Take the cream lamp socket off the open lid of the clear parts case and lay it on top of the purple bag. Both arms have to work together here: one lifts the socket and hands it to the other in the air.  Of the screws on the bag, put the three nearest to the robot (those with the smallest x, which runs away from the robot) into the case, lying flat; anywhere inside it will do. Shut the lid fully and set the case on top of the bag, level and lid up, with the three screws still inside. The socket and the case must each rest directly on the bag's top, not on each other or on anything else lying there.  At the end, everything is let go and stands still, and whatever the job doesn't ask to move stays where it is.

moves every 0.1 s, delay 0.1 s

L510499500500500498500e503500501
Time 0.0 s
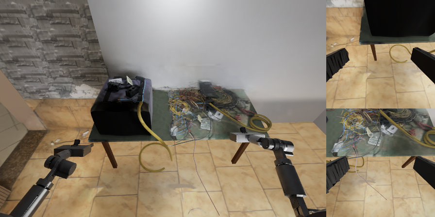C543 R623710413497569572600501503096e632669278 L372720395501567574600499499096e368671258 E500543

L538496501499501494500e510501505
L573489500497503489500e519501510
L605479497496504484500e528500514
L629469490495505481500e535499516
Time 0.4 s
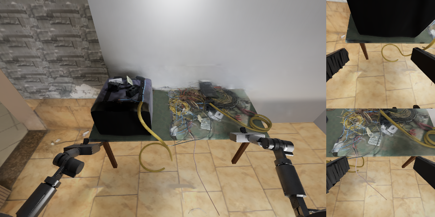C543 R623710413497569572600501503096e632669278 L401715395514568572598483497096e375671262 E500543

L645457479493507480500e541496519
L651445467492508479500e545494520
L648436455492508480500e548491519
L639430443492509483500e548488518
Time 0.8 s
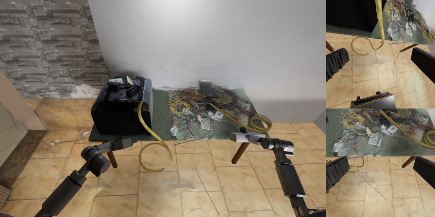C543 R623710413497569572600501503096e632669278 L464693381543568560588452491096e393668269 E500543

L623429434492510486500e546485517
L604432430493509488500e543484514
L583439432494508491500e537484511
L562450440496507494500e531485509
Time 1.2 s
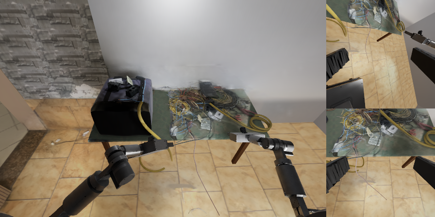C543 R623710413497569572600501503096e632669278 L510665353561564546576436487096e410662276 E500543

L543463454497505496500e523489506
L523479473498503497500e513493503
L508492490e504498501
L502499498
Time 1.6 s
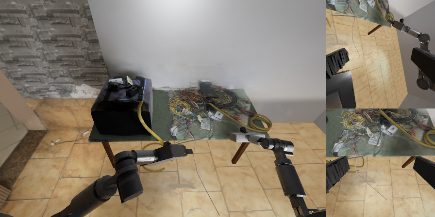C543 R623710413497569572600501503096e632669278 L522654340566563541572433486096e418659278 E500543

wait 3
B505502500
B509503500
B514505500
B518507500
B520508500
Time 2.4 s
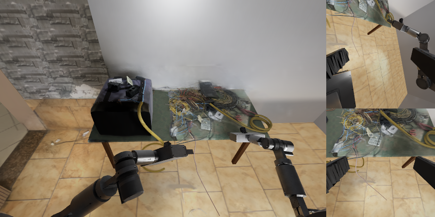C543 R623710414497569572600501503096e632669279 L522654341566563541572432486096e417659279 E500543

B520509500
B520509501
B520509501
B520509501
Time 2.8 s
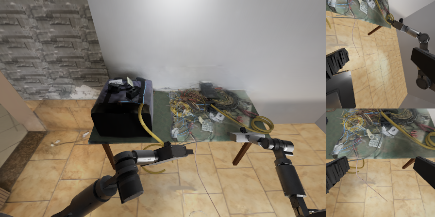C543 R625710417497569572600501503096e634668282 L524654343566563541572432486096e420658281 E500543

B521509500
B521509500
B521509500
B521509501
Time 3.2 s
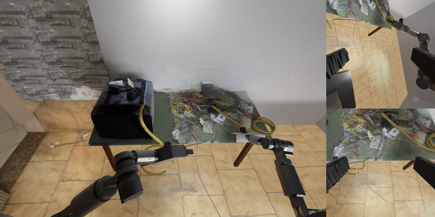C544 R627711411497569572600501502096e635670276 L526655338567563540572432485096e421660277 E500543

B520509501
B520509500
B520509500
B520509500
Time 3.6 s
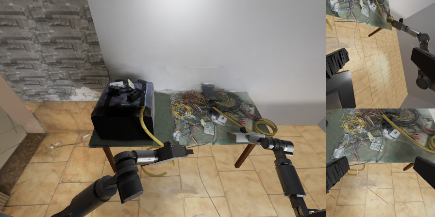C544 R624713412498569572600501502096e632671277 L522656340567563540572432485096e418661279 E500543

B521509501
B521509501
B521509501
B521509501
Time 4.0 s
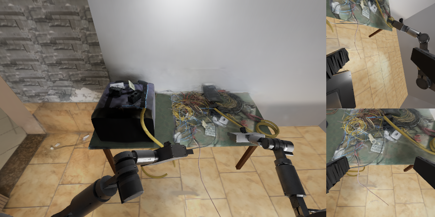C544 R623712412498569572600501502096e631670277 L521656339567563540572432485096e417660278 E500543

B520509501
B520509501
B520509501
B520509501
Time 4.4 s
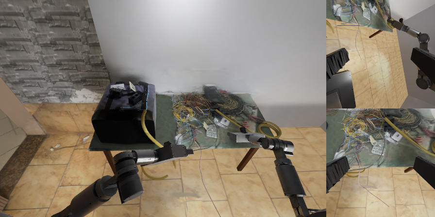C543 R624712413497569572600501502096e632670278 L522655340567563540572432485096e418660279 E500543

B521509501
B521509500
B521509501
B521509501
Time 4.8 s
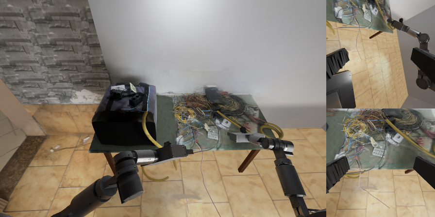C543 R623708415497569572600501502096e632667280 L522652343567563540572432485096e417656281 E500543

B520509501
B520509501
B520509500
B520509501
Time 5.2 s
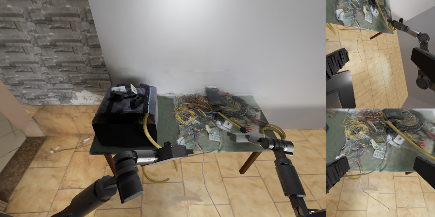C544 R625711411497569572600501502096e634670276 L524655338567563540572432485096e419659276 E500543

B521509501
B521509501
B521509501
B521509501
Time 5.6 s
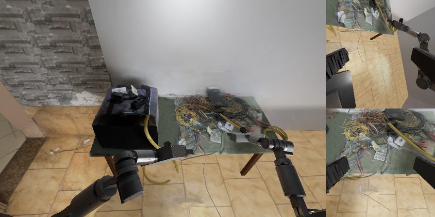C543 R623710412498569572600501502096e630669277 L521654340567563540572432485096e416659279 E500543

B520509501
B520509501
B520509501
B520509501
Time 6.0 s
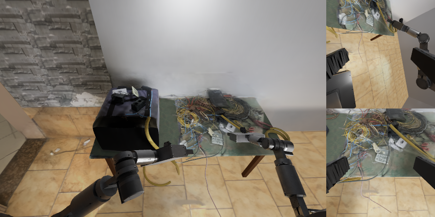C542 R623709413497569572600501503096e632667278 L522653340567563541572432485096e418657279 E500543

B521509501
B521509501
B521509501
B521509500
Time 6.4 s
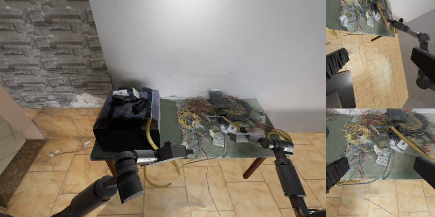C543 R624710411498569572600501502096e631668276 L522653339567563540572432485096e417658278 E500543

B520509501
B520508501
B520508501
B520508500
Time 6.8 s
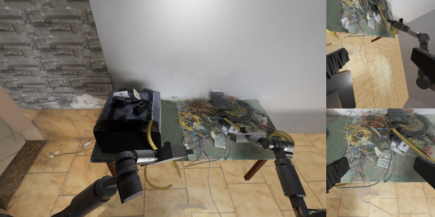C543 R625711413498569572600501502096e633669278 L523655341567563540572432485096e419659280 E500543

B520509501
B521509501
B521509501
B521509501
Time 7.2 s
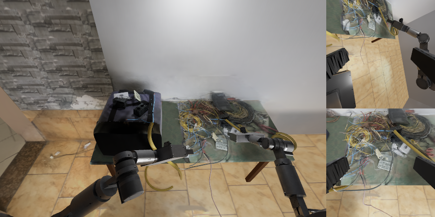C543 R625709414498569572600501502096e633667279 L523653341567563540572432485096e419657280 E500543

B521509501
B520509501
B520509501
B520509501
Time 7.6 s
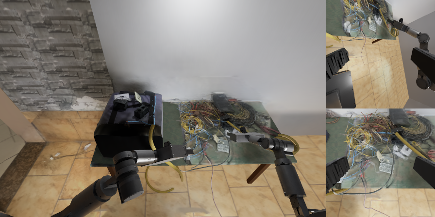C543 R626712414497569572600501502096e634670279 L524656341567563540572432485096e420660280 E500543

B520509501
B521509501
B521509501
B521509501
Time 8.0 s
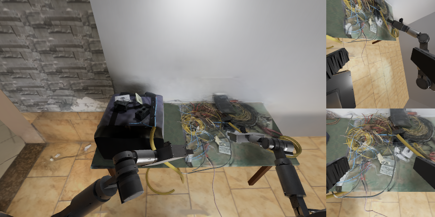C543 R624711413498569572600501502096e631669278 L522654341567563540572432485096e417659281 E500543

B521509501
B520509500
B520509501
B520509501
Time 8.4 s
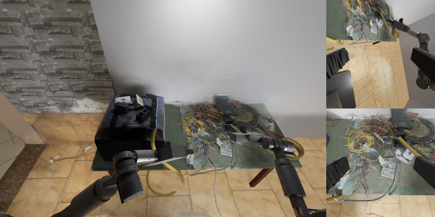C543 R628715415498569572600501502096e635673280 L526659343567563540572432485096e421663283 E500543

B520509501
B521509501
B521509501
B521509501
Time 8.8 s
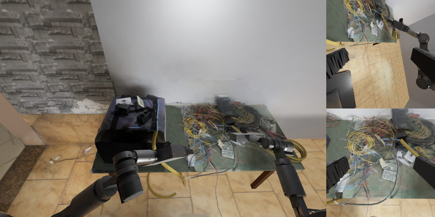C544 R624713414497569572600501502096e632671279 L523657341567563541572432485096e418661279 E500543

B521509501
B520509501
B520509501
B520509501
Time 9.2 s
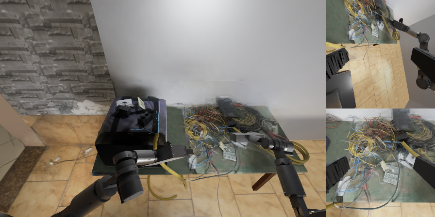C543 R623709417497569572600501503096e632667282 L522653344567563541572432486096e418657283 E500543

B520509500
B520509501
B521509501
B521509501
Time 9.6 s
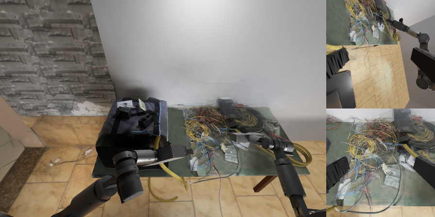C543 R623712414497569572600501502096e631671279 L522656341567563541572432485096e417661280 E500543

B521509501
B521509501
B520509501
B520509501
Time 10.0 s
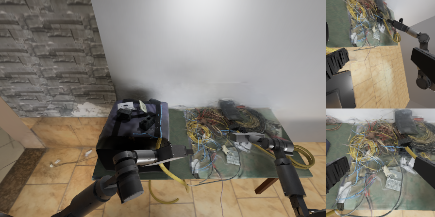C543 R626710416498569572600501502096e634668281 L525654343567563540572432485096e420658282 E500543

B520509501
B520509500
B521509500
B521509501
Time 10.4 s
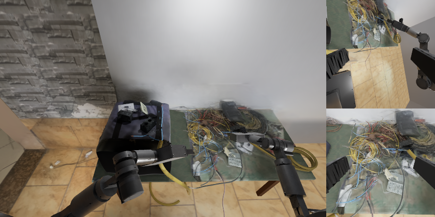C543 R624712415498569572600501502096e632671280 L523656342567563540572432485096e418661281 E500543

B521509501
B521509501
B520509501
B520509501
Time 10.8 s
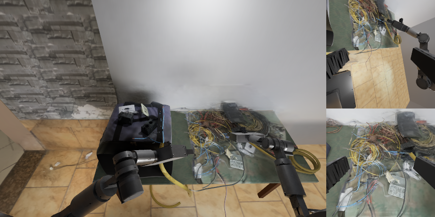C543 R623711413497569572600501503096e631669278 L522655340567563541572432485096e417659278 E500543

B520509501
B520508501
B521508501
B521509501
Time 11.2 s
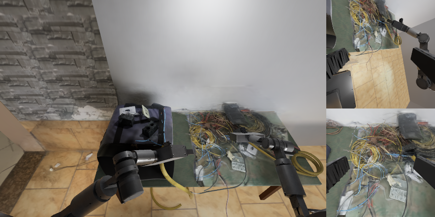C543 R624713413498569572600501502096e632671278 L523656341567563540572432485096e418661280 E500543

B521509501
B521509501
B521509500
B520509501
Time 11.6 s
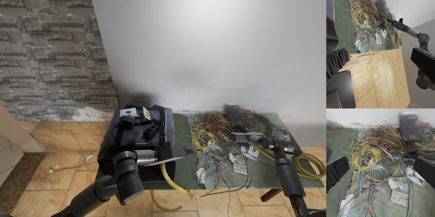C543 R619715414497569572600501502096e628673279 L518658341567563540572432485096e413663280 E500543

B520509501
B520509501
B520509500
B521509501
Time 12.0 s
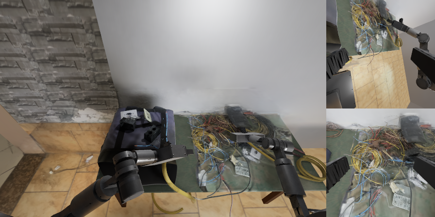C542 R622705419497569572600501502096e630664284 L521649346567563540572432485096e416654285 E500543

B521509501
B521509501
B521509501
B520509501
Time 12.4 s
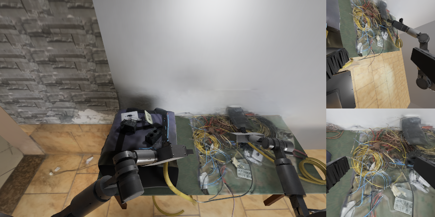C543 R624711412498569572600501502096e632669277 L522655340567563540572432485096e417659279 E500543

B520509501
B520509501
B520509501
B520509500
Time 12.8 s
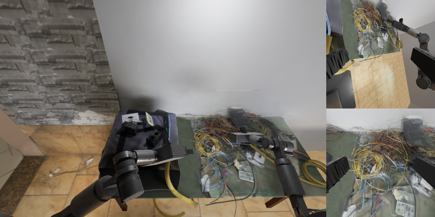C544 R624712413498569572600501502096e633670278 L523655340567563540572432485096e418660279 E500543

B521509501
B521509501
B521509501
B521509501
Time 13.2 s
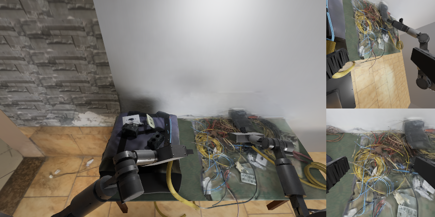C543 R623711413498569572600501502096e631669278 L521655340567563540572432485096e417659280 E500543

B520509501
B520509501
B520509500
B520508500
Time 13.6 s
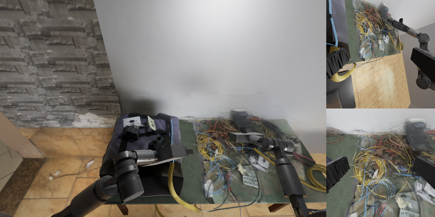C543 R626710414498569572600501502096e634669279 L525654341567563540572432485096e420659280 E500543

B521508501
B521509501
B521509501
B521509501
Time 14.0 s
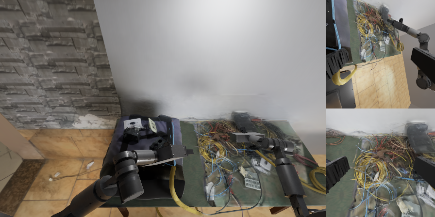C543 R627711414498569572600501502096e635669279 L525655342567563540572432485096e421659280 E500543

B520509501
B520509501
B520509501
B520509501
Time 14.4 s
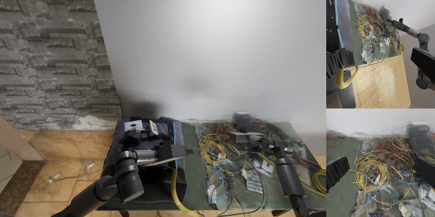C544 R624713411498569572600501502096e632672276 L522657338567563540572432485096e418662277 E500543

B521509501
B521509501
B521509501
B521509501
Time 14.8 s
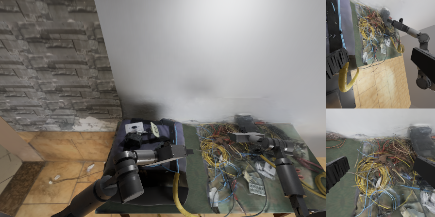C543 R628714412497569572600501502096e636672277 L527658339567563541572432485096e422662278 E500543

B520509501
B520509501
B520509500
B520509501
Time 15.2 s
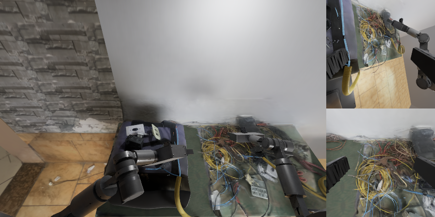C543 R623711414498569572600501502096e631669279 L521655342567563540572432485096e416659281 E500543

B521509501
B521509501
B521509501
B521509501
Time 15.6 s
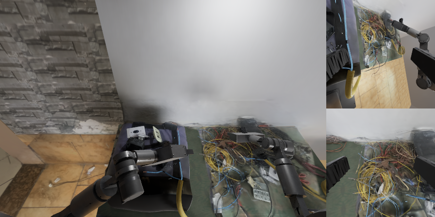C543 R624711414497569572600501503096e633669278 L523654340567563541572432485096e418659279 E500543

B520509501
B520509501
B520509501
B520508500
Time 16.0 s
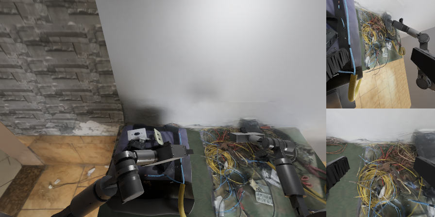C543 R624710413498569572600501501096e631669278 L522654342567563540572432485096e417659281 E500543

B521508500
B521509501
B521509501
B521509501
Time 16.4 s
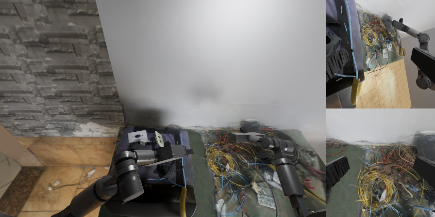C543 R621706412498569572600501502096e628664277 L519650340567563540572432485096e414654279 E500543

B521509501
B520509501
B516507501
B511505500
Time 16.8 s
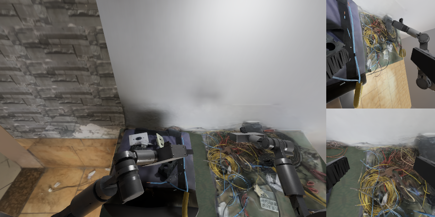C543 R624711412498569572600501502096e631669277 L522654340567563540572432485096e417659279 E500543

B507504500
hold
hold
hold
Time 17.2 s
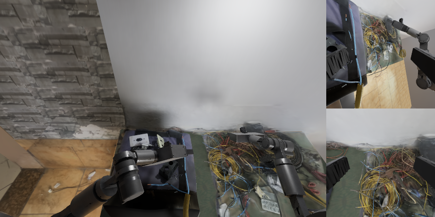C543 R624713409497569572600501502096e632671274 L522656337567563541572432485096e418661275 E500543

hold
R502503499499501501500e500500499
R506508495498504504500e501500498
R512516491496508508500e503501496
R518524486494511511500e504501494
R523530481493515514500e506501492
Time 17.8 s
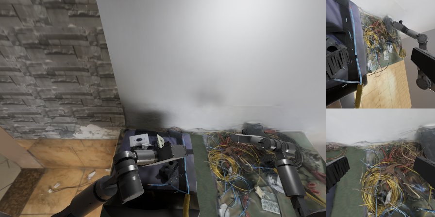C543 R627718406497572569599510494096e633671273 L522656336567563541572432485096e418661275 E500543

R527535475491519517500e507501491
R530539470490522518500e508500490
R531541466489524520500e508500489
R532542462488527522500e509500489
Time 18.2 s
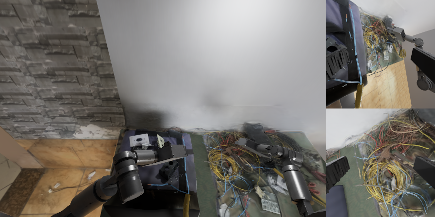C543 R639733395496580559587532462096e636671269 L522656336567563541572432485096e418661275 E500543

R533541459488530522500e510500488
R533540456488531522500e511499487
R532538453488532522500e511499487
R530535452488534521500e511499486
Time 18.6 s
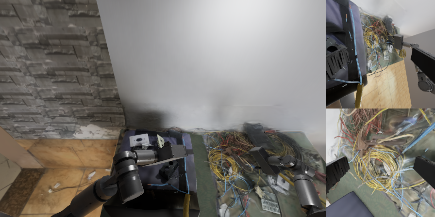C543 R652751377491588546545545423096e640671264 L522656336567563541572432485096e418661275 E500543

R528532453488534521500e511498487
R526529453489534520500e511498488
R524525455489533519500e511498487
R522521457490531518500e511497489
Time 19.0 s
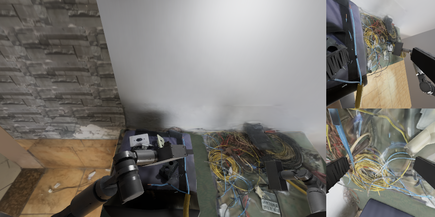C543 R663764357484592536486534407096e645670259 L522656336567563541572432485096e418661275 E500543

R520517462491530516500e510497489
R516515465491527514500e509497490
R514511469492524512500e508498491
R512508475494521510500e507498492
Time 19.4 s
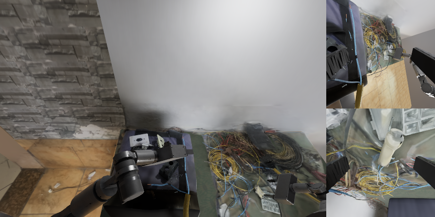C543 R671770341477592532442513420096e649669254 L522656336567563541572432485096e418661275 E500543

R510507480495517508500e506498494
R507505485496512506500e505499497
R504502492498506504500e503499498
R501501497e501500499
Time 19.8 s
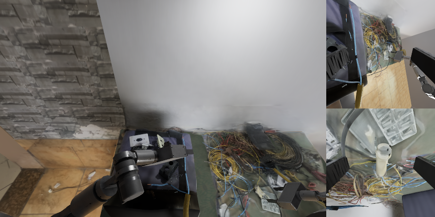C543 R675773333473591531424500435096e651668252 L522656336567563541572432485096e418661275 E500543

hold
hold
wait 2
R498505502500500500462
R495510504500500500462
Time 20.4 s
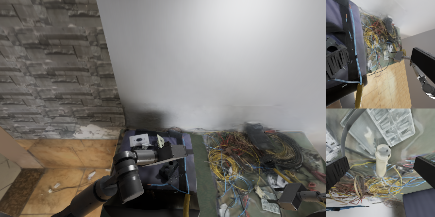C543 R674774333473591531424500435072e651668253 L522656336567563541572432485096e418661275 E500543

R494512505500500500486
R495512505
R495511505
R494511505
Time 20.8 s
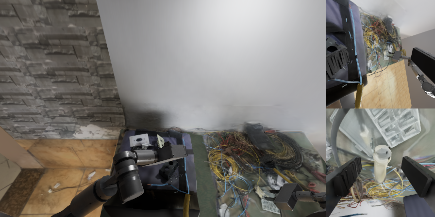C543 R672778335473591531424500435059e651668256 L522656336567563541572432485096e418661275 E500543

R494512504
R495510504
R496510504
R497512505
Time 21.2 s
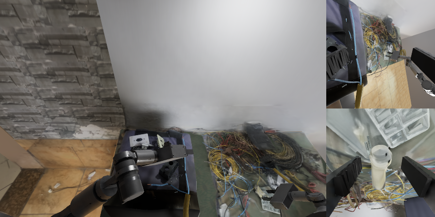C543 R670784337473591531424500435058e651668260 L522656336567563541572432485096e418661275 E500543

R497512505
R497512505
R496512505
R498506504
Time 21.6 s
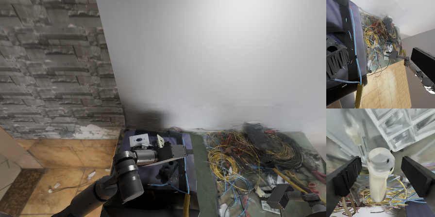C543 R668789339473591531424500435058e652667265 L522656336567563541572432485096e418661275 E500543

R500501502
R500500500500500499460
R500500500500500499460
R500501499500500500461
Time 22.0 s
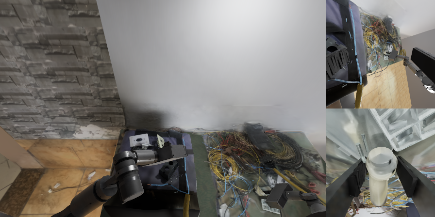C543 R668789339474591531424500435040e652667266 L522656336567563541572432485096e418661275 E500543

R500501500500500500461
R500500500500500500461
R500494500
R500488500
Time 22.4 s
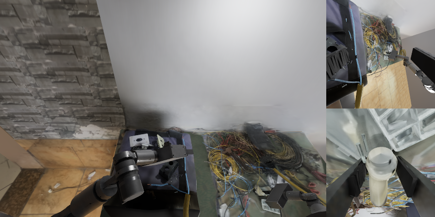C543 R668788340474591531424500435040e651667265 L522656336567563541572432485096e418661275 E500543

R500487499
R500487499
R499492499
R498492499
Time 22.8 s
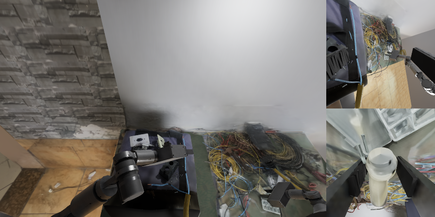C543 R668783339474591531424500435040e649668261 L522656336567563541572432485096e418661275 E500543

R498488500
R498487500
R497487500
R497487499
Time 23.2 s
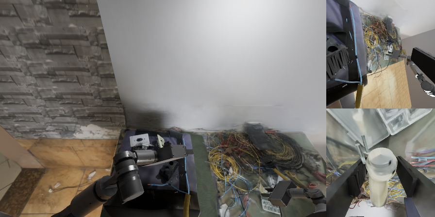C543 R667779339474591531424500435040e648669258 L522656336567563541572432485096e418661275 E500543

R497487499
R497487500
R498489500
R499495500
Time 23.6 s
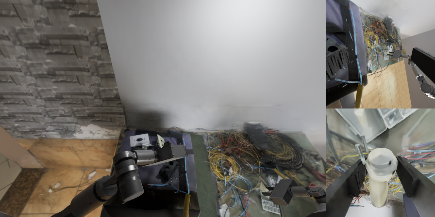C543 R666772339474591531424500435040e647669254 L522656336567563541572432485096e418661275 E500543

hold
hold
hold
R493496506501497500490e498501501
R474485522504490500490e493502506
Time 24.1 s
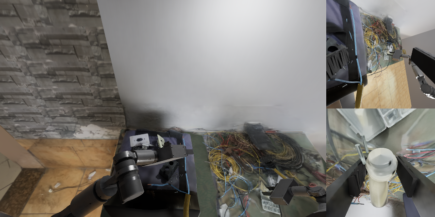C543 R665772340473591531425500434040e645670255 L522656336567563540572432485096e418661275 E500543

R449469542509480499490e485504511
R423452556513471499490e479505517
R401434562517464498490e475505522
R384418560521458497490e471504525
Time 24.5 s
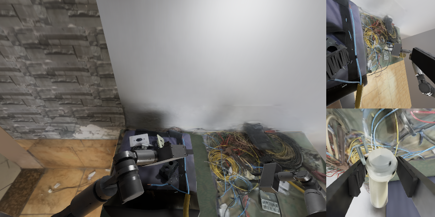C543 R634751361461586534458516411040e638671262 L522656336567563541572432485096e418661275 E500543

R372405548524455496490e469502528
R368395531527453495490e469500529
R370393510529452494490e470498530
R380397490529455493490e471497529
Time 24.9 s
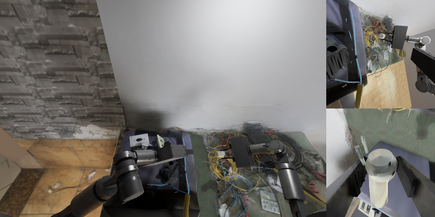C543 R578708374443576531526552419040e625671273 L522656336567563541572432485096e418661275 E500543

R396407473528458493490e473495527
R415421463526463493490e477494524
R436438462523469493490e482494520
R456457468517477495490e487495516
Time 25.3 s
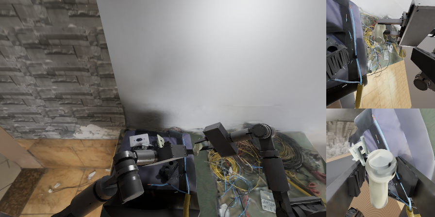C543 R541674359435572524566569470040e616669283 L522656336567563541572432485096e418661275 E500543

R476476480510487497490e492497509
R491491493504496499490e497499503
R498498499
hold
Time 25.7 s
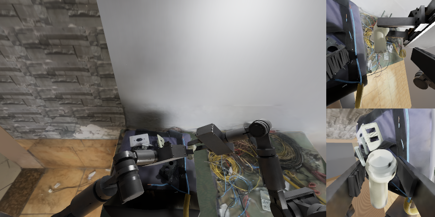C543 R535668354434572524570570484040e613668286 L522656336567563541572432485096e418661275 E500543

hold
hold
R496496497 L500500500500500500460
R492493495501501500490 L500500500500500500460
R491491495 L500501500500500500478e491500517
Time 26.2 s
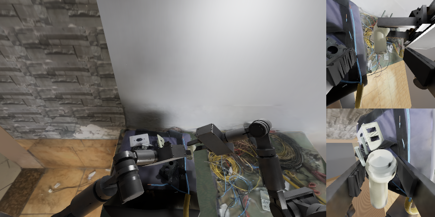C543 R534667353435572524570569484040e612668286 L522656336567563541572432485066e418661275 E500543

R491491495501501499490 L500501500500500500490e488499522
R492492496502502499490 L498500502
R492493496
R493494496
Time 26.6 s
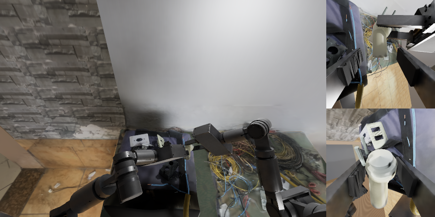C543 R531663351436572527570569484040e609668286 L522656337567563541572432485051e415660280 E500543

R495495497 Le490498521
R496496497 Le489497523
R495496497
R495496498
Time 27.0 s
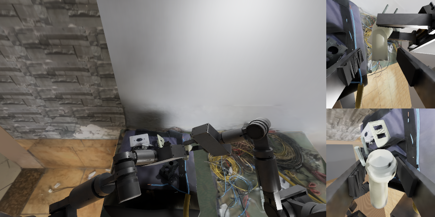C543 R529662350436572527570569484040e607667286 L522656337567563541572433485051e413660284 E500543

R496496498
R496496498 Le493497516
R496497498 Le493497517
R497497498
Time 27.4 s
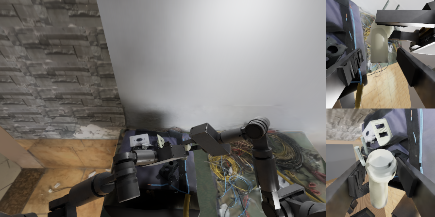C543 R527660349436572527570569484040e605667287 L522656336567563540572432485051e412660286 E500543

R497497498
R497498499
R498498499
R498498498 Le495497512
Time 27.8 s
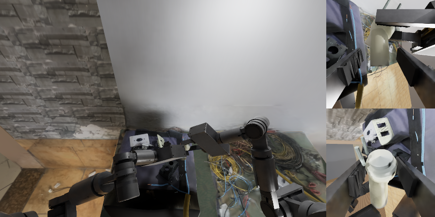C543 R526659349436572527570569484040e604666287 L522656336567563541572433485051e411659288 E500543

R498498499 Le495497513
R498499499e504500503
R498499499e504500503
R499499499
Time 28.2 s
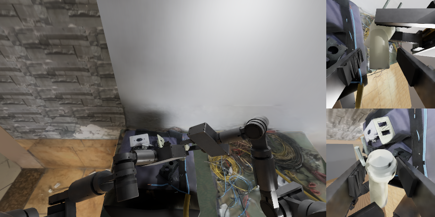C543 R525658348436572527570569484040e604666288 L522656336567563541572432485051e410659290 E500543

R499498499
R498498499
R498499499 Le497497509
R498499499 Le497497509
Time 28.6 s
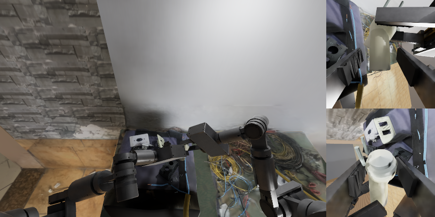C543 R525658348436572527570569484040e603666289 L522656336567563540572432486051e409659291 E500543

R498499499
R498498499
hold
hold
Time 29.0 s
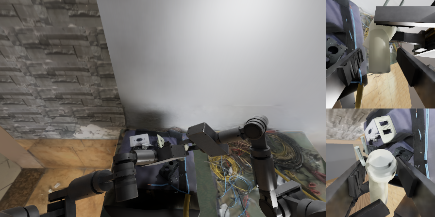C543 R524657347436572527570569484040e603666289 L522656336567563541572433485051e409658292 E500543

hold
L501500500500500500460
L500500500500500500460
L500500500501501501471
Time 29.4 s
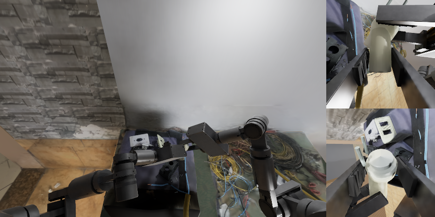C543 R524657347436572527570569484039e603666289 L522657337566563541572433486029e409658293 E500543

L501500500501501500472
L501500500501500500472
L500500499500500500472
hold
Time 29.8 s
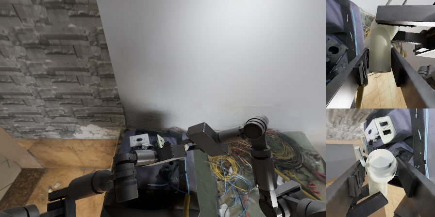C543 R524657347436572527571569484039e603666289 L522657337566563541573433486029e409658293 E500543

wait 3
R500500500500501500521
R500500500500501500521
R500500499500500500514
R500501500
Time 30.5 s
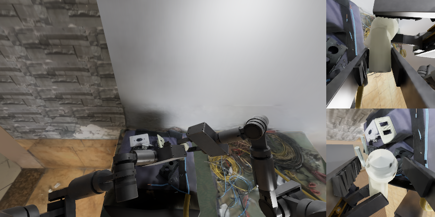C543 R524657347436572528570569483060e603666289 L522656336567563541572433485029e409658293 E500543

hold
hold
R504496498501500500512
R508491496501500500512
R509490496
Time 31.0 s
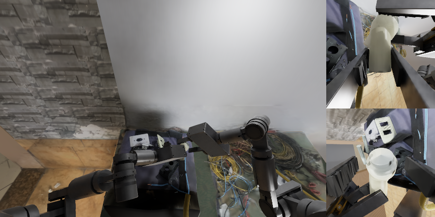C543 R525656346436572528570569484070e603666289 L522656336567563541572433485029e409658293 E500543

R508490497
R509490497
R509490497
R509490497
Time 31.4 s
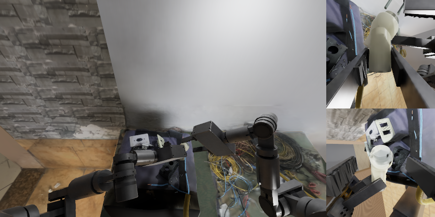C543 R529651345436572528570569484072e603665291 L522656336567563541572433485029e409658293 E500543

R507492498
R503497500
hold
hold
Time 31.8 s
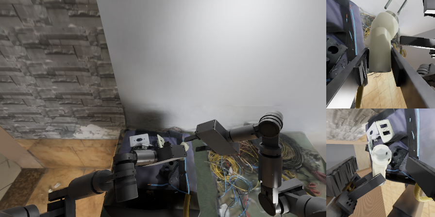C543 R531649344436571528570569484072e603664293 L522656336567563540572433485029e409658293 E500543

hold
L499501501e500500501
L497502502501501502490e499500501
L494505503501503503490e498501501
L492507505501504504490e495502501
L488509506502504505490e494502501
L486511507502506505490e492503500
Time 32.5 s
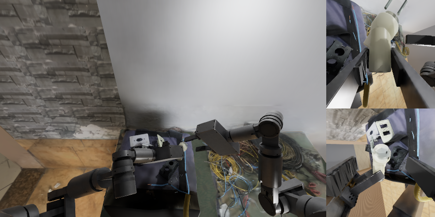C543 R531649344436571528570569484072e603664293 L519659338565566538575438479029e407658293 E500543

L483513507502507506490e491504500
L481513508503508507490e490503501
L479514508503509507490e489503501
L477515508503510507490e488504501
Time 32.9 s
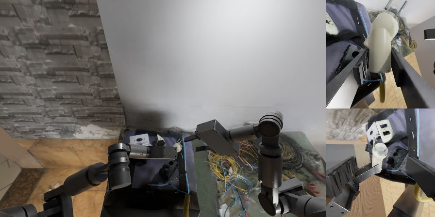C543 R531649344436571528570569484072e603664293 L512664341563570534578446468029e403660293 E500543

L476515507504512507490e487504500
L475514507504513507490e487504500
L474514506504513507490e486503501
L473513505504514506490e485504501
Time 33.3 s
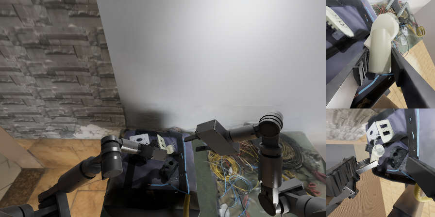C543 R531649344436571528570569484072e603664293 L501670343561575526575457450029e398661294 E500543

L472512505504515505490e485504500
L472511504504515505490e485504500
L473510503505516504490e485503500
L473508503505517503490e484503499
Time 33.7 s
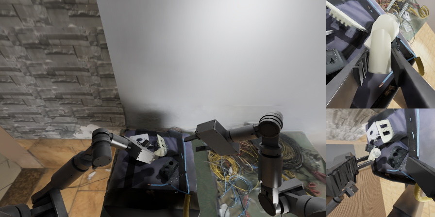C543 R531649344436571528570569484072e603664293 L489675345559579517564467431029e391663294 E500543

L472507502505516502490e485503499
L473505501506516501490e484503498
L474504500506516500490e485503499
L476503500506516500490e486502499
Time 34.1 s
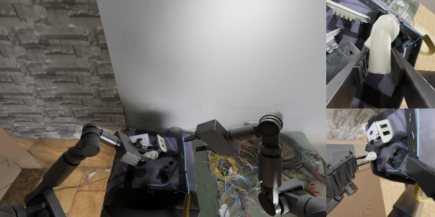C543 R531649344436571528570569484072e603664293 L478678345561579508544475414030e385664293 E500543

L477502500506515500490e487502499
L478500500506514499490e487502499
L479499499506514498490e487502498
L480499499506513498490e488502498
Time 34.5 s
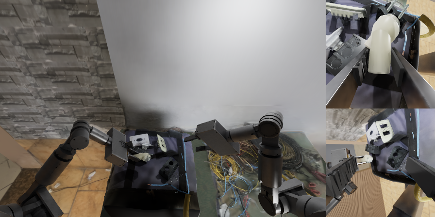C543 R531649344436571528570569484072e603664293 L468678345563578501522484404030e379664293 E500543

L482499500505511498490e489501498
L484499500505510498490e490501498
L486498499505509498490e492501498
L489498499504507498490e493501498
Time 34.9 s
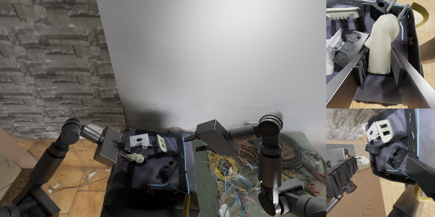C543 R531649344436571528570569484072e603664293 L460677344565576496502493400030e375665292 E500543

L491499500503505498490e494501498
L493499499502504499490e496501499
L496500499e498500500
L499500500e499500500
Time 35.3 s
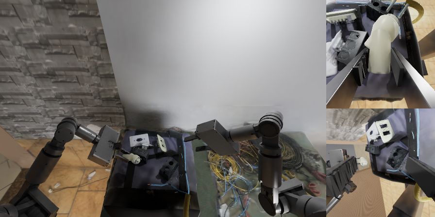C543 R531649344436571528570569484072e603664293 L457677344566575495497496400030e373665292 E500543

hold
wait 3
L500506501
L500512501
L500515500
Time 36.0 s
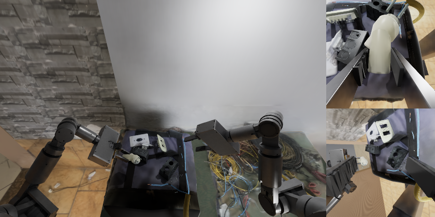C543 R531649344436571528570569484072e603664293 L457678344566575495496496400030e372665291 E500543

L499515499
L499514499500501499490
L500514500
L500515500
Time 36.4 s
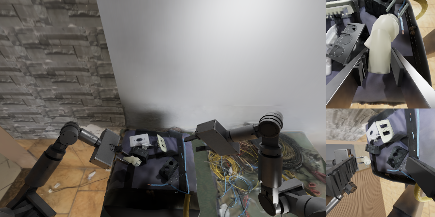C543 R531649344436571528570569484072e603664293 L457684344567574494496496400030e371666288 E500543

L499510500
L499510500
L500513500
L500514499
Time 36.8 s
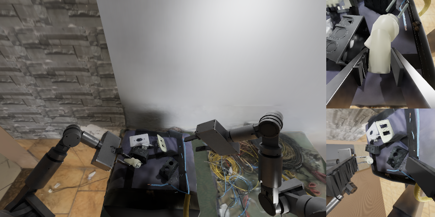C543 R531649344436571528570569484072e603664293 L457690344567574494496496400029e370667286 E500543

L500514499
L499515500
L499515500
L500514500
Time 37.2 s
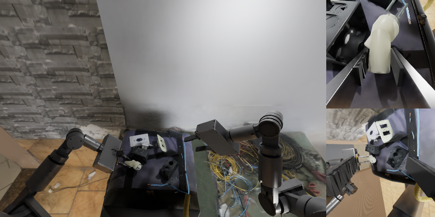C543 R531649344436571528570569484072e603664293 L457695344567574494496496400029e370668284 E500543

L500509500
L500506499
L500505499
L500506500
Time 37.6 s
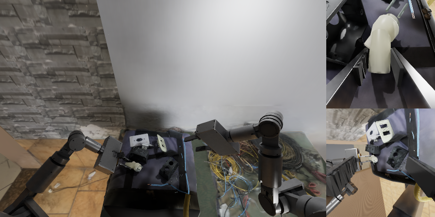C543 R531649344436571528570569484072e603664293 L457699344567574494496496400029e369668282 E500543

L500506500
L500503499
hold
L500501500501500500515
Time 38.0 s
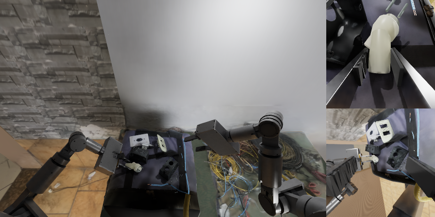C543 R531649344436571528570569484072e603664293 L457700344567574494496496400029e369668282 E500543

L500501500501500500515
L500500500500500500510
hold
hold
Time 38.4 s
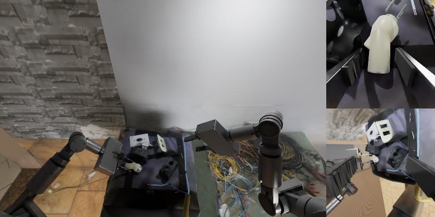C543 R531649344436571528570569484072e603664293 L457701344567574495496497400046e369668282 E500543

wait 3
L497495500
L494490500
L492489501
L492489501
L492488501
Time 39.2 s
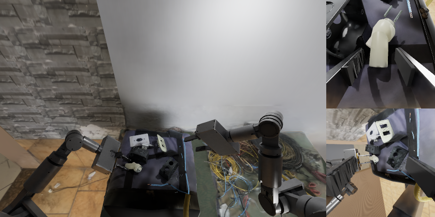C543 R531649344436571528570569484072e603664293 L455697344567574495496497400046e368668283 E500543

L495492501
L495492501
L494489501
L493488501
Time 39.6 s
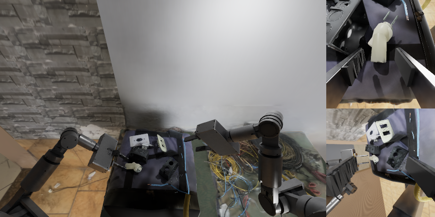C543 R531649344436571528570569484072e603664293 L452692344567574495496497400046e366668284 E500543

L493488500
L493488500
L492489501
L495493501
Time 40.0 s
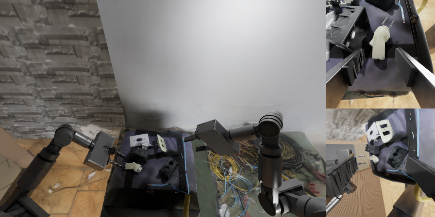C543 R531649344436571528570569484072e603664293 L449687344567574495496497400046e365667285 E500543

L495492500
L493489500
L493488501
L493488501e502500503
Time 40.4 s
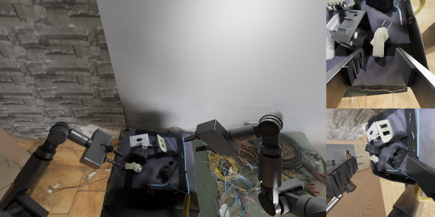C543 R531649344436571528570569484072e603664293 L446683344567574495496497400046e363666287 E500543

L493488500e502500503
L494488500
L495493501
L498498501
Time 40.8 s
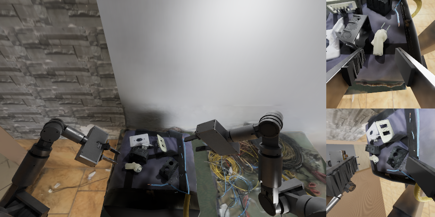C543 R531649344436571528570569484072e603664293 L443678344567574495496497400046e363666288 E500543

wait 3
L502500499e501501499
L506502498500499498500e502503494
L513505496500497496500e504506486
L518507493499496494500e506508479
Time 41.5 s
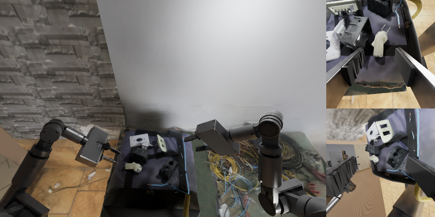C543 R531649344436571528570569484072e603664293 L446679344569572497498497400045e364667285 E500543

L523509491499495492500e508510473
L526510490499493491500e509511467
L527511488498492490500e510510461
L527511488498490488500e511510455
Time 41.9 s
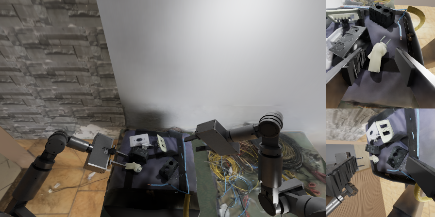C543 R531649344436571528570569484072e603664293 L457683340579562503508495400045e368671271 E500543

L526511487498488488500e511508448
L522511486498487489500e512505444
L518511486498485489500e512501440
L513512486498483489500e512497436
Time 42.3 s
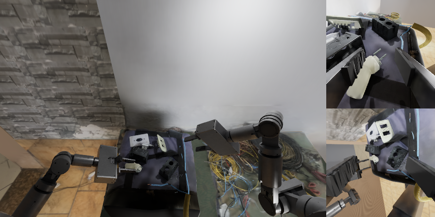C543 R531649344436571528570569484072e603664293 L466686337586549518525492403045e373673252 E500543

L506512486498482490500e512492434
L498512486498481492500e512487433
L491513485498480493500e512481433
L484513484499479494500e512476434
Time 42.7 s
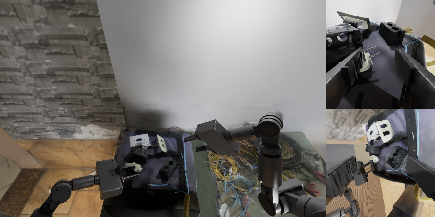C543 R531649344436571528570569484072e603664293 L467690332583537542550485415045e378669224 E500543

L476514482499479497500e512471435
L469513479499479499500e512466439
L464511478499479500500e511462443
L460510475499479502500e511460448
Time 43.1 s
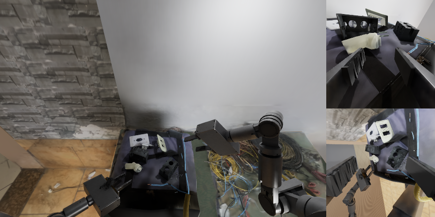C543 R531649344436571528570569484072e603664293 L454695324564533570577482438045e384654195 E500543

L458508473500480503500e511458453
L457506472500482504500e512458459
L456504472500483505500e511459464
L459500472500485506500e510460470
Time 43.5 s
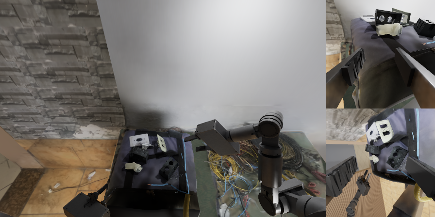C543 R531649344436571528570569484072e603664293 L437697315542535584591487460045e388638179 E500543

L462498473500487506500e510463475
L465497475500489506500e508467480
L472497478500491506500e509471484
L478497482500493505500e507477488
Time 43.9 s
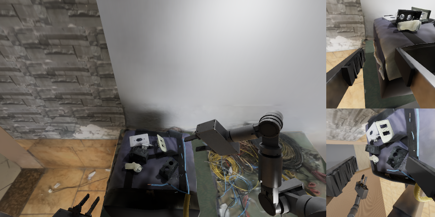C543 R531649344436571528570569484072e603664293 L421696304522537590597496478045e392624169 E500543

L484497487500495503500e504483492
L491498493500497502500e503491496
L497500497e501496498
hold
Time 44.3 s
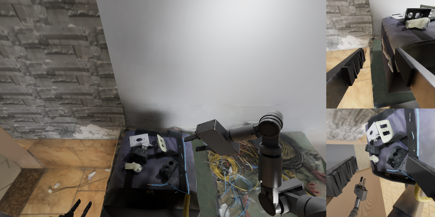C543 R531649344436571528570569484072e603664293 L415694300514538591599501484045e394617166 E500543

hold
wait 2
R503504505498502500500e501501499
R512518520493510500500e505503495
R526539538488520500500e510507488
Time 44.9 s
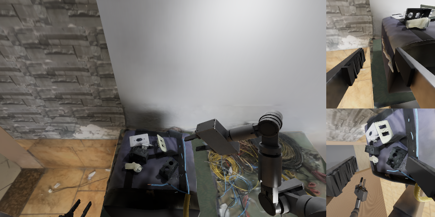C543 R533652348438573529569568476072e605665291 L415694300514538591599501484045e394617166 E500543

R544561549484528498500e516509482
R565584552480534496500e520510479
R586606546478538494500e523511475
R607623530478541490500e526510472
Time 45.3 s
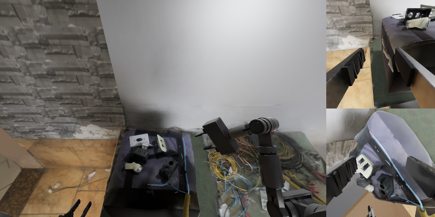C543 R555681368455583534552555435072e611668285 L415694300514538591599501484045e394617166 E500543

R625632506479541486500e528509470
R574575495488522491500e517505483
R579574479488520489500e517504483
R623606458484530482500e525504475
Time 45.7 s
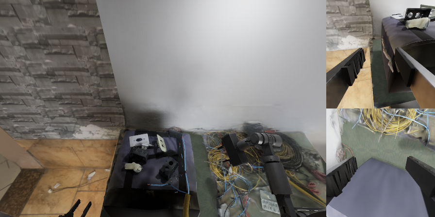C543 R601730371489596525515526405072e621671274 L415694300514538592599501485045e394617165 E500543

R578566465489518489500e517503482
R575557455490515489500e516501483
R607576431488521483500e523501477
R607570417487519483500e524500476
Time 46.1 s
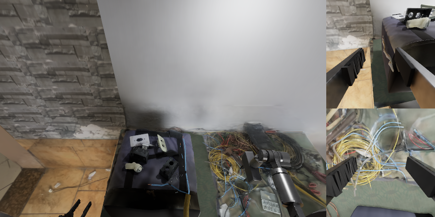C543 R638758353513599509491511401072e629672267 L415694300514538591599501484045e394617166 E500543

R586550425489513486500e520499481
R562532442492509489500e515499486
R535517464496505494500e509499492
R512506487499502498500e503500496
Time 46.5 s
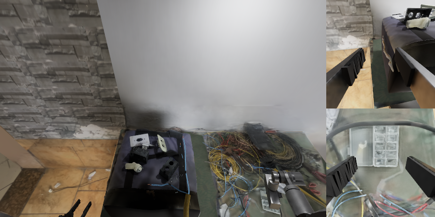C543 R671778325532594492474501403072e636672259 L415694300514538591599501484045e394617166 E500543

R502501497
hold
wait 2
R503506500
R505511499
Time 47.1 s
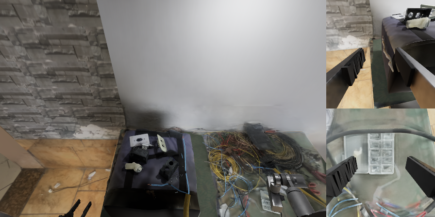C543 R673779323533594491473500404072e637672259 L415694300514538591599501484045e394617166 E500543

R505512499
R505513499
R506513499499499500500
R506512499
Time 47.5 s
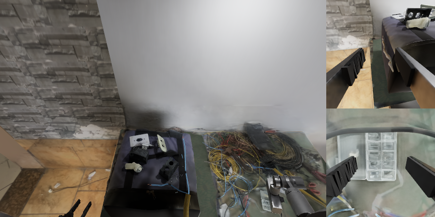C543 R675784323533594491473500404072e638671261 L415694300514538591599501484045e394617166 E500543

R505511499
R505512499
R506513499
R504507499
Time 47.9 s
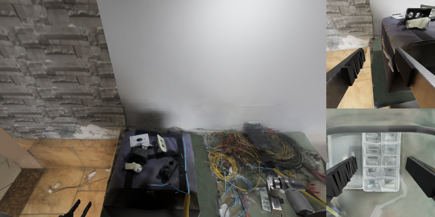C543 R678791322533594491474499403072e640671265 L415694300514538591599501484045e394617166 E500543

R501503500
R500504500
R500503500
hold
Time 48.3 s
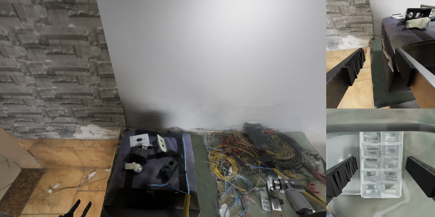C543 R678792322533594491474499403072e640671266 L415694300514538591599501484045e394617166 E500543

R500500500500500500493
R500500500500500500493
R500500500500500500485
R500500500500500500485
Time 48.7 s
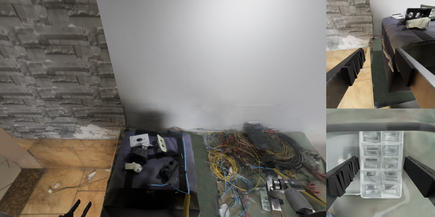C543 R678792322533594491474499403063e640671266 L415694300514538591599501484045e394617166 E500543

R500500500500500500485
R500500500500500500493
R500500500500500500493
R500497500500500500493
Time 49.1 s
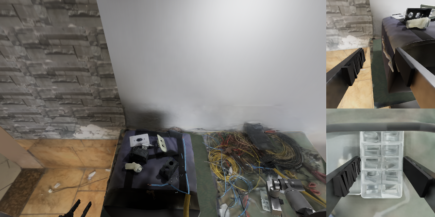C543 R678792322533594491474499403059e640671266 L415694300514538591599501484045e394617166 E500543

R500494500
R494496500
R488499500
R486499500
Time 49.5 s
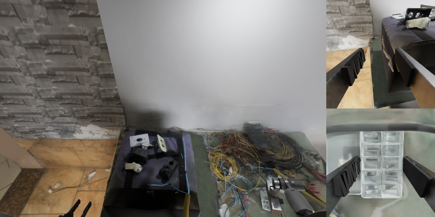C543 R676790322533594491474500403060e639671265 L415694300514538591599501484045e394617166 E500543

R486499500
R486499500
R485499500
R490500500
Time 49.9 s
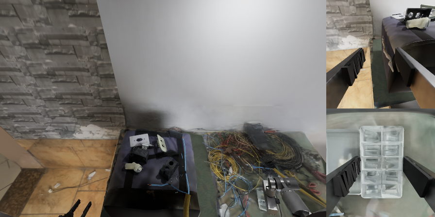C543 R671789322533594491474500403060e636672264 L415694300514538591599501484045e394617166 E500543

R496494500
R499488500
R500487499
R500487499
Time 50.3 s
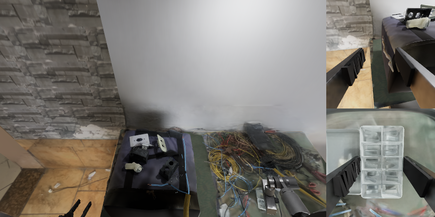C543 R669786322533594491474500404060e635672261 L415694300514538591599501484045e394617166 E500543

R500489500
R500489500
R500488500
R500487500
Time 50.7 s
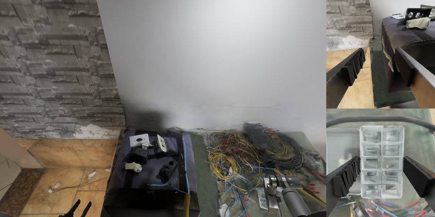C543 R669781322533594491474500404060e635672258 L415694300514538591599501484045e394617166 E500543

R500486500
R500489500
R500495500
R500499499
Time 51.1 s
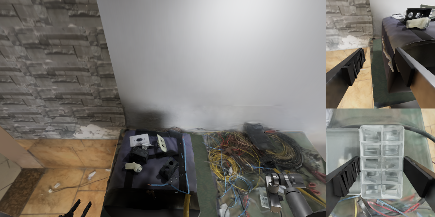C543 R669776322533594491474500404060e635672256 L415694300514538591599501484045e394617166 E500543

hold
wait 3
R493498503500498500490e496501501
R474490512498492501490e487502503
R448477523496484502490e476503507
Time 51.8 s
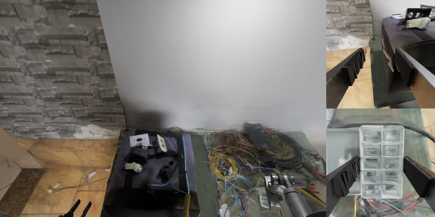C543 R666774323533594491477499403059e632672256 L415694300514538591599501484045e394617166 E500543

R425463532496478503490e466502508
R408449536497473504490e457501509
R396434536498469504490e451499510
R389419532499468503490e447496512
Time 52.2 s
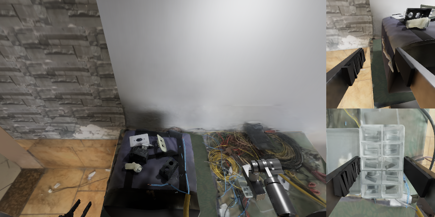C543 R627752337531595498520491402059e615672260 L415694300514538591599501484045e394617166 E500543

R389407525501468503490e445492513
R394400513503468504490e446489512
R403399501504470504490e449486510
R417404490505474504490e454485510
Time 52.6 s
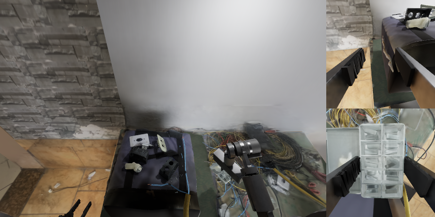C543 R587715342525596511559494419059e595669264 L415694300514538591599501484045e394617166 E500543

R431414483505477504490e460485508
R447430480505481504490e467486505
R464449482504486504490e476489503
R480471489503492502490e487494502
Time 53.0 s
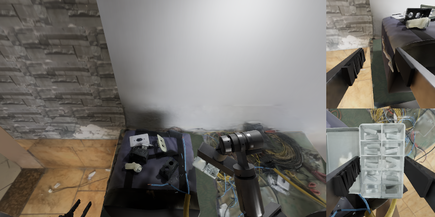C543 R561682334514596524581503442060e580663267 L415694300514538591599501484045e394617166 E500543

R492489497502497501490e495498501
R498498500
hold
hold
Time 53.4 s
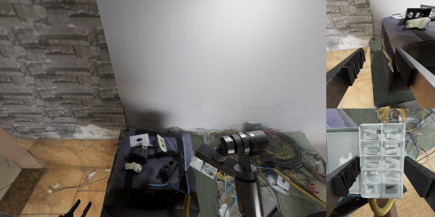C543 R558676333511596527584505446060e577662268 L415694300514538591599501484045e394617166 E500543

hold
R498500501499498500490e499499501
R490501503499494499490e497498503
R480502506499487499490e495497504
R471503509499480499490e492495505
R462503510499476499490e490493507
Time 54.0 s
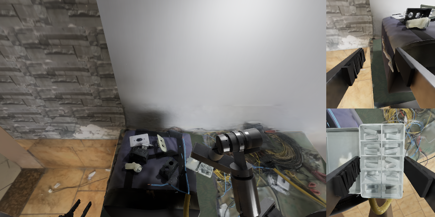C543 R550677335508596527593503463060e574660269 L415694300514538591599501484045e394617166 E500543

R454503510498472499490e487491509
R448503509498467499490e485490510
R443503506499465499490e485489509
R439504503499463500490e485488510
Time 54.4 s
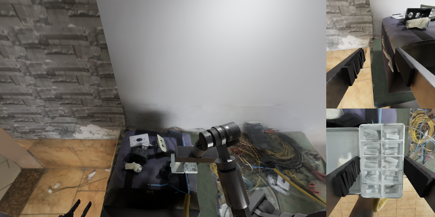C543 R531679339498597526600501505060e570657272 L415694300514538591599501484045e394617166 E500543

R437503499500462500490e484487510
R437502495501462500490e484486510
R437502491501462501490e484485510
R440502488501463502490e485485509
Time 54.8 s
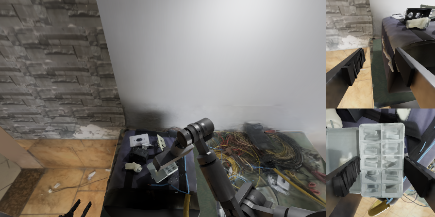C543 R500680337482596519576501565059e562650277 L415694300514538591599501484045e394617166 E500543

R444502485501465502490e485485508
R449501483501468502490e486486508
R454500482502471503490e488487507
R460501483502475503490e489489505
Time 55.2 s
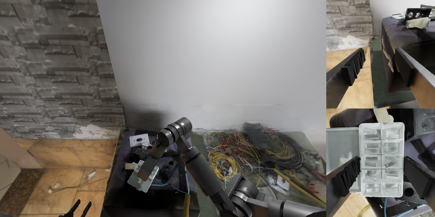C543 R477681330471595510535501594060e556645280 L415694300514538591599501484045e394617166 E500543

R468501484501479502490e490489504
R475500487501483502490e492491504
R482500491501488502490e495494503
R490500494501493501490e497497501
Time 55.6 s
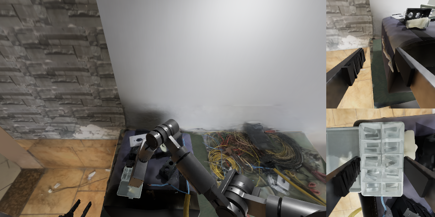C543 R466681325466594503509500600060e553641281 L415694300514538591599501484045e394617166 E500543

R496500498e499499500
hold
hold
hold
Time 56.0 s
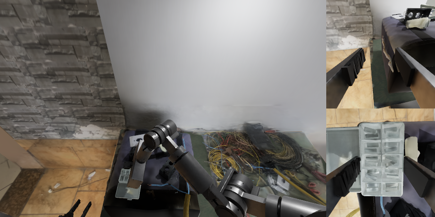C543 R465681324466594503507500600059e553640281 L415694300514538591599501484045e394617166 E500543

hold
R501506500
R501512499499500499490
R501515499
R501514500500501499490e509505513
R502515500e511505516
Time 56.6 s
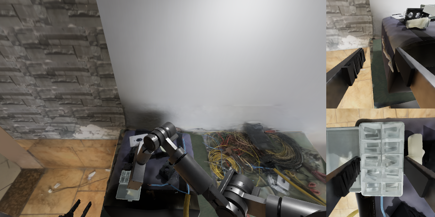C543 R464687323466594501508501600059e554641282 L415694300514538591599501484045e394617166 E500543

R503515502500500498490
R502512500
R501511500
R500513500e507504509
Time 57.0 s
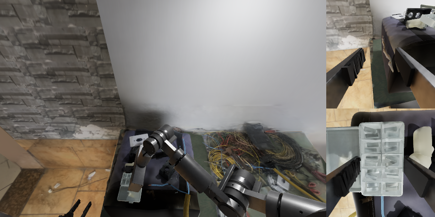C543 R465692324468595502508501600059e557643286 L415694300514538591599501484045e394617166 E500543

R500514500e508504511
R502515502
R501515500
R501513500
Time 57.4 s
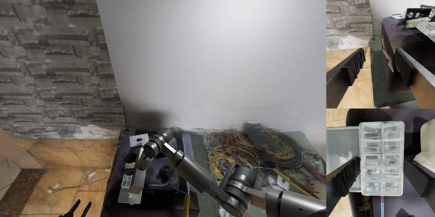C543 R465697324468595502508501600059e559644287 L415694300514538591599501484045e394617166 E500543

R501510500e505501507
R501508500e505501509
R501504502
hold
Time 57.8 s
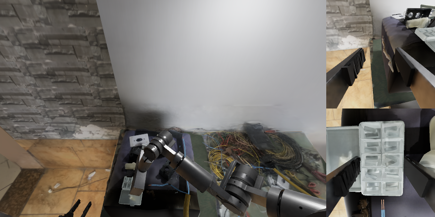C543 R465701324468595501507501600060e561645289 L415694300514538591599501484045e394617166 E500543

R500501500500500500514
R500501500500500500506
hold
hold
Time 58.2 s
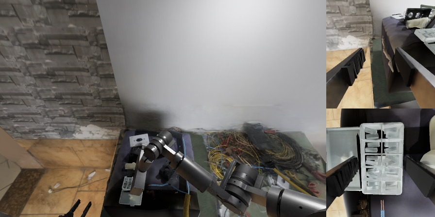C543 R465701324468595501507501600066e561645289 L415694300514538591599501484045e394617166 E500543

hold
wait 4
R500494500
R500488500
R500488500
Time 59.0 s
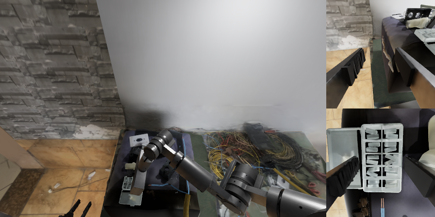C543 R465699324468595501507501600065e561645290 L415694300514538591599501484045e394617166 E500543

R500488500500500500493
R500486501500500500493e501495512
R499486501500501500485e502495514
R501487502501500500485
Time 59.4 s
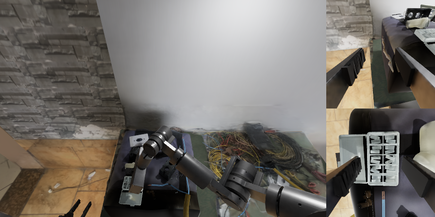C543 R465693324468595501508501600051e560643292 L415694300514538591599501484045e394617166 E500543

R500486501500500500485
R500486501500500500485
R499491500500500500485
R499498500500500500485e501498506
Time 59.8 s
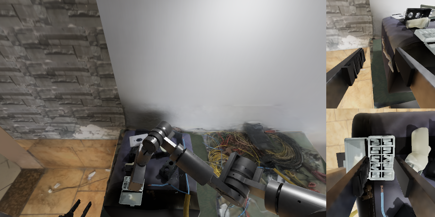C543 R465689324468595501508501600031e560642294 L415694300514538591599501484045e394617166 E500543

R500500500500500500485e502499505
R501500501500500500487
R500500500500500500493
hold
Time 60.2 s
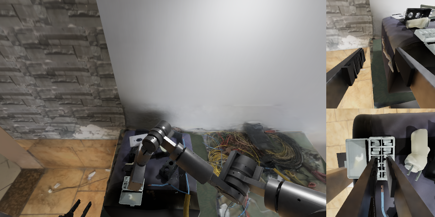C543 R465688324468595501508501600011e560642296 L415694300514538591599501484045e394617166 E500543

hold
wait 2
R506501500501499499500e502503500
R520504499503496496500e509509498
R538509497505492493500e516517495
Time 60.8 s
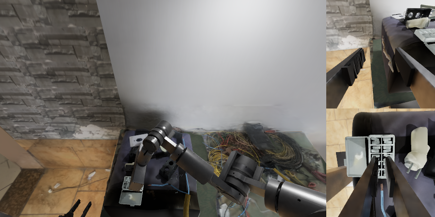C543 R469689323471596502505499600010e563644295 L415694300514538591599501484045e394617165 E500543

R554511494507489490500e524524491
R565511491508488488500e528527489
R570510488507488487500e531527487
R570509485506489487500e531525486
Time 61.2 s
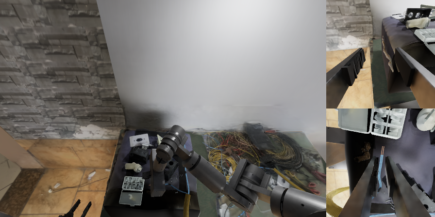C543 R492692321485598509488490599010e571652292 L415694300514538591599501484045e394617166 E500543

R562507484505490488500e529522486
R550504485503493491500e523516489
R530502491501496495500e515510493
R511502497e505504497
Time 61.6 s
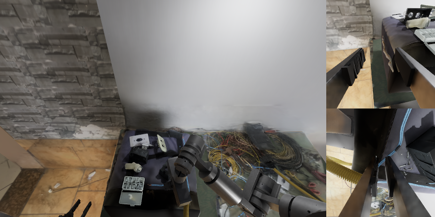C543 R516694315499599514474487596010e582660287 L415694300514538591599501484045e394617166 E500543

hold
hold
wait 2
R498506499501502500500
R496511499501503501500
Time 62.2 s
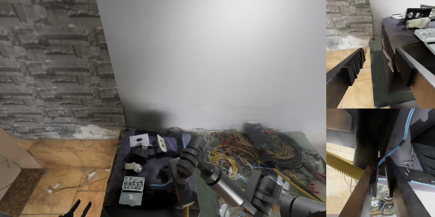C543 R517695314500599514474486596010e583661285 L415694300514538591599501484045e394617166 E500543

R495513498500504501500
R497509498
R499508498
R500511500
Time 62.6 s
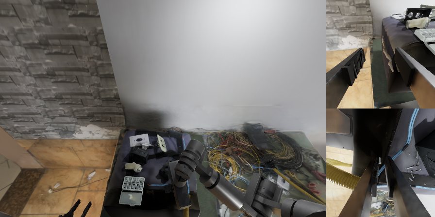C543 R516699314499599514477486596010e584662283 L415694300514538591599501484045e394617166 E500543

R500512500
R500508499
R500506499
R500506500
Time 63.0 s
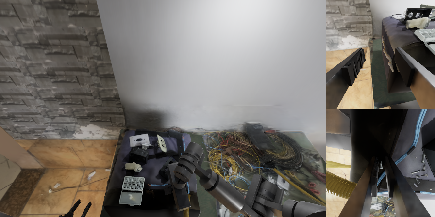C543 R516703314499599514477486596010e585663282 L415694300514538591599501484045e394617166 E500543

R501504500
hold
R500500500500500500495
R500500500500500500495
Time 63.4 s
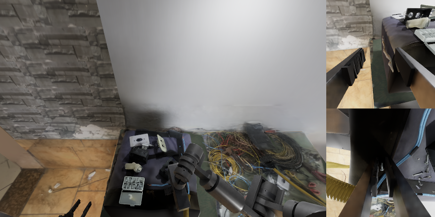C543 R516704314499599514477486596004e585664282 L415694300514538591599501484045e394617166 E500543

R500500500500500500496
hold
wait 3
R500495500
R500489500
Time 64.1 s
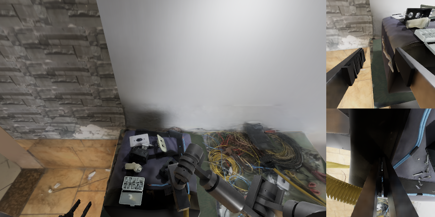C543 R516704314499599514477486596002e585663282 L415694300514538591599501484045e394617166 E500543

R499486500
R499486500
R499486501
R499488501
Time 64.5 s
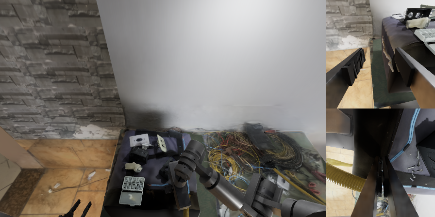C543 R516698314500599514477486596002e583662283 L415694300514538591599501484045e394617166 E500543

R499494500
hold
Re501499505
Re501499505
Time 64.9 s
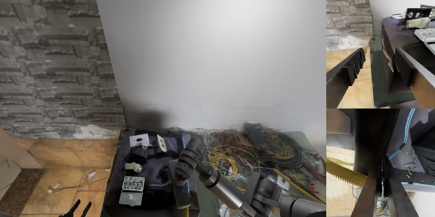C543 R516696314499599514477486596002e582661284 L415694300514538591599501484045e394617166 E500543

hold
hold
hold
hold
hold
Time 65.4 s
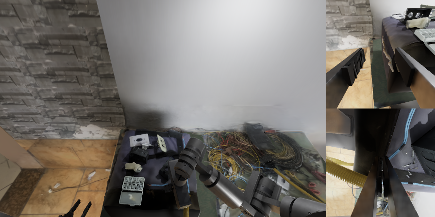C543 R516696314499599514477486596002e582661285 L415694300514538591599501484045e394617166 E500543

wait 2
R498500501e498499500
R492499505500497500498e494497500
R484498509499492501498e488494500
R478498511498489501498e483492500
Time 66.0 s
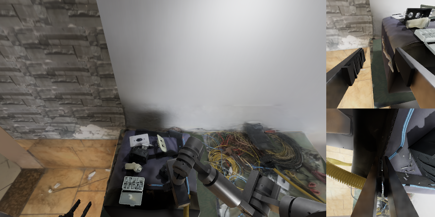C543 R513696315499599514473486595002e580660285 L415694300514538591599501484045e394617166 E500543

R472499512498486501498e479489499
R468499513498484502499e476487498
R466499512498482502499e474485497
R464499509498480501499e473483497
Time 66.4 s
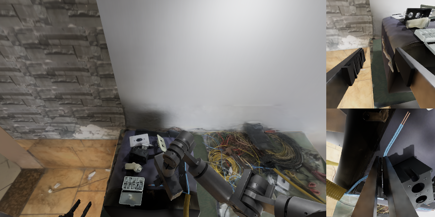C543 R499695321493599510450488585002e570654284 L415694300514538591599501484045e394617166 E500543

R464500505498479501499e473481496
R465500501498478502499e475482495
R466501497498479502499e477482495
R469502494499480502499e479483494
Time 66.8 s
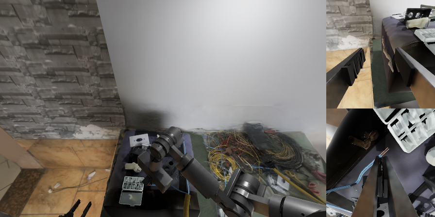C543 R486696323489599505427489568002e561648283 L415694300514538591599501484045e394617166 E500543

R473502492499481502499e482485494
R478501492499484501499e485486496
R483501493499489501499e488489497
R490500495499494501499e493494498
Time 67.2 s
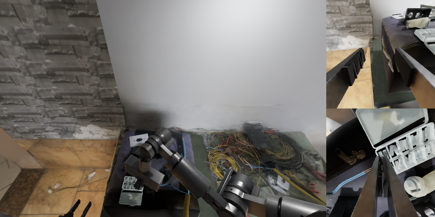C543 R475697320486599500413488547002e554642281 L415694300514538591599501484045e394617165 E500543

R497500498e498498499
hold
hold
hold
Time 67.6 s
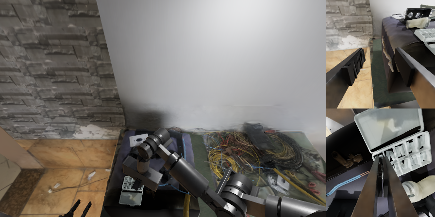C543 R473697319486599499411487544002e552641280 L415694300514538591599501484045e394617165 E500543

hold
R500503500
R499506499
R500507499
R500507500e506504510
R500504500e506503510
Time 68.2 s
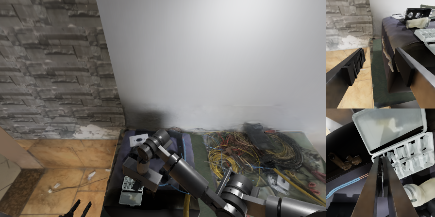C543 R473699318485599499411487544002e553641281 L415694300514538591599501484045e394617165 E500543

R502502503
R500501500500500500514
R500500500500500500509
hold
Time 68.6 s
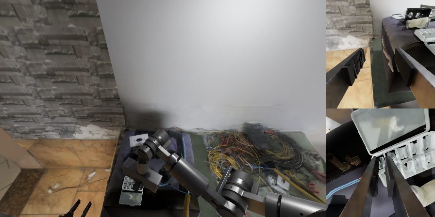C543 R473700319486599499411487544010e554641283 L415694300514538591599501484045e394617165 E500543

hold
hold
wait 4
R500494500
R500488500
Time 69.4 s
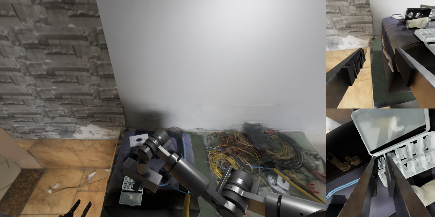C543 R473699319486599499411488544011e554641283 L415694300514538591599501484045e394617165 E500543

R499492500
R500494496e504501508
R500491493e505502509
R501490494
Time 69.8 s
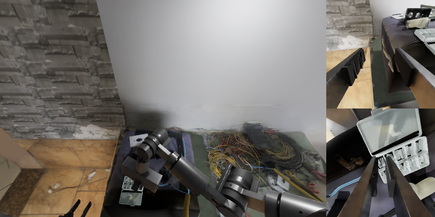C543 R473695317486599499411488544011e554641284 L415694300514538591599501484045e394617165 E500543

R500489492
R500493494
R500498498e503500507
Re503500508
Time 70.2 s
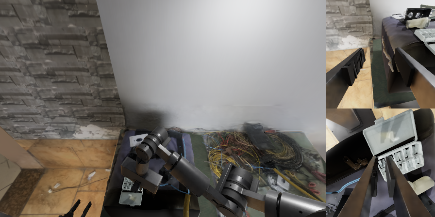C543 R473692314485599499411487544011e555641285 L415694300514538591599501484045e394617165 E500543

R501500502
hold
hold
hold
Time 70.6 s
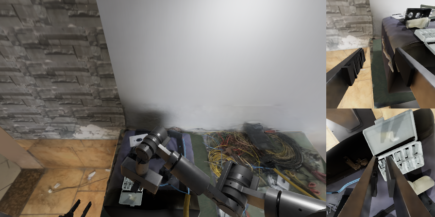C543 R473692315486599499411487544011e555641286 L415694300514538591599501484045e394617165 E500543

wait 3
Re500500500
R501500501500502500500e500501500
R503500501500505500500e501501501
R505500502499508499500e502502502
R506500503498510499500e502501502
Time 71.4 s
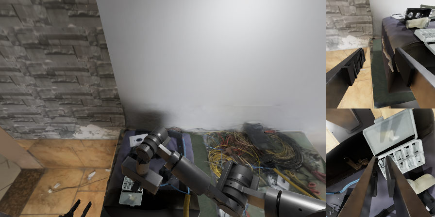C543 R474692315486599500413488548011e556642286 L415694300514538591599501484045e394617165 E500543

R507499504498512500500e503502502
R508499504498515499500e504503502
R509500504498517499500e504503503
R510499505498518499500e506504503
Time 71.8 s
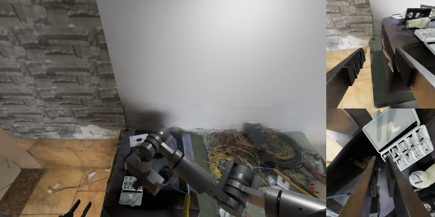C543 R477691316487599499425491565011e557643287 L415694300514538591599501484045e394617165 E500543

R512499505498519499500e506504503
R513499506498521499500e507505503
R513499506497522499500e507505503
R514499506497523499500e507504504
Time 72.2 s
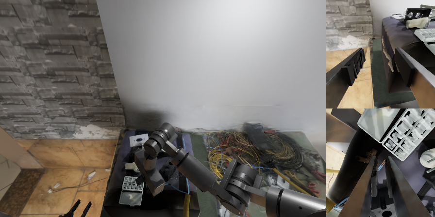C543 R483691319489599500448494585010e560644289 L415694300514538591599501484045e394617165 E500543

R515499505498524499500e508505504
R515499506498525498500e508505503
R516499506497526498500e507504504
R516498505498526499500e509505504
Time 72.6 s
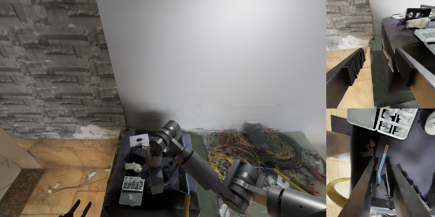C543 R489690321491600499483499599010e563646290 L415694300514538591599501484045e394617165 E500543

R517498505498527499500e509506503
R517499505498527498500e509505503
R517499505498526498500e508505504
R517498505498526499500e509505504
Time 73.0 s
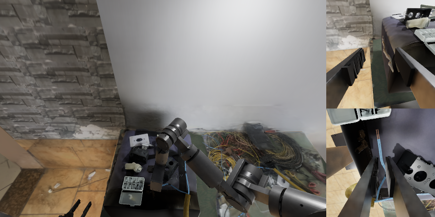C543 R497689323493600499524502597010e566648292 L415694300514538591599501484045e394617165 E500543

R517498505499527499500e509505503
R517499504499526498500e509505503
R517499503499525498500e508504503
R517498504499525498500e509504503
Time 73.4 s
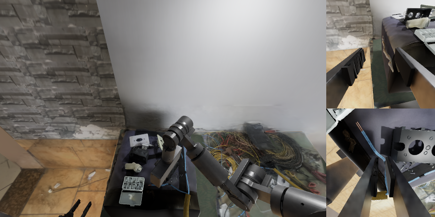C543 R505688325495600500564503577010e571651294 L415694300514538591599501484045e394617165 E500543

R516498503499524499500e508504503
R515499503499522499500e508504502
R514499503500521499500e508504502
R513499502500520499500e507503502
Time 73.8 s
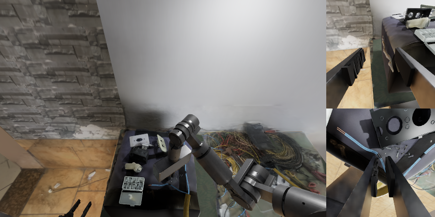C543 R511688326497600500584503554010e574652295 L415694300514538591599501484045e394617166 E500543

R513499501500518499500e506503502
R512499502500517499500e506502502
R510499502500515499500e505502502
R509499501500513499500e504502502
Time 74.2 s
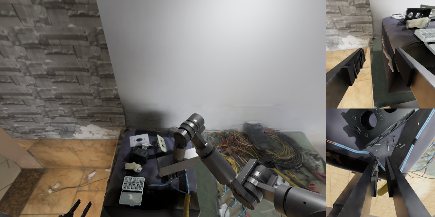C543 R516687326499600500596501529010e576653296 L415694300514538591599501484045e394617166 E500543

R507499501500511499500e503501501
R506500501500509499500e502501501
R504500500500506500500e502501500
R502500500500504500500e502501500
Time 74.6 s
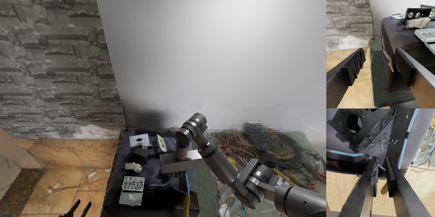C543 R519687326500600500599500515010e578654296 L415694300514538591599501484045e394617166 E500543

Re500500500
hold
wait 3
R500506501
R500512502
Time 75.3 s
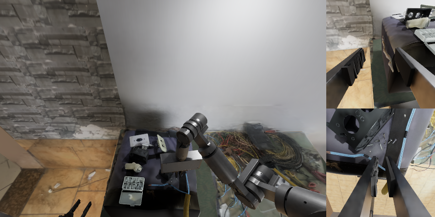C543 R519688326500600500599500512010e578654296 L415694300514538591599501484045e394617166 E500543

R501514501
R501514501
R501514502
R501514502500499500500
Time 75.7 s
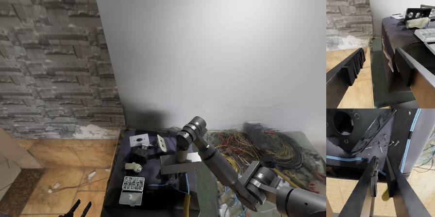C543 R519693327500600500599500512010e580656294 L415694300514538591599501484045e394617166 E500543

R501514501
R500514501
R500514501
R501514500
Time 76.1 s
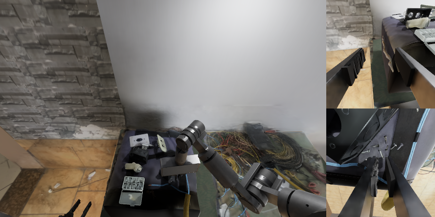C543 R519699328500600500599500513010e582657293 L415694300514538591599501484045e394617166 E500543

R501513500
R500510500
R500507500
R501503500
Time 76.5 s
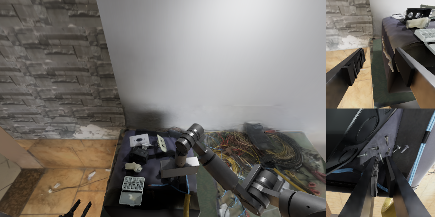C543 R519704328500600500599500513010e583658292 L415694300514538591599501484045e394617166 E500543

hold
R500501500500500500495
R500501500500500500495
R500500500500500500495
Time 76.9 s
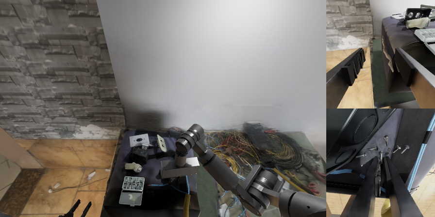C543 R519704328500600500599500513004e583659292 L415694300514538591599501484045e394617166 E500543

hold
hold
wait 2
R500494500
R500488500
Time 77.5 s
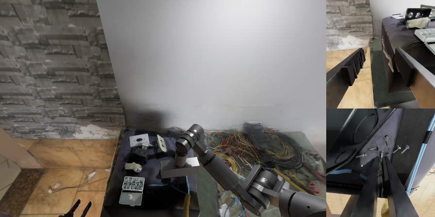C543 R519703328500600500599500513002e583658292 L415694300514538591599501484045e394617166 E500543

R499492500
R499493498
R500489496
R500487495
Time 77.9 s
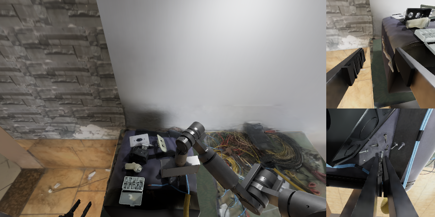C543 R519699327500600500599500513002e582658293 L415694300514538591599501484045e394617166 E500543

R500487495
R499487495
R499489496
R500489496
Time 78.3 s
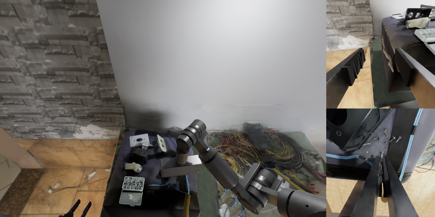C543 R519694325500600500599500513002e580657293 L415694300514538591599501484045e394617166 E500543

R500488496
R499487495e498496506
R499487495e498496507
R500487496
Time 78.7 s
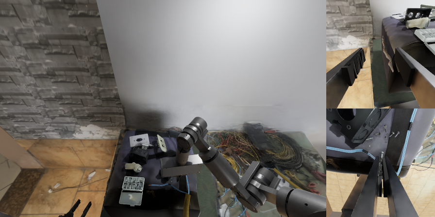C543 R519688323500600500599500513002e579656294 L415694300514538591599501484045e394617165 E500543

R500489496
R499495498
hold
hold
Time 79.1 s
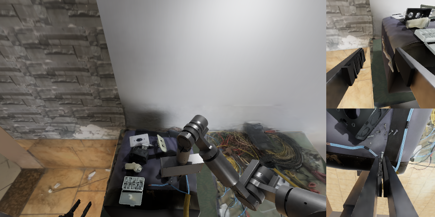C543 R519685321500600500599500513002e578655295 L415694300514538591599501484045e394617166 E500543

hold
R494501502e496498500
R477504505499501502499e487494497
R457507507499502505499e476489493
R443510506499502506499e467484489
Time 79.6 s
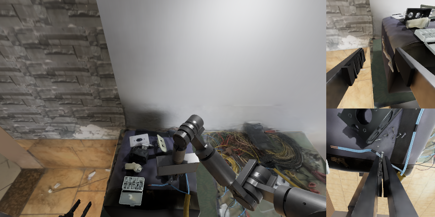C543 R512687323497600500599503512002e574652294 L415694300514538591599501484045e394617165 E500543

R435514501499501505499e462480486
R433516494500500505499e461477483
R437515487500499505499e464477482
R446514482500498503499e469478483
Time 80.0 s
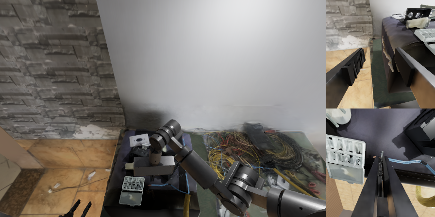C543 R484693323489599500599511510002e559644288 L415694300514538591599501484045e394617165 E500543

R459511482500497502499e476482486
R476506487e487489491
R491502494e495497496
R498500499
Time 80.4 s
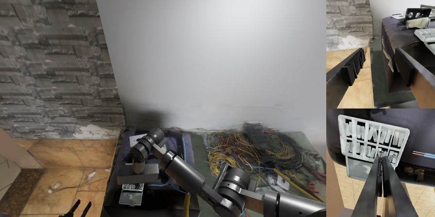C543 R470697317486599499598513513002e551637283 L415694300514538591599501484045e394617165 E500543

hold
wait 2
R500503500
R500506501
R500507501
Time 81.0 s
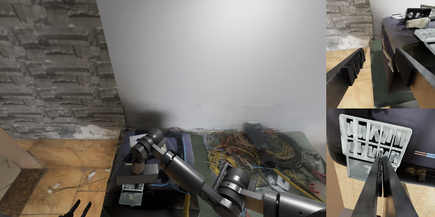C543 R470698317486599499598514513002e551637284 L415694300514538591599501484045e394617165 E500543

R500506501e506504508
R500504500e506504510
R502502502
hold
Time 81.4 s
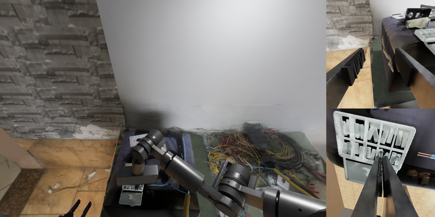C543 R470700317486599499598514513002e552638286 L415694300514538591599501484045e394617165 E500543

R500500501501500500514
R500500501501500500509
hold
hold
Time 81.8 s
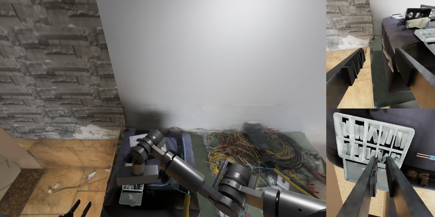C543 R470700318486599500598513513011e552638286 L415694300514538591599501484045e394617165 E500543

hold
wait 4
R500494500
R500488500
R499486500
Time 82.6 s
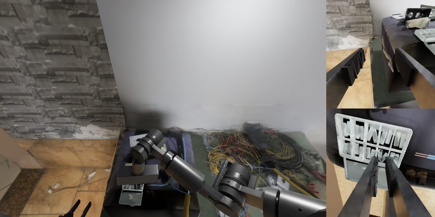C543 R470698318487599500598513513011e552638287 L415694300514538591599501484045e394617165 E500543

R499486500e502498510
R500492500e504499512
R501498502
hold
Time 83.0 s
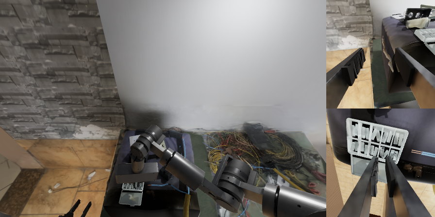C543 R470694318486599500598513513011e552637289 L415694300514538591599501484045e394617165 E500543

hold
hold
R501500501500499500500e502501501
R507499502500496500500e504504502
R514498505501491499500e508507503
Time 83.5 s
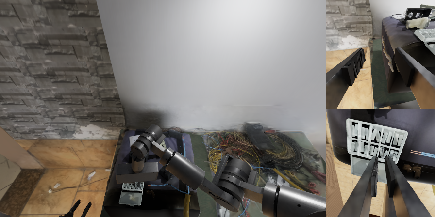C543 R471693318487599500598513516011e553638290 L415694300514538591599501484045e394617165 E500543

R520497507501487499500e510509504
R525496507501484498500e513512504
R531496508502482497500e516513505
R535496508502481498500e519515505
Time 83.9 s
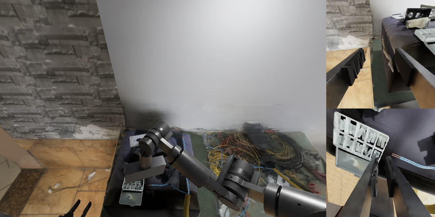C543 R482691321490599499591510539011e559642292 L415694300514538591599501484045e394617165 E500543

R537496507502479498500e521516505
R539496505502479497500e520515504
R540496504502479496500e520514504
R539496503501479497500e520513503
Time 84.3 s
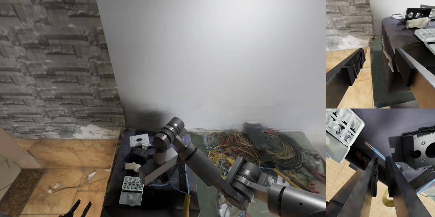C543 R499689324495600500574504567011e567648293 L415694300514538591599501484045e394617165 E500543

R537496501501481497500e520513502
R533497500501484497500e518511502
R527498499501486497500e515509502
R520499499500490498500e511506501
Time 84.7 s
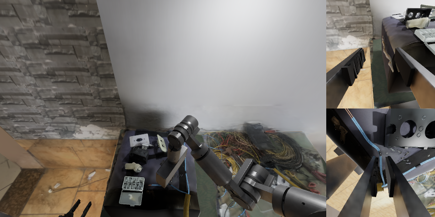C543 R513688324499600500554500584011e574652294 L415694300514538591599501484045e394617165 E500543

R512499500500494499500e506504500
R504500500e503502500
hold
hold
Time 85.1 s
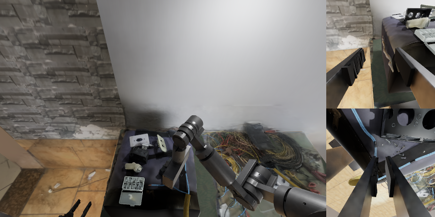C543 R516687324500600500550500587011e576654295 L415694300514538591599501484045e394617165 E500543

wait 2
R500505503
R500511505
R500513506
R500513506
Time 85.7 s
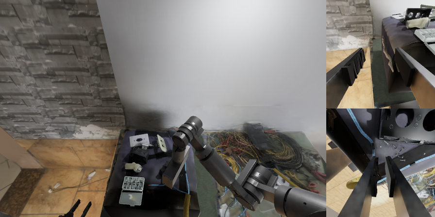C543 R515690325500600500550500587011e577654295 L415694300514538591599501484045e394617165 E500543

R500512506
R500512506500501500500
R500513506
R500512505
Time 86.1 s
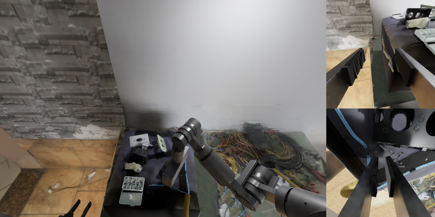C543 R515695328500600500551500586011e578655295 L415694300514538591599501484045e394617165 E500543

R499512503
R498513502
R498513502
R499509501e504501503
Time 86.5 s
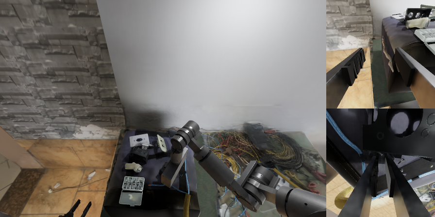C543 R514701330500600500551500586011e579655294 L415694300514538591599501484045e394617165 E500543

R500506500e504501503
R500506501
R500504500
hold
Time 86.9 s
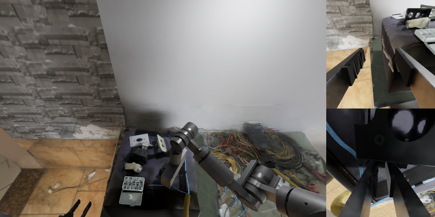C543 R514703330500600500551500586011e580656295 L415694300514538591599501484045e394617165 E500543

R500500500500500500495
R500500500500500500495
R500500500500500500495
hold
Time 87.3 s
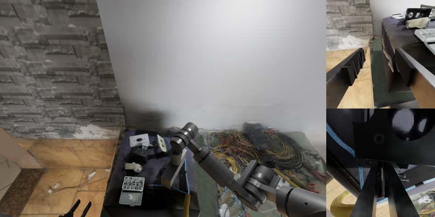C543 R514704330500600500551500586000e580656295 L415694300514538591599501484045e394617165 E500543

hold
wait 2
R503497498
R505493495
R503490495
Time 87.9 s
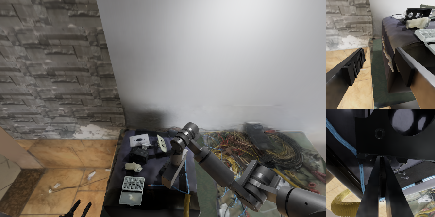C543 R515702329500600500551500586000e580656295 L415694300514538591599501484045e394617165 E500543

R500488496
R498487496
R498487496
R499487496
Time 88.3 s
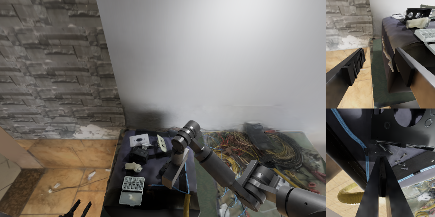C543 R515697327500600500551500586000e579655295 L415694300514538591599501484045e394617165 E500543

R499487497
R498487497
R498487496
R498487496
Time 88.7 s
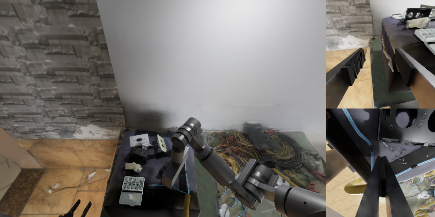C543 R515692325500600500551500586000e578654296 L415694300514538591599501484045e394617165 E500543

R498487496e499496507
R498487496e499496507
R500487497
R499492498
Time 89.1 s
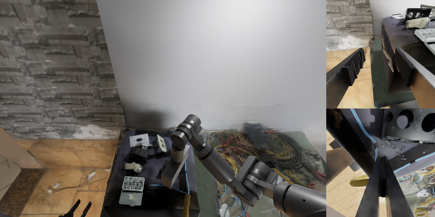C543 R515686324500600500551500586000e576652297 L415694300514538591599501484045e394617165 E500543

R499498500
hold
hold
R500506502
R500512504500502500500
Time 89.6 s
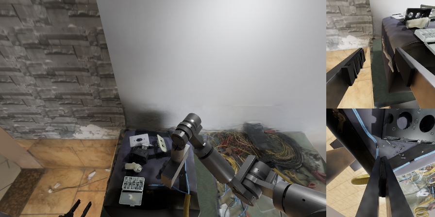C543 R514685324500600500551500586000e576652298 L415694300514538591599501484045e394617165 E500543

R500514505
R500513505500502500500
R500509503
R500510503500502500500
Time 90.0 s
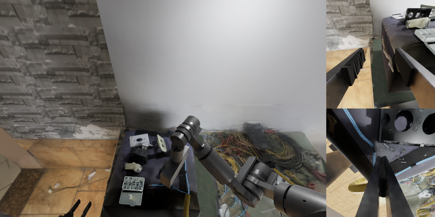C543 R514691326500600500553500585000e577653297 L415694300514538591599501484045e394617165 E500543

R500513504
R500513504500502500500
R500513505
R500510504500501500500
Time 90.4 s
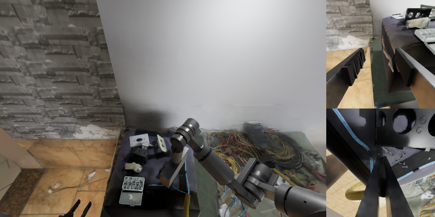C543 R514695327499600501556500583000e578654296 L415694300514538591599501484045e394617165 E500543

R500510502
R499513501
R498514501
R499510501e503500504
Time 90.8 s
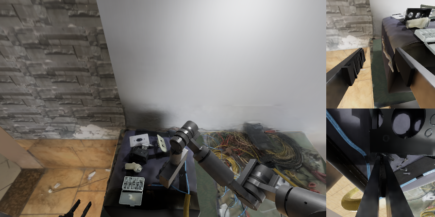C543 R513700328499600501556500583000e579655296 L415694300514538591599501484045e394617165 E500543

R500505500e503500505
R501504501
R500504500
R500505500
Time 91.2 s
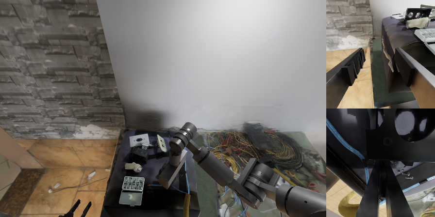C543 R513703328499600501556500583000e580655296 L415694300514538591599501484045e394617165 E500543

R500503500
hold
R502500498
R504500495
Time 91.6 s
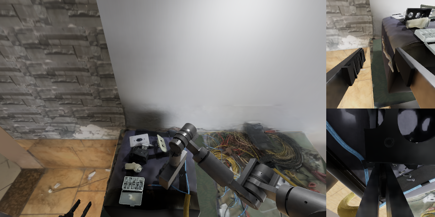C543 R513704328499600500556500583000e581656296 L415694300514538591599501484045e394617165 E500543

R504501494
R503501494
R504501494
R504500494
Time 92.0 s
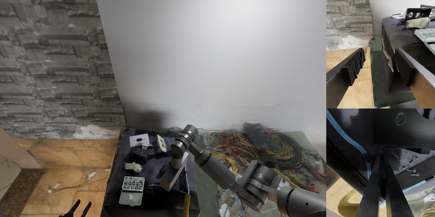C543 R515704326499600500556500583000e582657294 L415694300514538591599501484045e394617165 E500543

R502500497
hold
R500495500
R500489500
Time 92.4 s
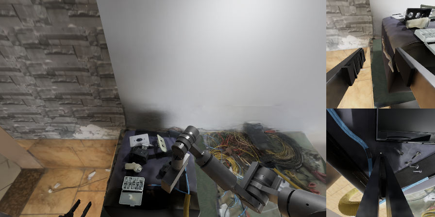C543 R515703325500600500556500583000e582658294 L415694300514538591599501484045e394617165 E500543

R500492500
R500496501500493500514
R500496501500486500510
R500496502500483500500
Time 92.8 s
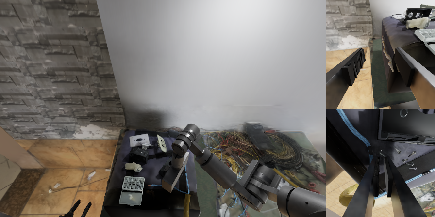C543 R515700325499600500550500587009e582657296 L415694300514538591599501484045e394617165 E500543

R501496502500483500500
R501496503500483500500
R500496503500483500500
R501496502500484500500
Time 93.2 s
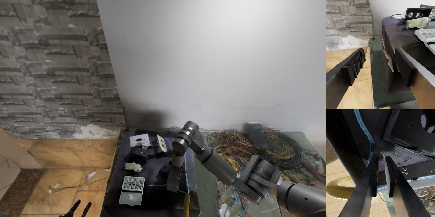C543 R515698325499600500525500597010e584655300 L415694300514538591599501484045e394617165 E500543

R501496502500483500500
R500496502500483500500
R500496502500484500500
R501496502501483500500
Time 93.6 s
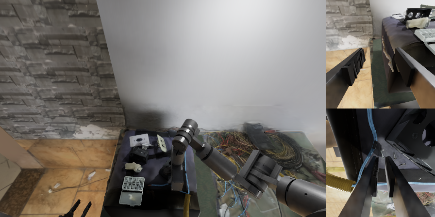C543 R515697326499600499499501600010e585653304 L415694300514538591599501484045e394617165 E500543

R501496502501483500500
R501498502500491500500
hold
hold
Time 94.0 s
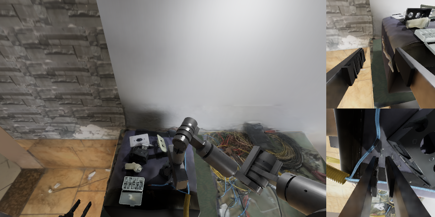C543 R515695327499600500482500598010e586652307 L415694300514538591599501484045e394617165 E500543

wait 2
R498506500500495499500
R497512500500490499500
R498508499500493499500
R500508500
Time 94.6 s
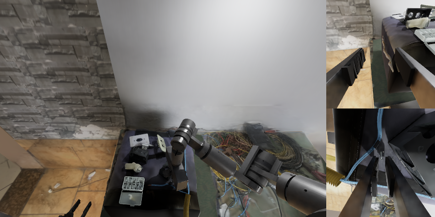C543 R515698327500600500474500596010e586652307 L415694300514538591599501484045e394617165 E500543

R500512500
R500513499
R500510500
R501507500
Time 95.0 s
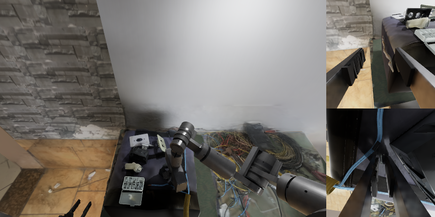C543 R514702327500600500473500596010e586653306 L415694300514538591599501484045e394617165 E500543

R501504500
hold
R500500500500500500495
R500500500500500500495
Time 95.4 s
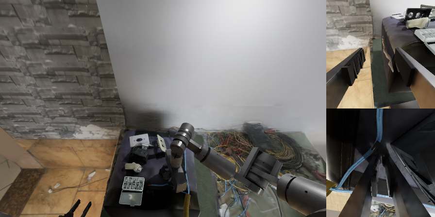C543 R515704327501600500473500596004e587653306 L415694300514538591599501484045e394617165 E500543

R500500500500500500496
hold
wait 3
R500494500
R500488500
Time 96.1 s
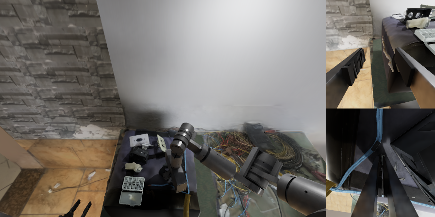C543 R515703327501600500473500596002e587653306 L415694300514538591599501484045e394617165 E500543

R499492500
R499494496
R500491492
R500490491
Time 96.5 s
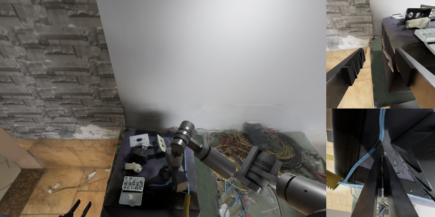C543 R515699326501600500473500596002e586652306 L415694300514538591599501484045e394617165 E500543

R499490491
R499490491
R499490491
R500490491
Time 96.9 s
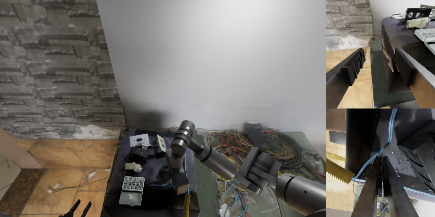C543 R515695322501600500473500596002e585652306 L415694300514538591599501484045e394617165 E500543

R500490491
R499490491
R499490491
R499494495
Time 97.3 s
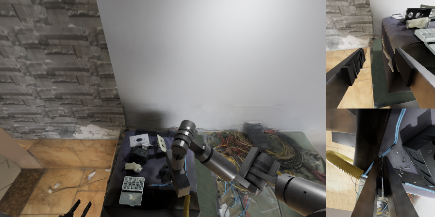C543 R515690318501600500473500596002e583652305 L415694300514538591599501484045e394617165 E500543

hold
hold
hold
R498500501500500501499e500501499
R491500504500498502499e496500497
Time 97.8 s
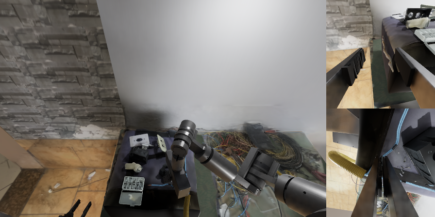C543 R514690317500600500473500596002e582652305 L415694300514538591599501484045e394617165 E500543

R482500507500495503499e490498495
R474499509501492505499e485496493
R468498511501490506499e481495491
R465499512501489505499e477492489
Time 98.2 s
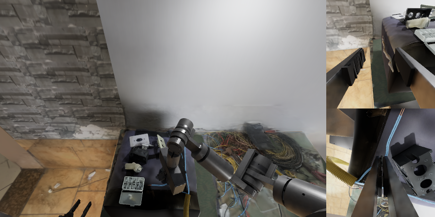C543 R506689321494600501464497593002e578651302 L415694300514538591599501484045e394617165 E500543

R462500511501487505499e475491488
R461501509501485506499e475490486
R462503507502484505499e475490484
R463505504503483504499e474489483
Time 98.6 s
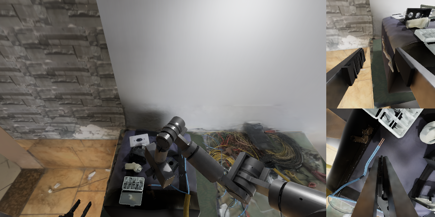C543 R489690326486599501445491583002e567647297 L415694300514538591599501484045e394617165 E500543

R465506500503482504499e475488483
R468508496502482503499e477487483
R470509493502482502499e478487484
R473508491502483501499e481487486
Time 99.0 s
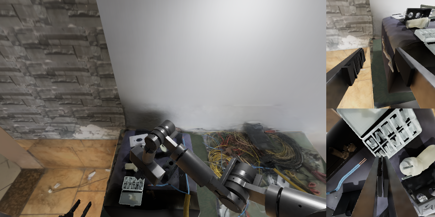C543 R474693327481598501425485565002e558642290 L415694300514538591599501484045e394617165 E500543

R478507489502485501499e484489487
R482506489502487501499e488492488
R487505491501490501499e491494491
R492502494501495500499e495497495
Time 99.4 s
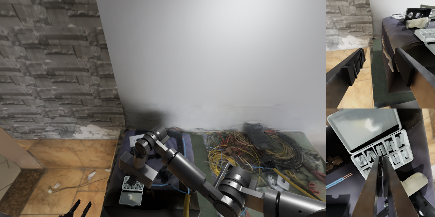C543 R465696322479598500413481545002e551637285 L415694300514538591599501484045e394617165 E500543

R497501497e498499498
hold
hold
hold
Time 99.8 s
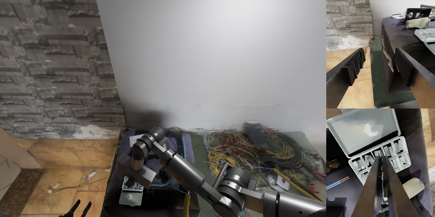C543 R464696321479598500412482544002e550637284 L415694300514538591599501484045e394617165 E500543

hold
R500503500
R500506500
R500508499
R500507499e506504508
R500504499e506503510
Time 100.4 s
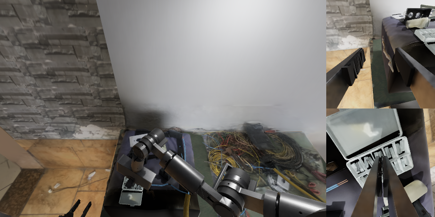C543 R464699320479598499412481544002e551637284 L415694300514538591599501484045e394617165 E500543

R501502502
hold
R501500501500500500514
R501500501500500500508
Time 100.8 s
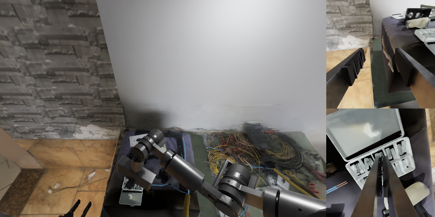C543 R464699321479598500412482544009e552637286 L415694300514538591599501484045e394617165 E500543

R500501500
hold
hold
hold
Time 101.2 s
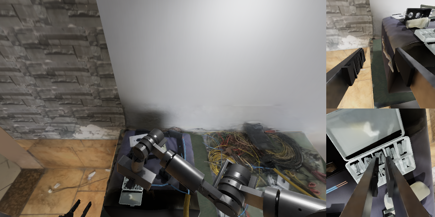C543 R464700321479598500412482544009e552637286 L415694300514538591599501484045e394617165 E500543

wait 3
R500494500
R500488500
R500486500
R500486500
R499492501e504499511
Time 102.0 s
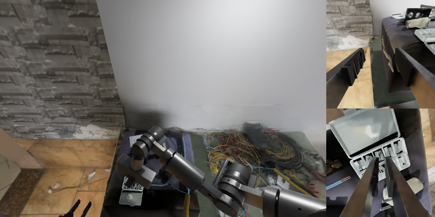C543 R464695321480598500412482544009e551637287 L415694300514538591599501484045e394617165 E500543

R499498501e505500511
R502501503
hold
hold
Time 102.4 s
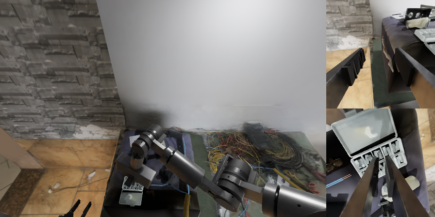C543 R464694321479598500412482544009e553637290 L415694300514538591599501484045e394617165 E500543

hold
R503498501e503503500
R512494502499500501500e509509501
R524490504e517517502
R536487505e523522501
R545486503500501501500e527525500
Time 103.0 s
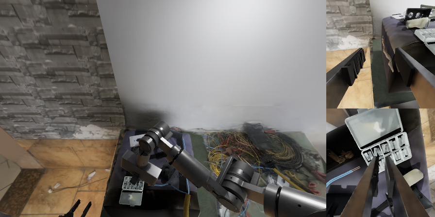C543 R472690322479598499412481544009e557641290 L415694300514538591599501484045e394617165 E500543

R551486500e530526499
R553488498e530524498
R549491496501499499500e527520498
R540494495e521515498
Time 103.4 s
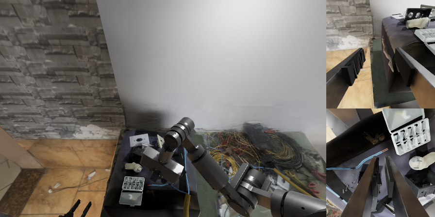C543 R496683322479598499412481544009e570652289 L415694300514538591599501484045e394617165 E500543

R524497496e513509498
R509499499e505503499
hold
hold
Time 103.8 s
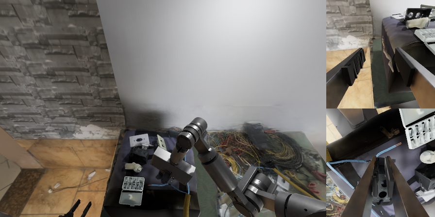C543 R502682321479598500412481544009e574655289 L415694300514538591599501484045e394617166 E500543

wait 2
L502500500e499501500
L507502500e500502501
L515504500500501499500e501504502
L522506499e502506504
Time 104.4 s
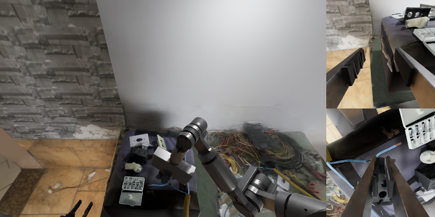C543 R502682321479598500412481544009e574655289 L417695300515538591599501484045e394618166 E500543

L528508498500501499500e503507504
L533509497499502499500e503508505
L536510496498502500500e503509506
L538510494498502501500e504509506
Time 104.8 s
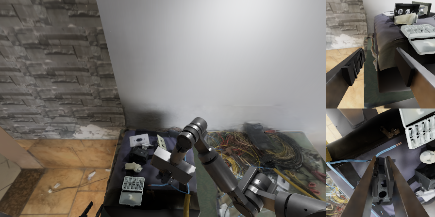C543 R502682321479598500412481544009e574655289 L430699298517539591598500482045e395621168 E500543

L540510492497503501500e504509506
L540510491496504500500e504509506
L537509491497504500500e504508506
L533508491497504501500e503508506
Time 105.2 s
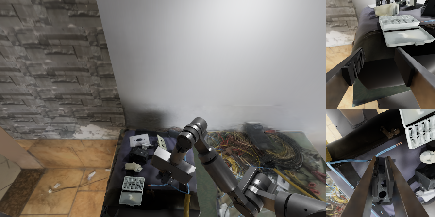C543 R502682321479598500412481544009e574655289 L449704294521544587597500476045e397625171 E500543

L529507491497504501500e503506505
L522505493498503501500e502504503
L513503496e501503502
L504501499e500501501
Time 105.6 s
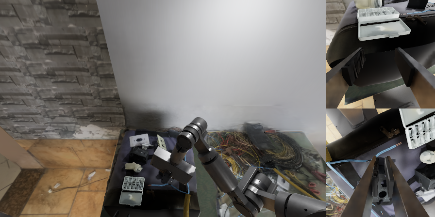C543 R502682321479598500412481544009e574655289 L458706292524547585596500472045e398627172 E500543

hold
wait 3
L501502505499500500495
L502505511499500500495
L502505513500500500491e497515510
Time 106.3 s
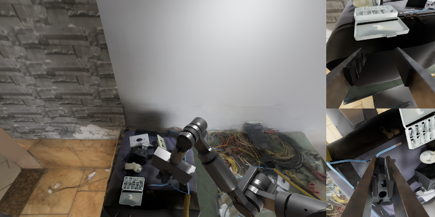C543 R502682321479598500412481544009e574655289 L458707293524548584596500472042e398628173 E500543

L502505513500500500491e495516510
L502502508500500500491
L500500502500500500491
L500501506500500500491
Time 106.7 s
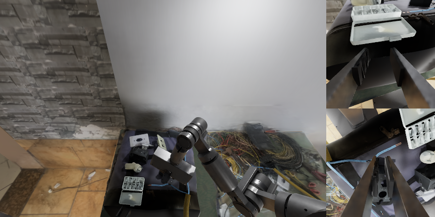C543 R502682321479598500412481544009e574655289 L459708297524548584596500472028e397633177 E500543

L501501512500500500491
L501500511500500500491e490516510
L500494505500500500491e480515508
L501488501501500500491
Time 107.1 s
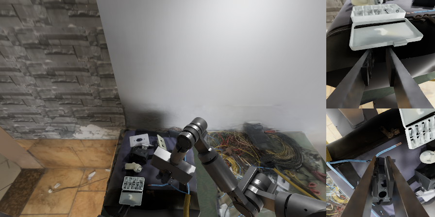C543 R502682321479598500412481544009e574655289 L459707301524548584596500472015e396636178 E500543

L500487500501499500493
L501487501501499500495e486507503
L501486501501499500495e480512507
L502487502
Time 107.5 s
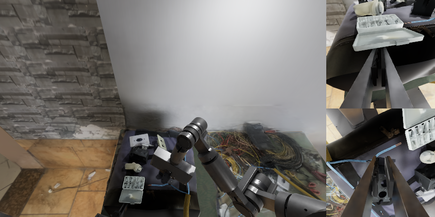C543 R502682321479598500412481544009e574655289 L459702301523547585597500474000e392638179 E500543

L501489504501500499500
L500488506501499499500e488512509
L501488506502498500500e485516513
L502492504
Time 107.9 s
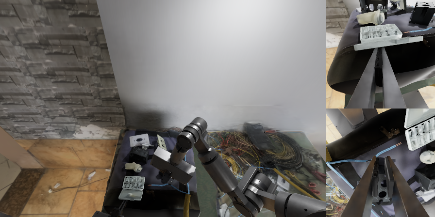C543 R502682321479598500412481544009e574655289 L459697303522546586597500476000e388641181 E500543

L501493506
L501491509501499500500e491514513
L501490510e489518518
L502492508
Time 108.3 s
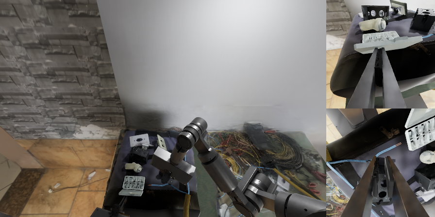C543 R502682321479598500412481544009e574655289 L460693306521544587597500477000e385646186 E500543

L501495509501499499500
L501495512502498499500e497513515
L501494513e495516519
L502495509
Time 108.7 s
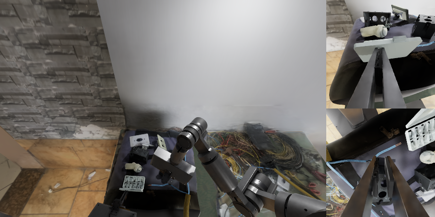C543 R502682321479598500412481544009e574655289 L460691311519542588598500479000e384650191 E500543

L501498510
L501500513
L501499514e496515520
L501500514e494516522
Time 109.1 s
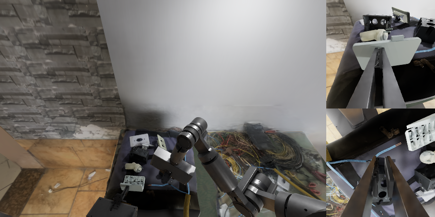C543 R502682321479598500412481544009e574655289 L460691315519543588598500479000e384654196 E500543

L502502514
L501503513
L501505512
L501507512e497511518
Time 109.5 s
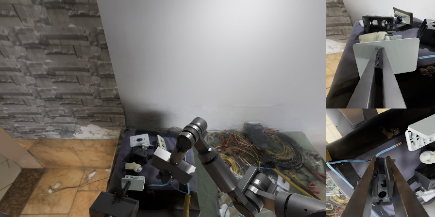C543 R502682321479598500412481544009e574655289 L461692321520542588598500479000e383659203 E500543

L501506510e495510518
L501502505
hold
L500496495501500500530
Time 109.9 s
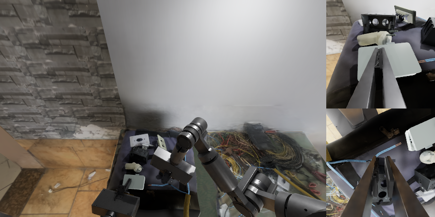C543 R502682321479598500412481544009e574655289 L461693323520542589598500479000e382661207 E500543

L499492490501500500530
L499492489500500500511
L499492489
L500491489e495498497
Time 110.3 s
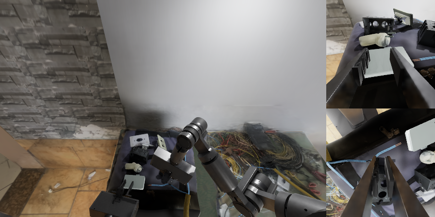C543 R502682321479598500412481544009e574655289 L461690320519541589598500479030e381659204 E500543

L500492489e494499498
L499491489
L499492489
L500496494
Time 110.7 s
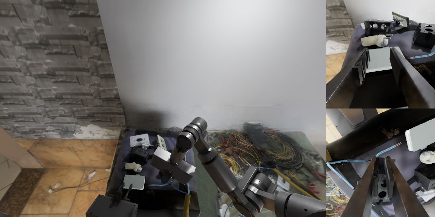C543 R502682321479598500412481544009e574655289 L460687315519541589598500479030e380658202 E500543

hold
hold
hold
hold
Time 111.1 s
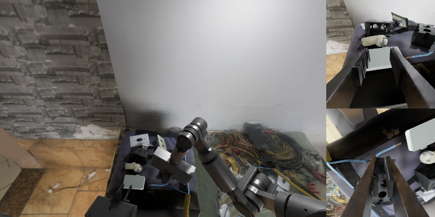C543 R502682321479598500412481544009e574655289 L460686314519541589598500479030e379657201 E500543

hold
hold
hold
hold
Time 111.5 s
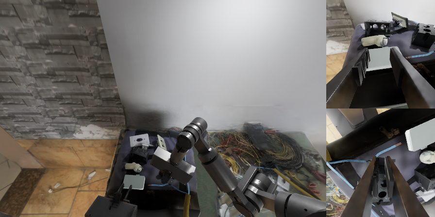C543 R502682321479598500412481544009e574655289 L460686314519541589598500479030e379657201 E500543

hold
hold
hold
hold
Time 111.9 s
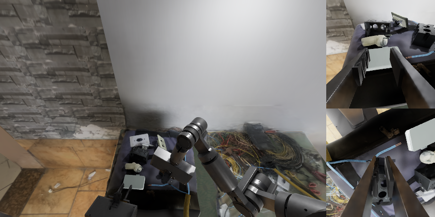C543 R502682321479598500412481544009e574655289 L460686314519541589598500479030e379657201 E500543

hold
hold
hold
hold
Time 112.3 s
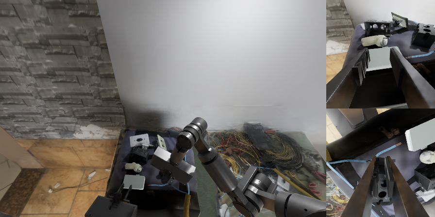C543 R502682321479598500412481544009e574655289 L460686314519541589598500479030e379657201 E500543

done
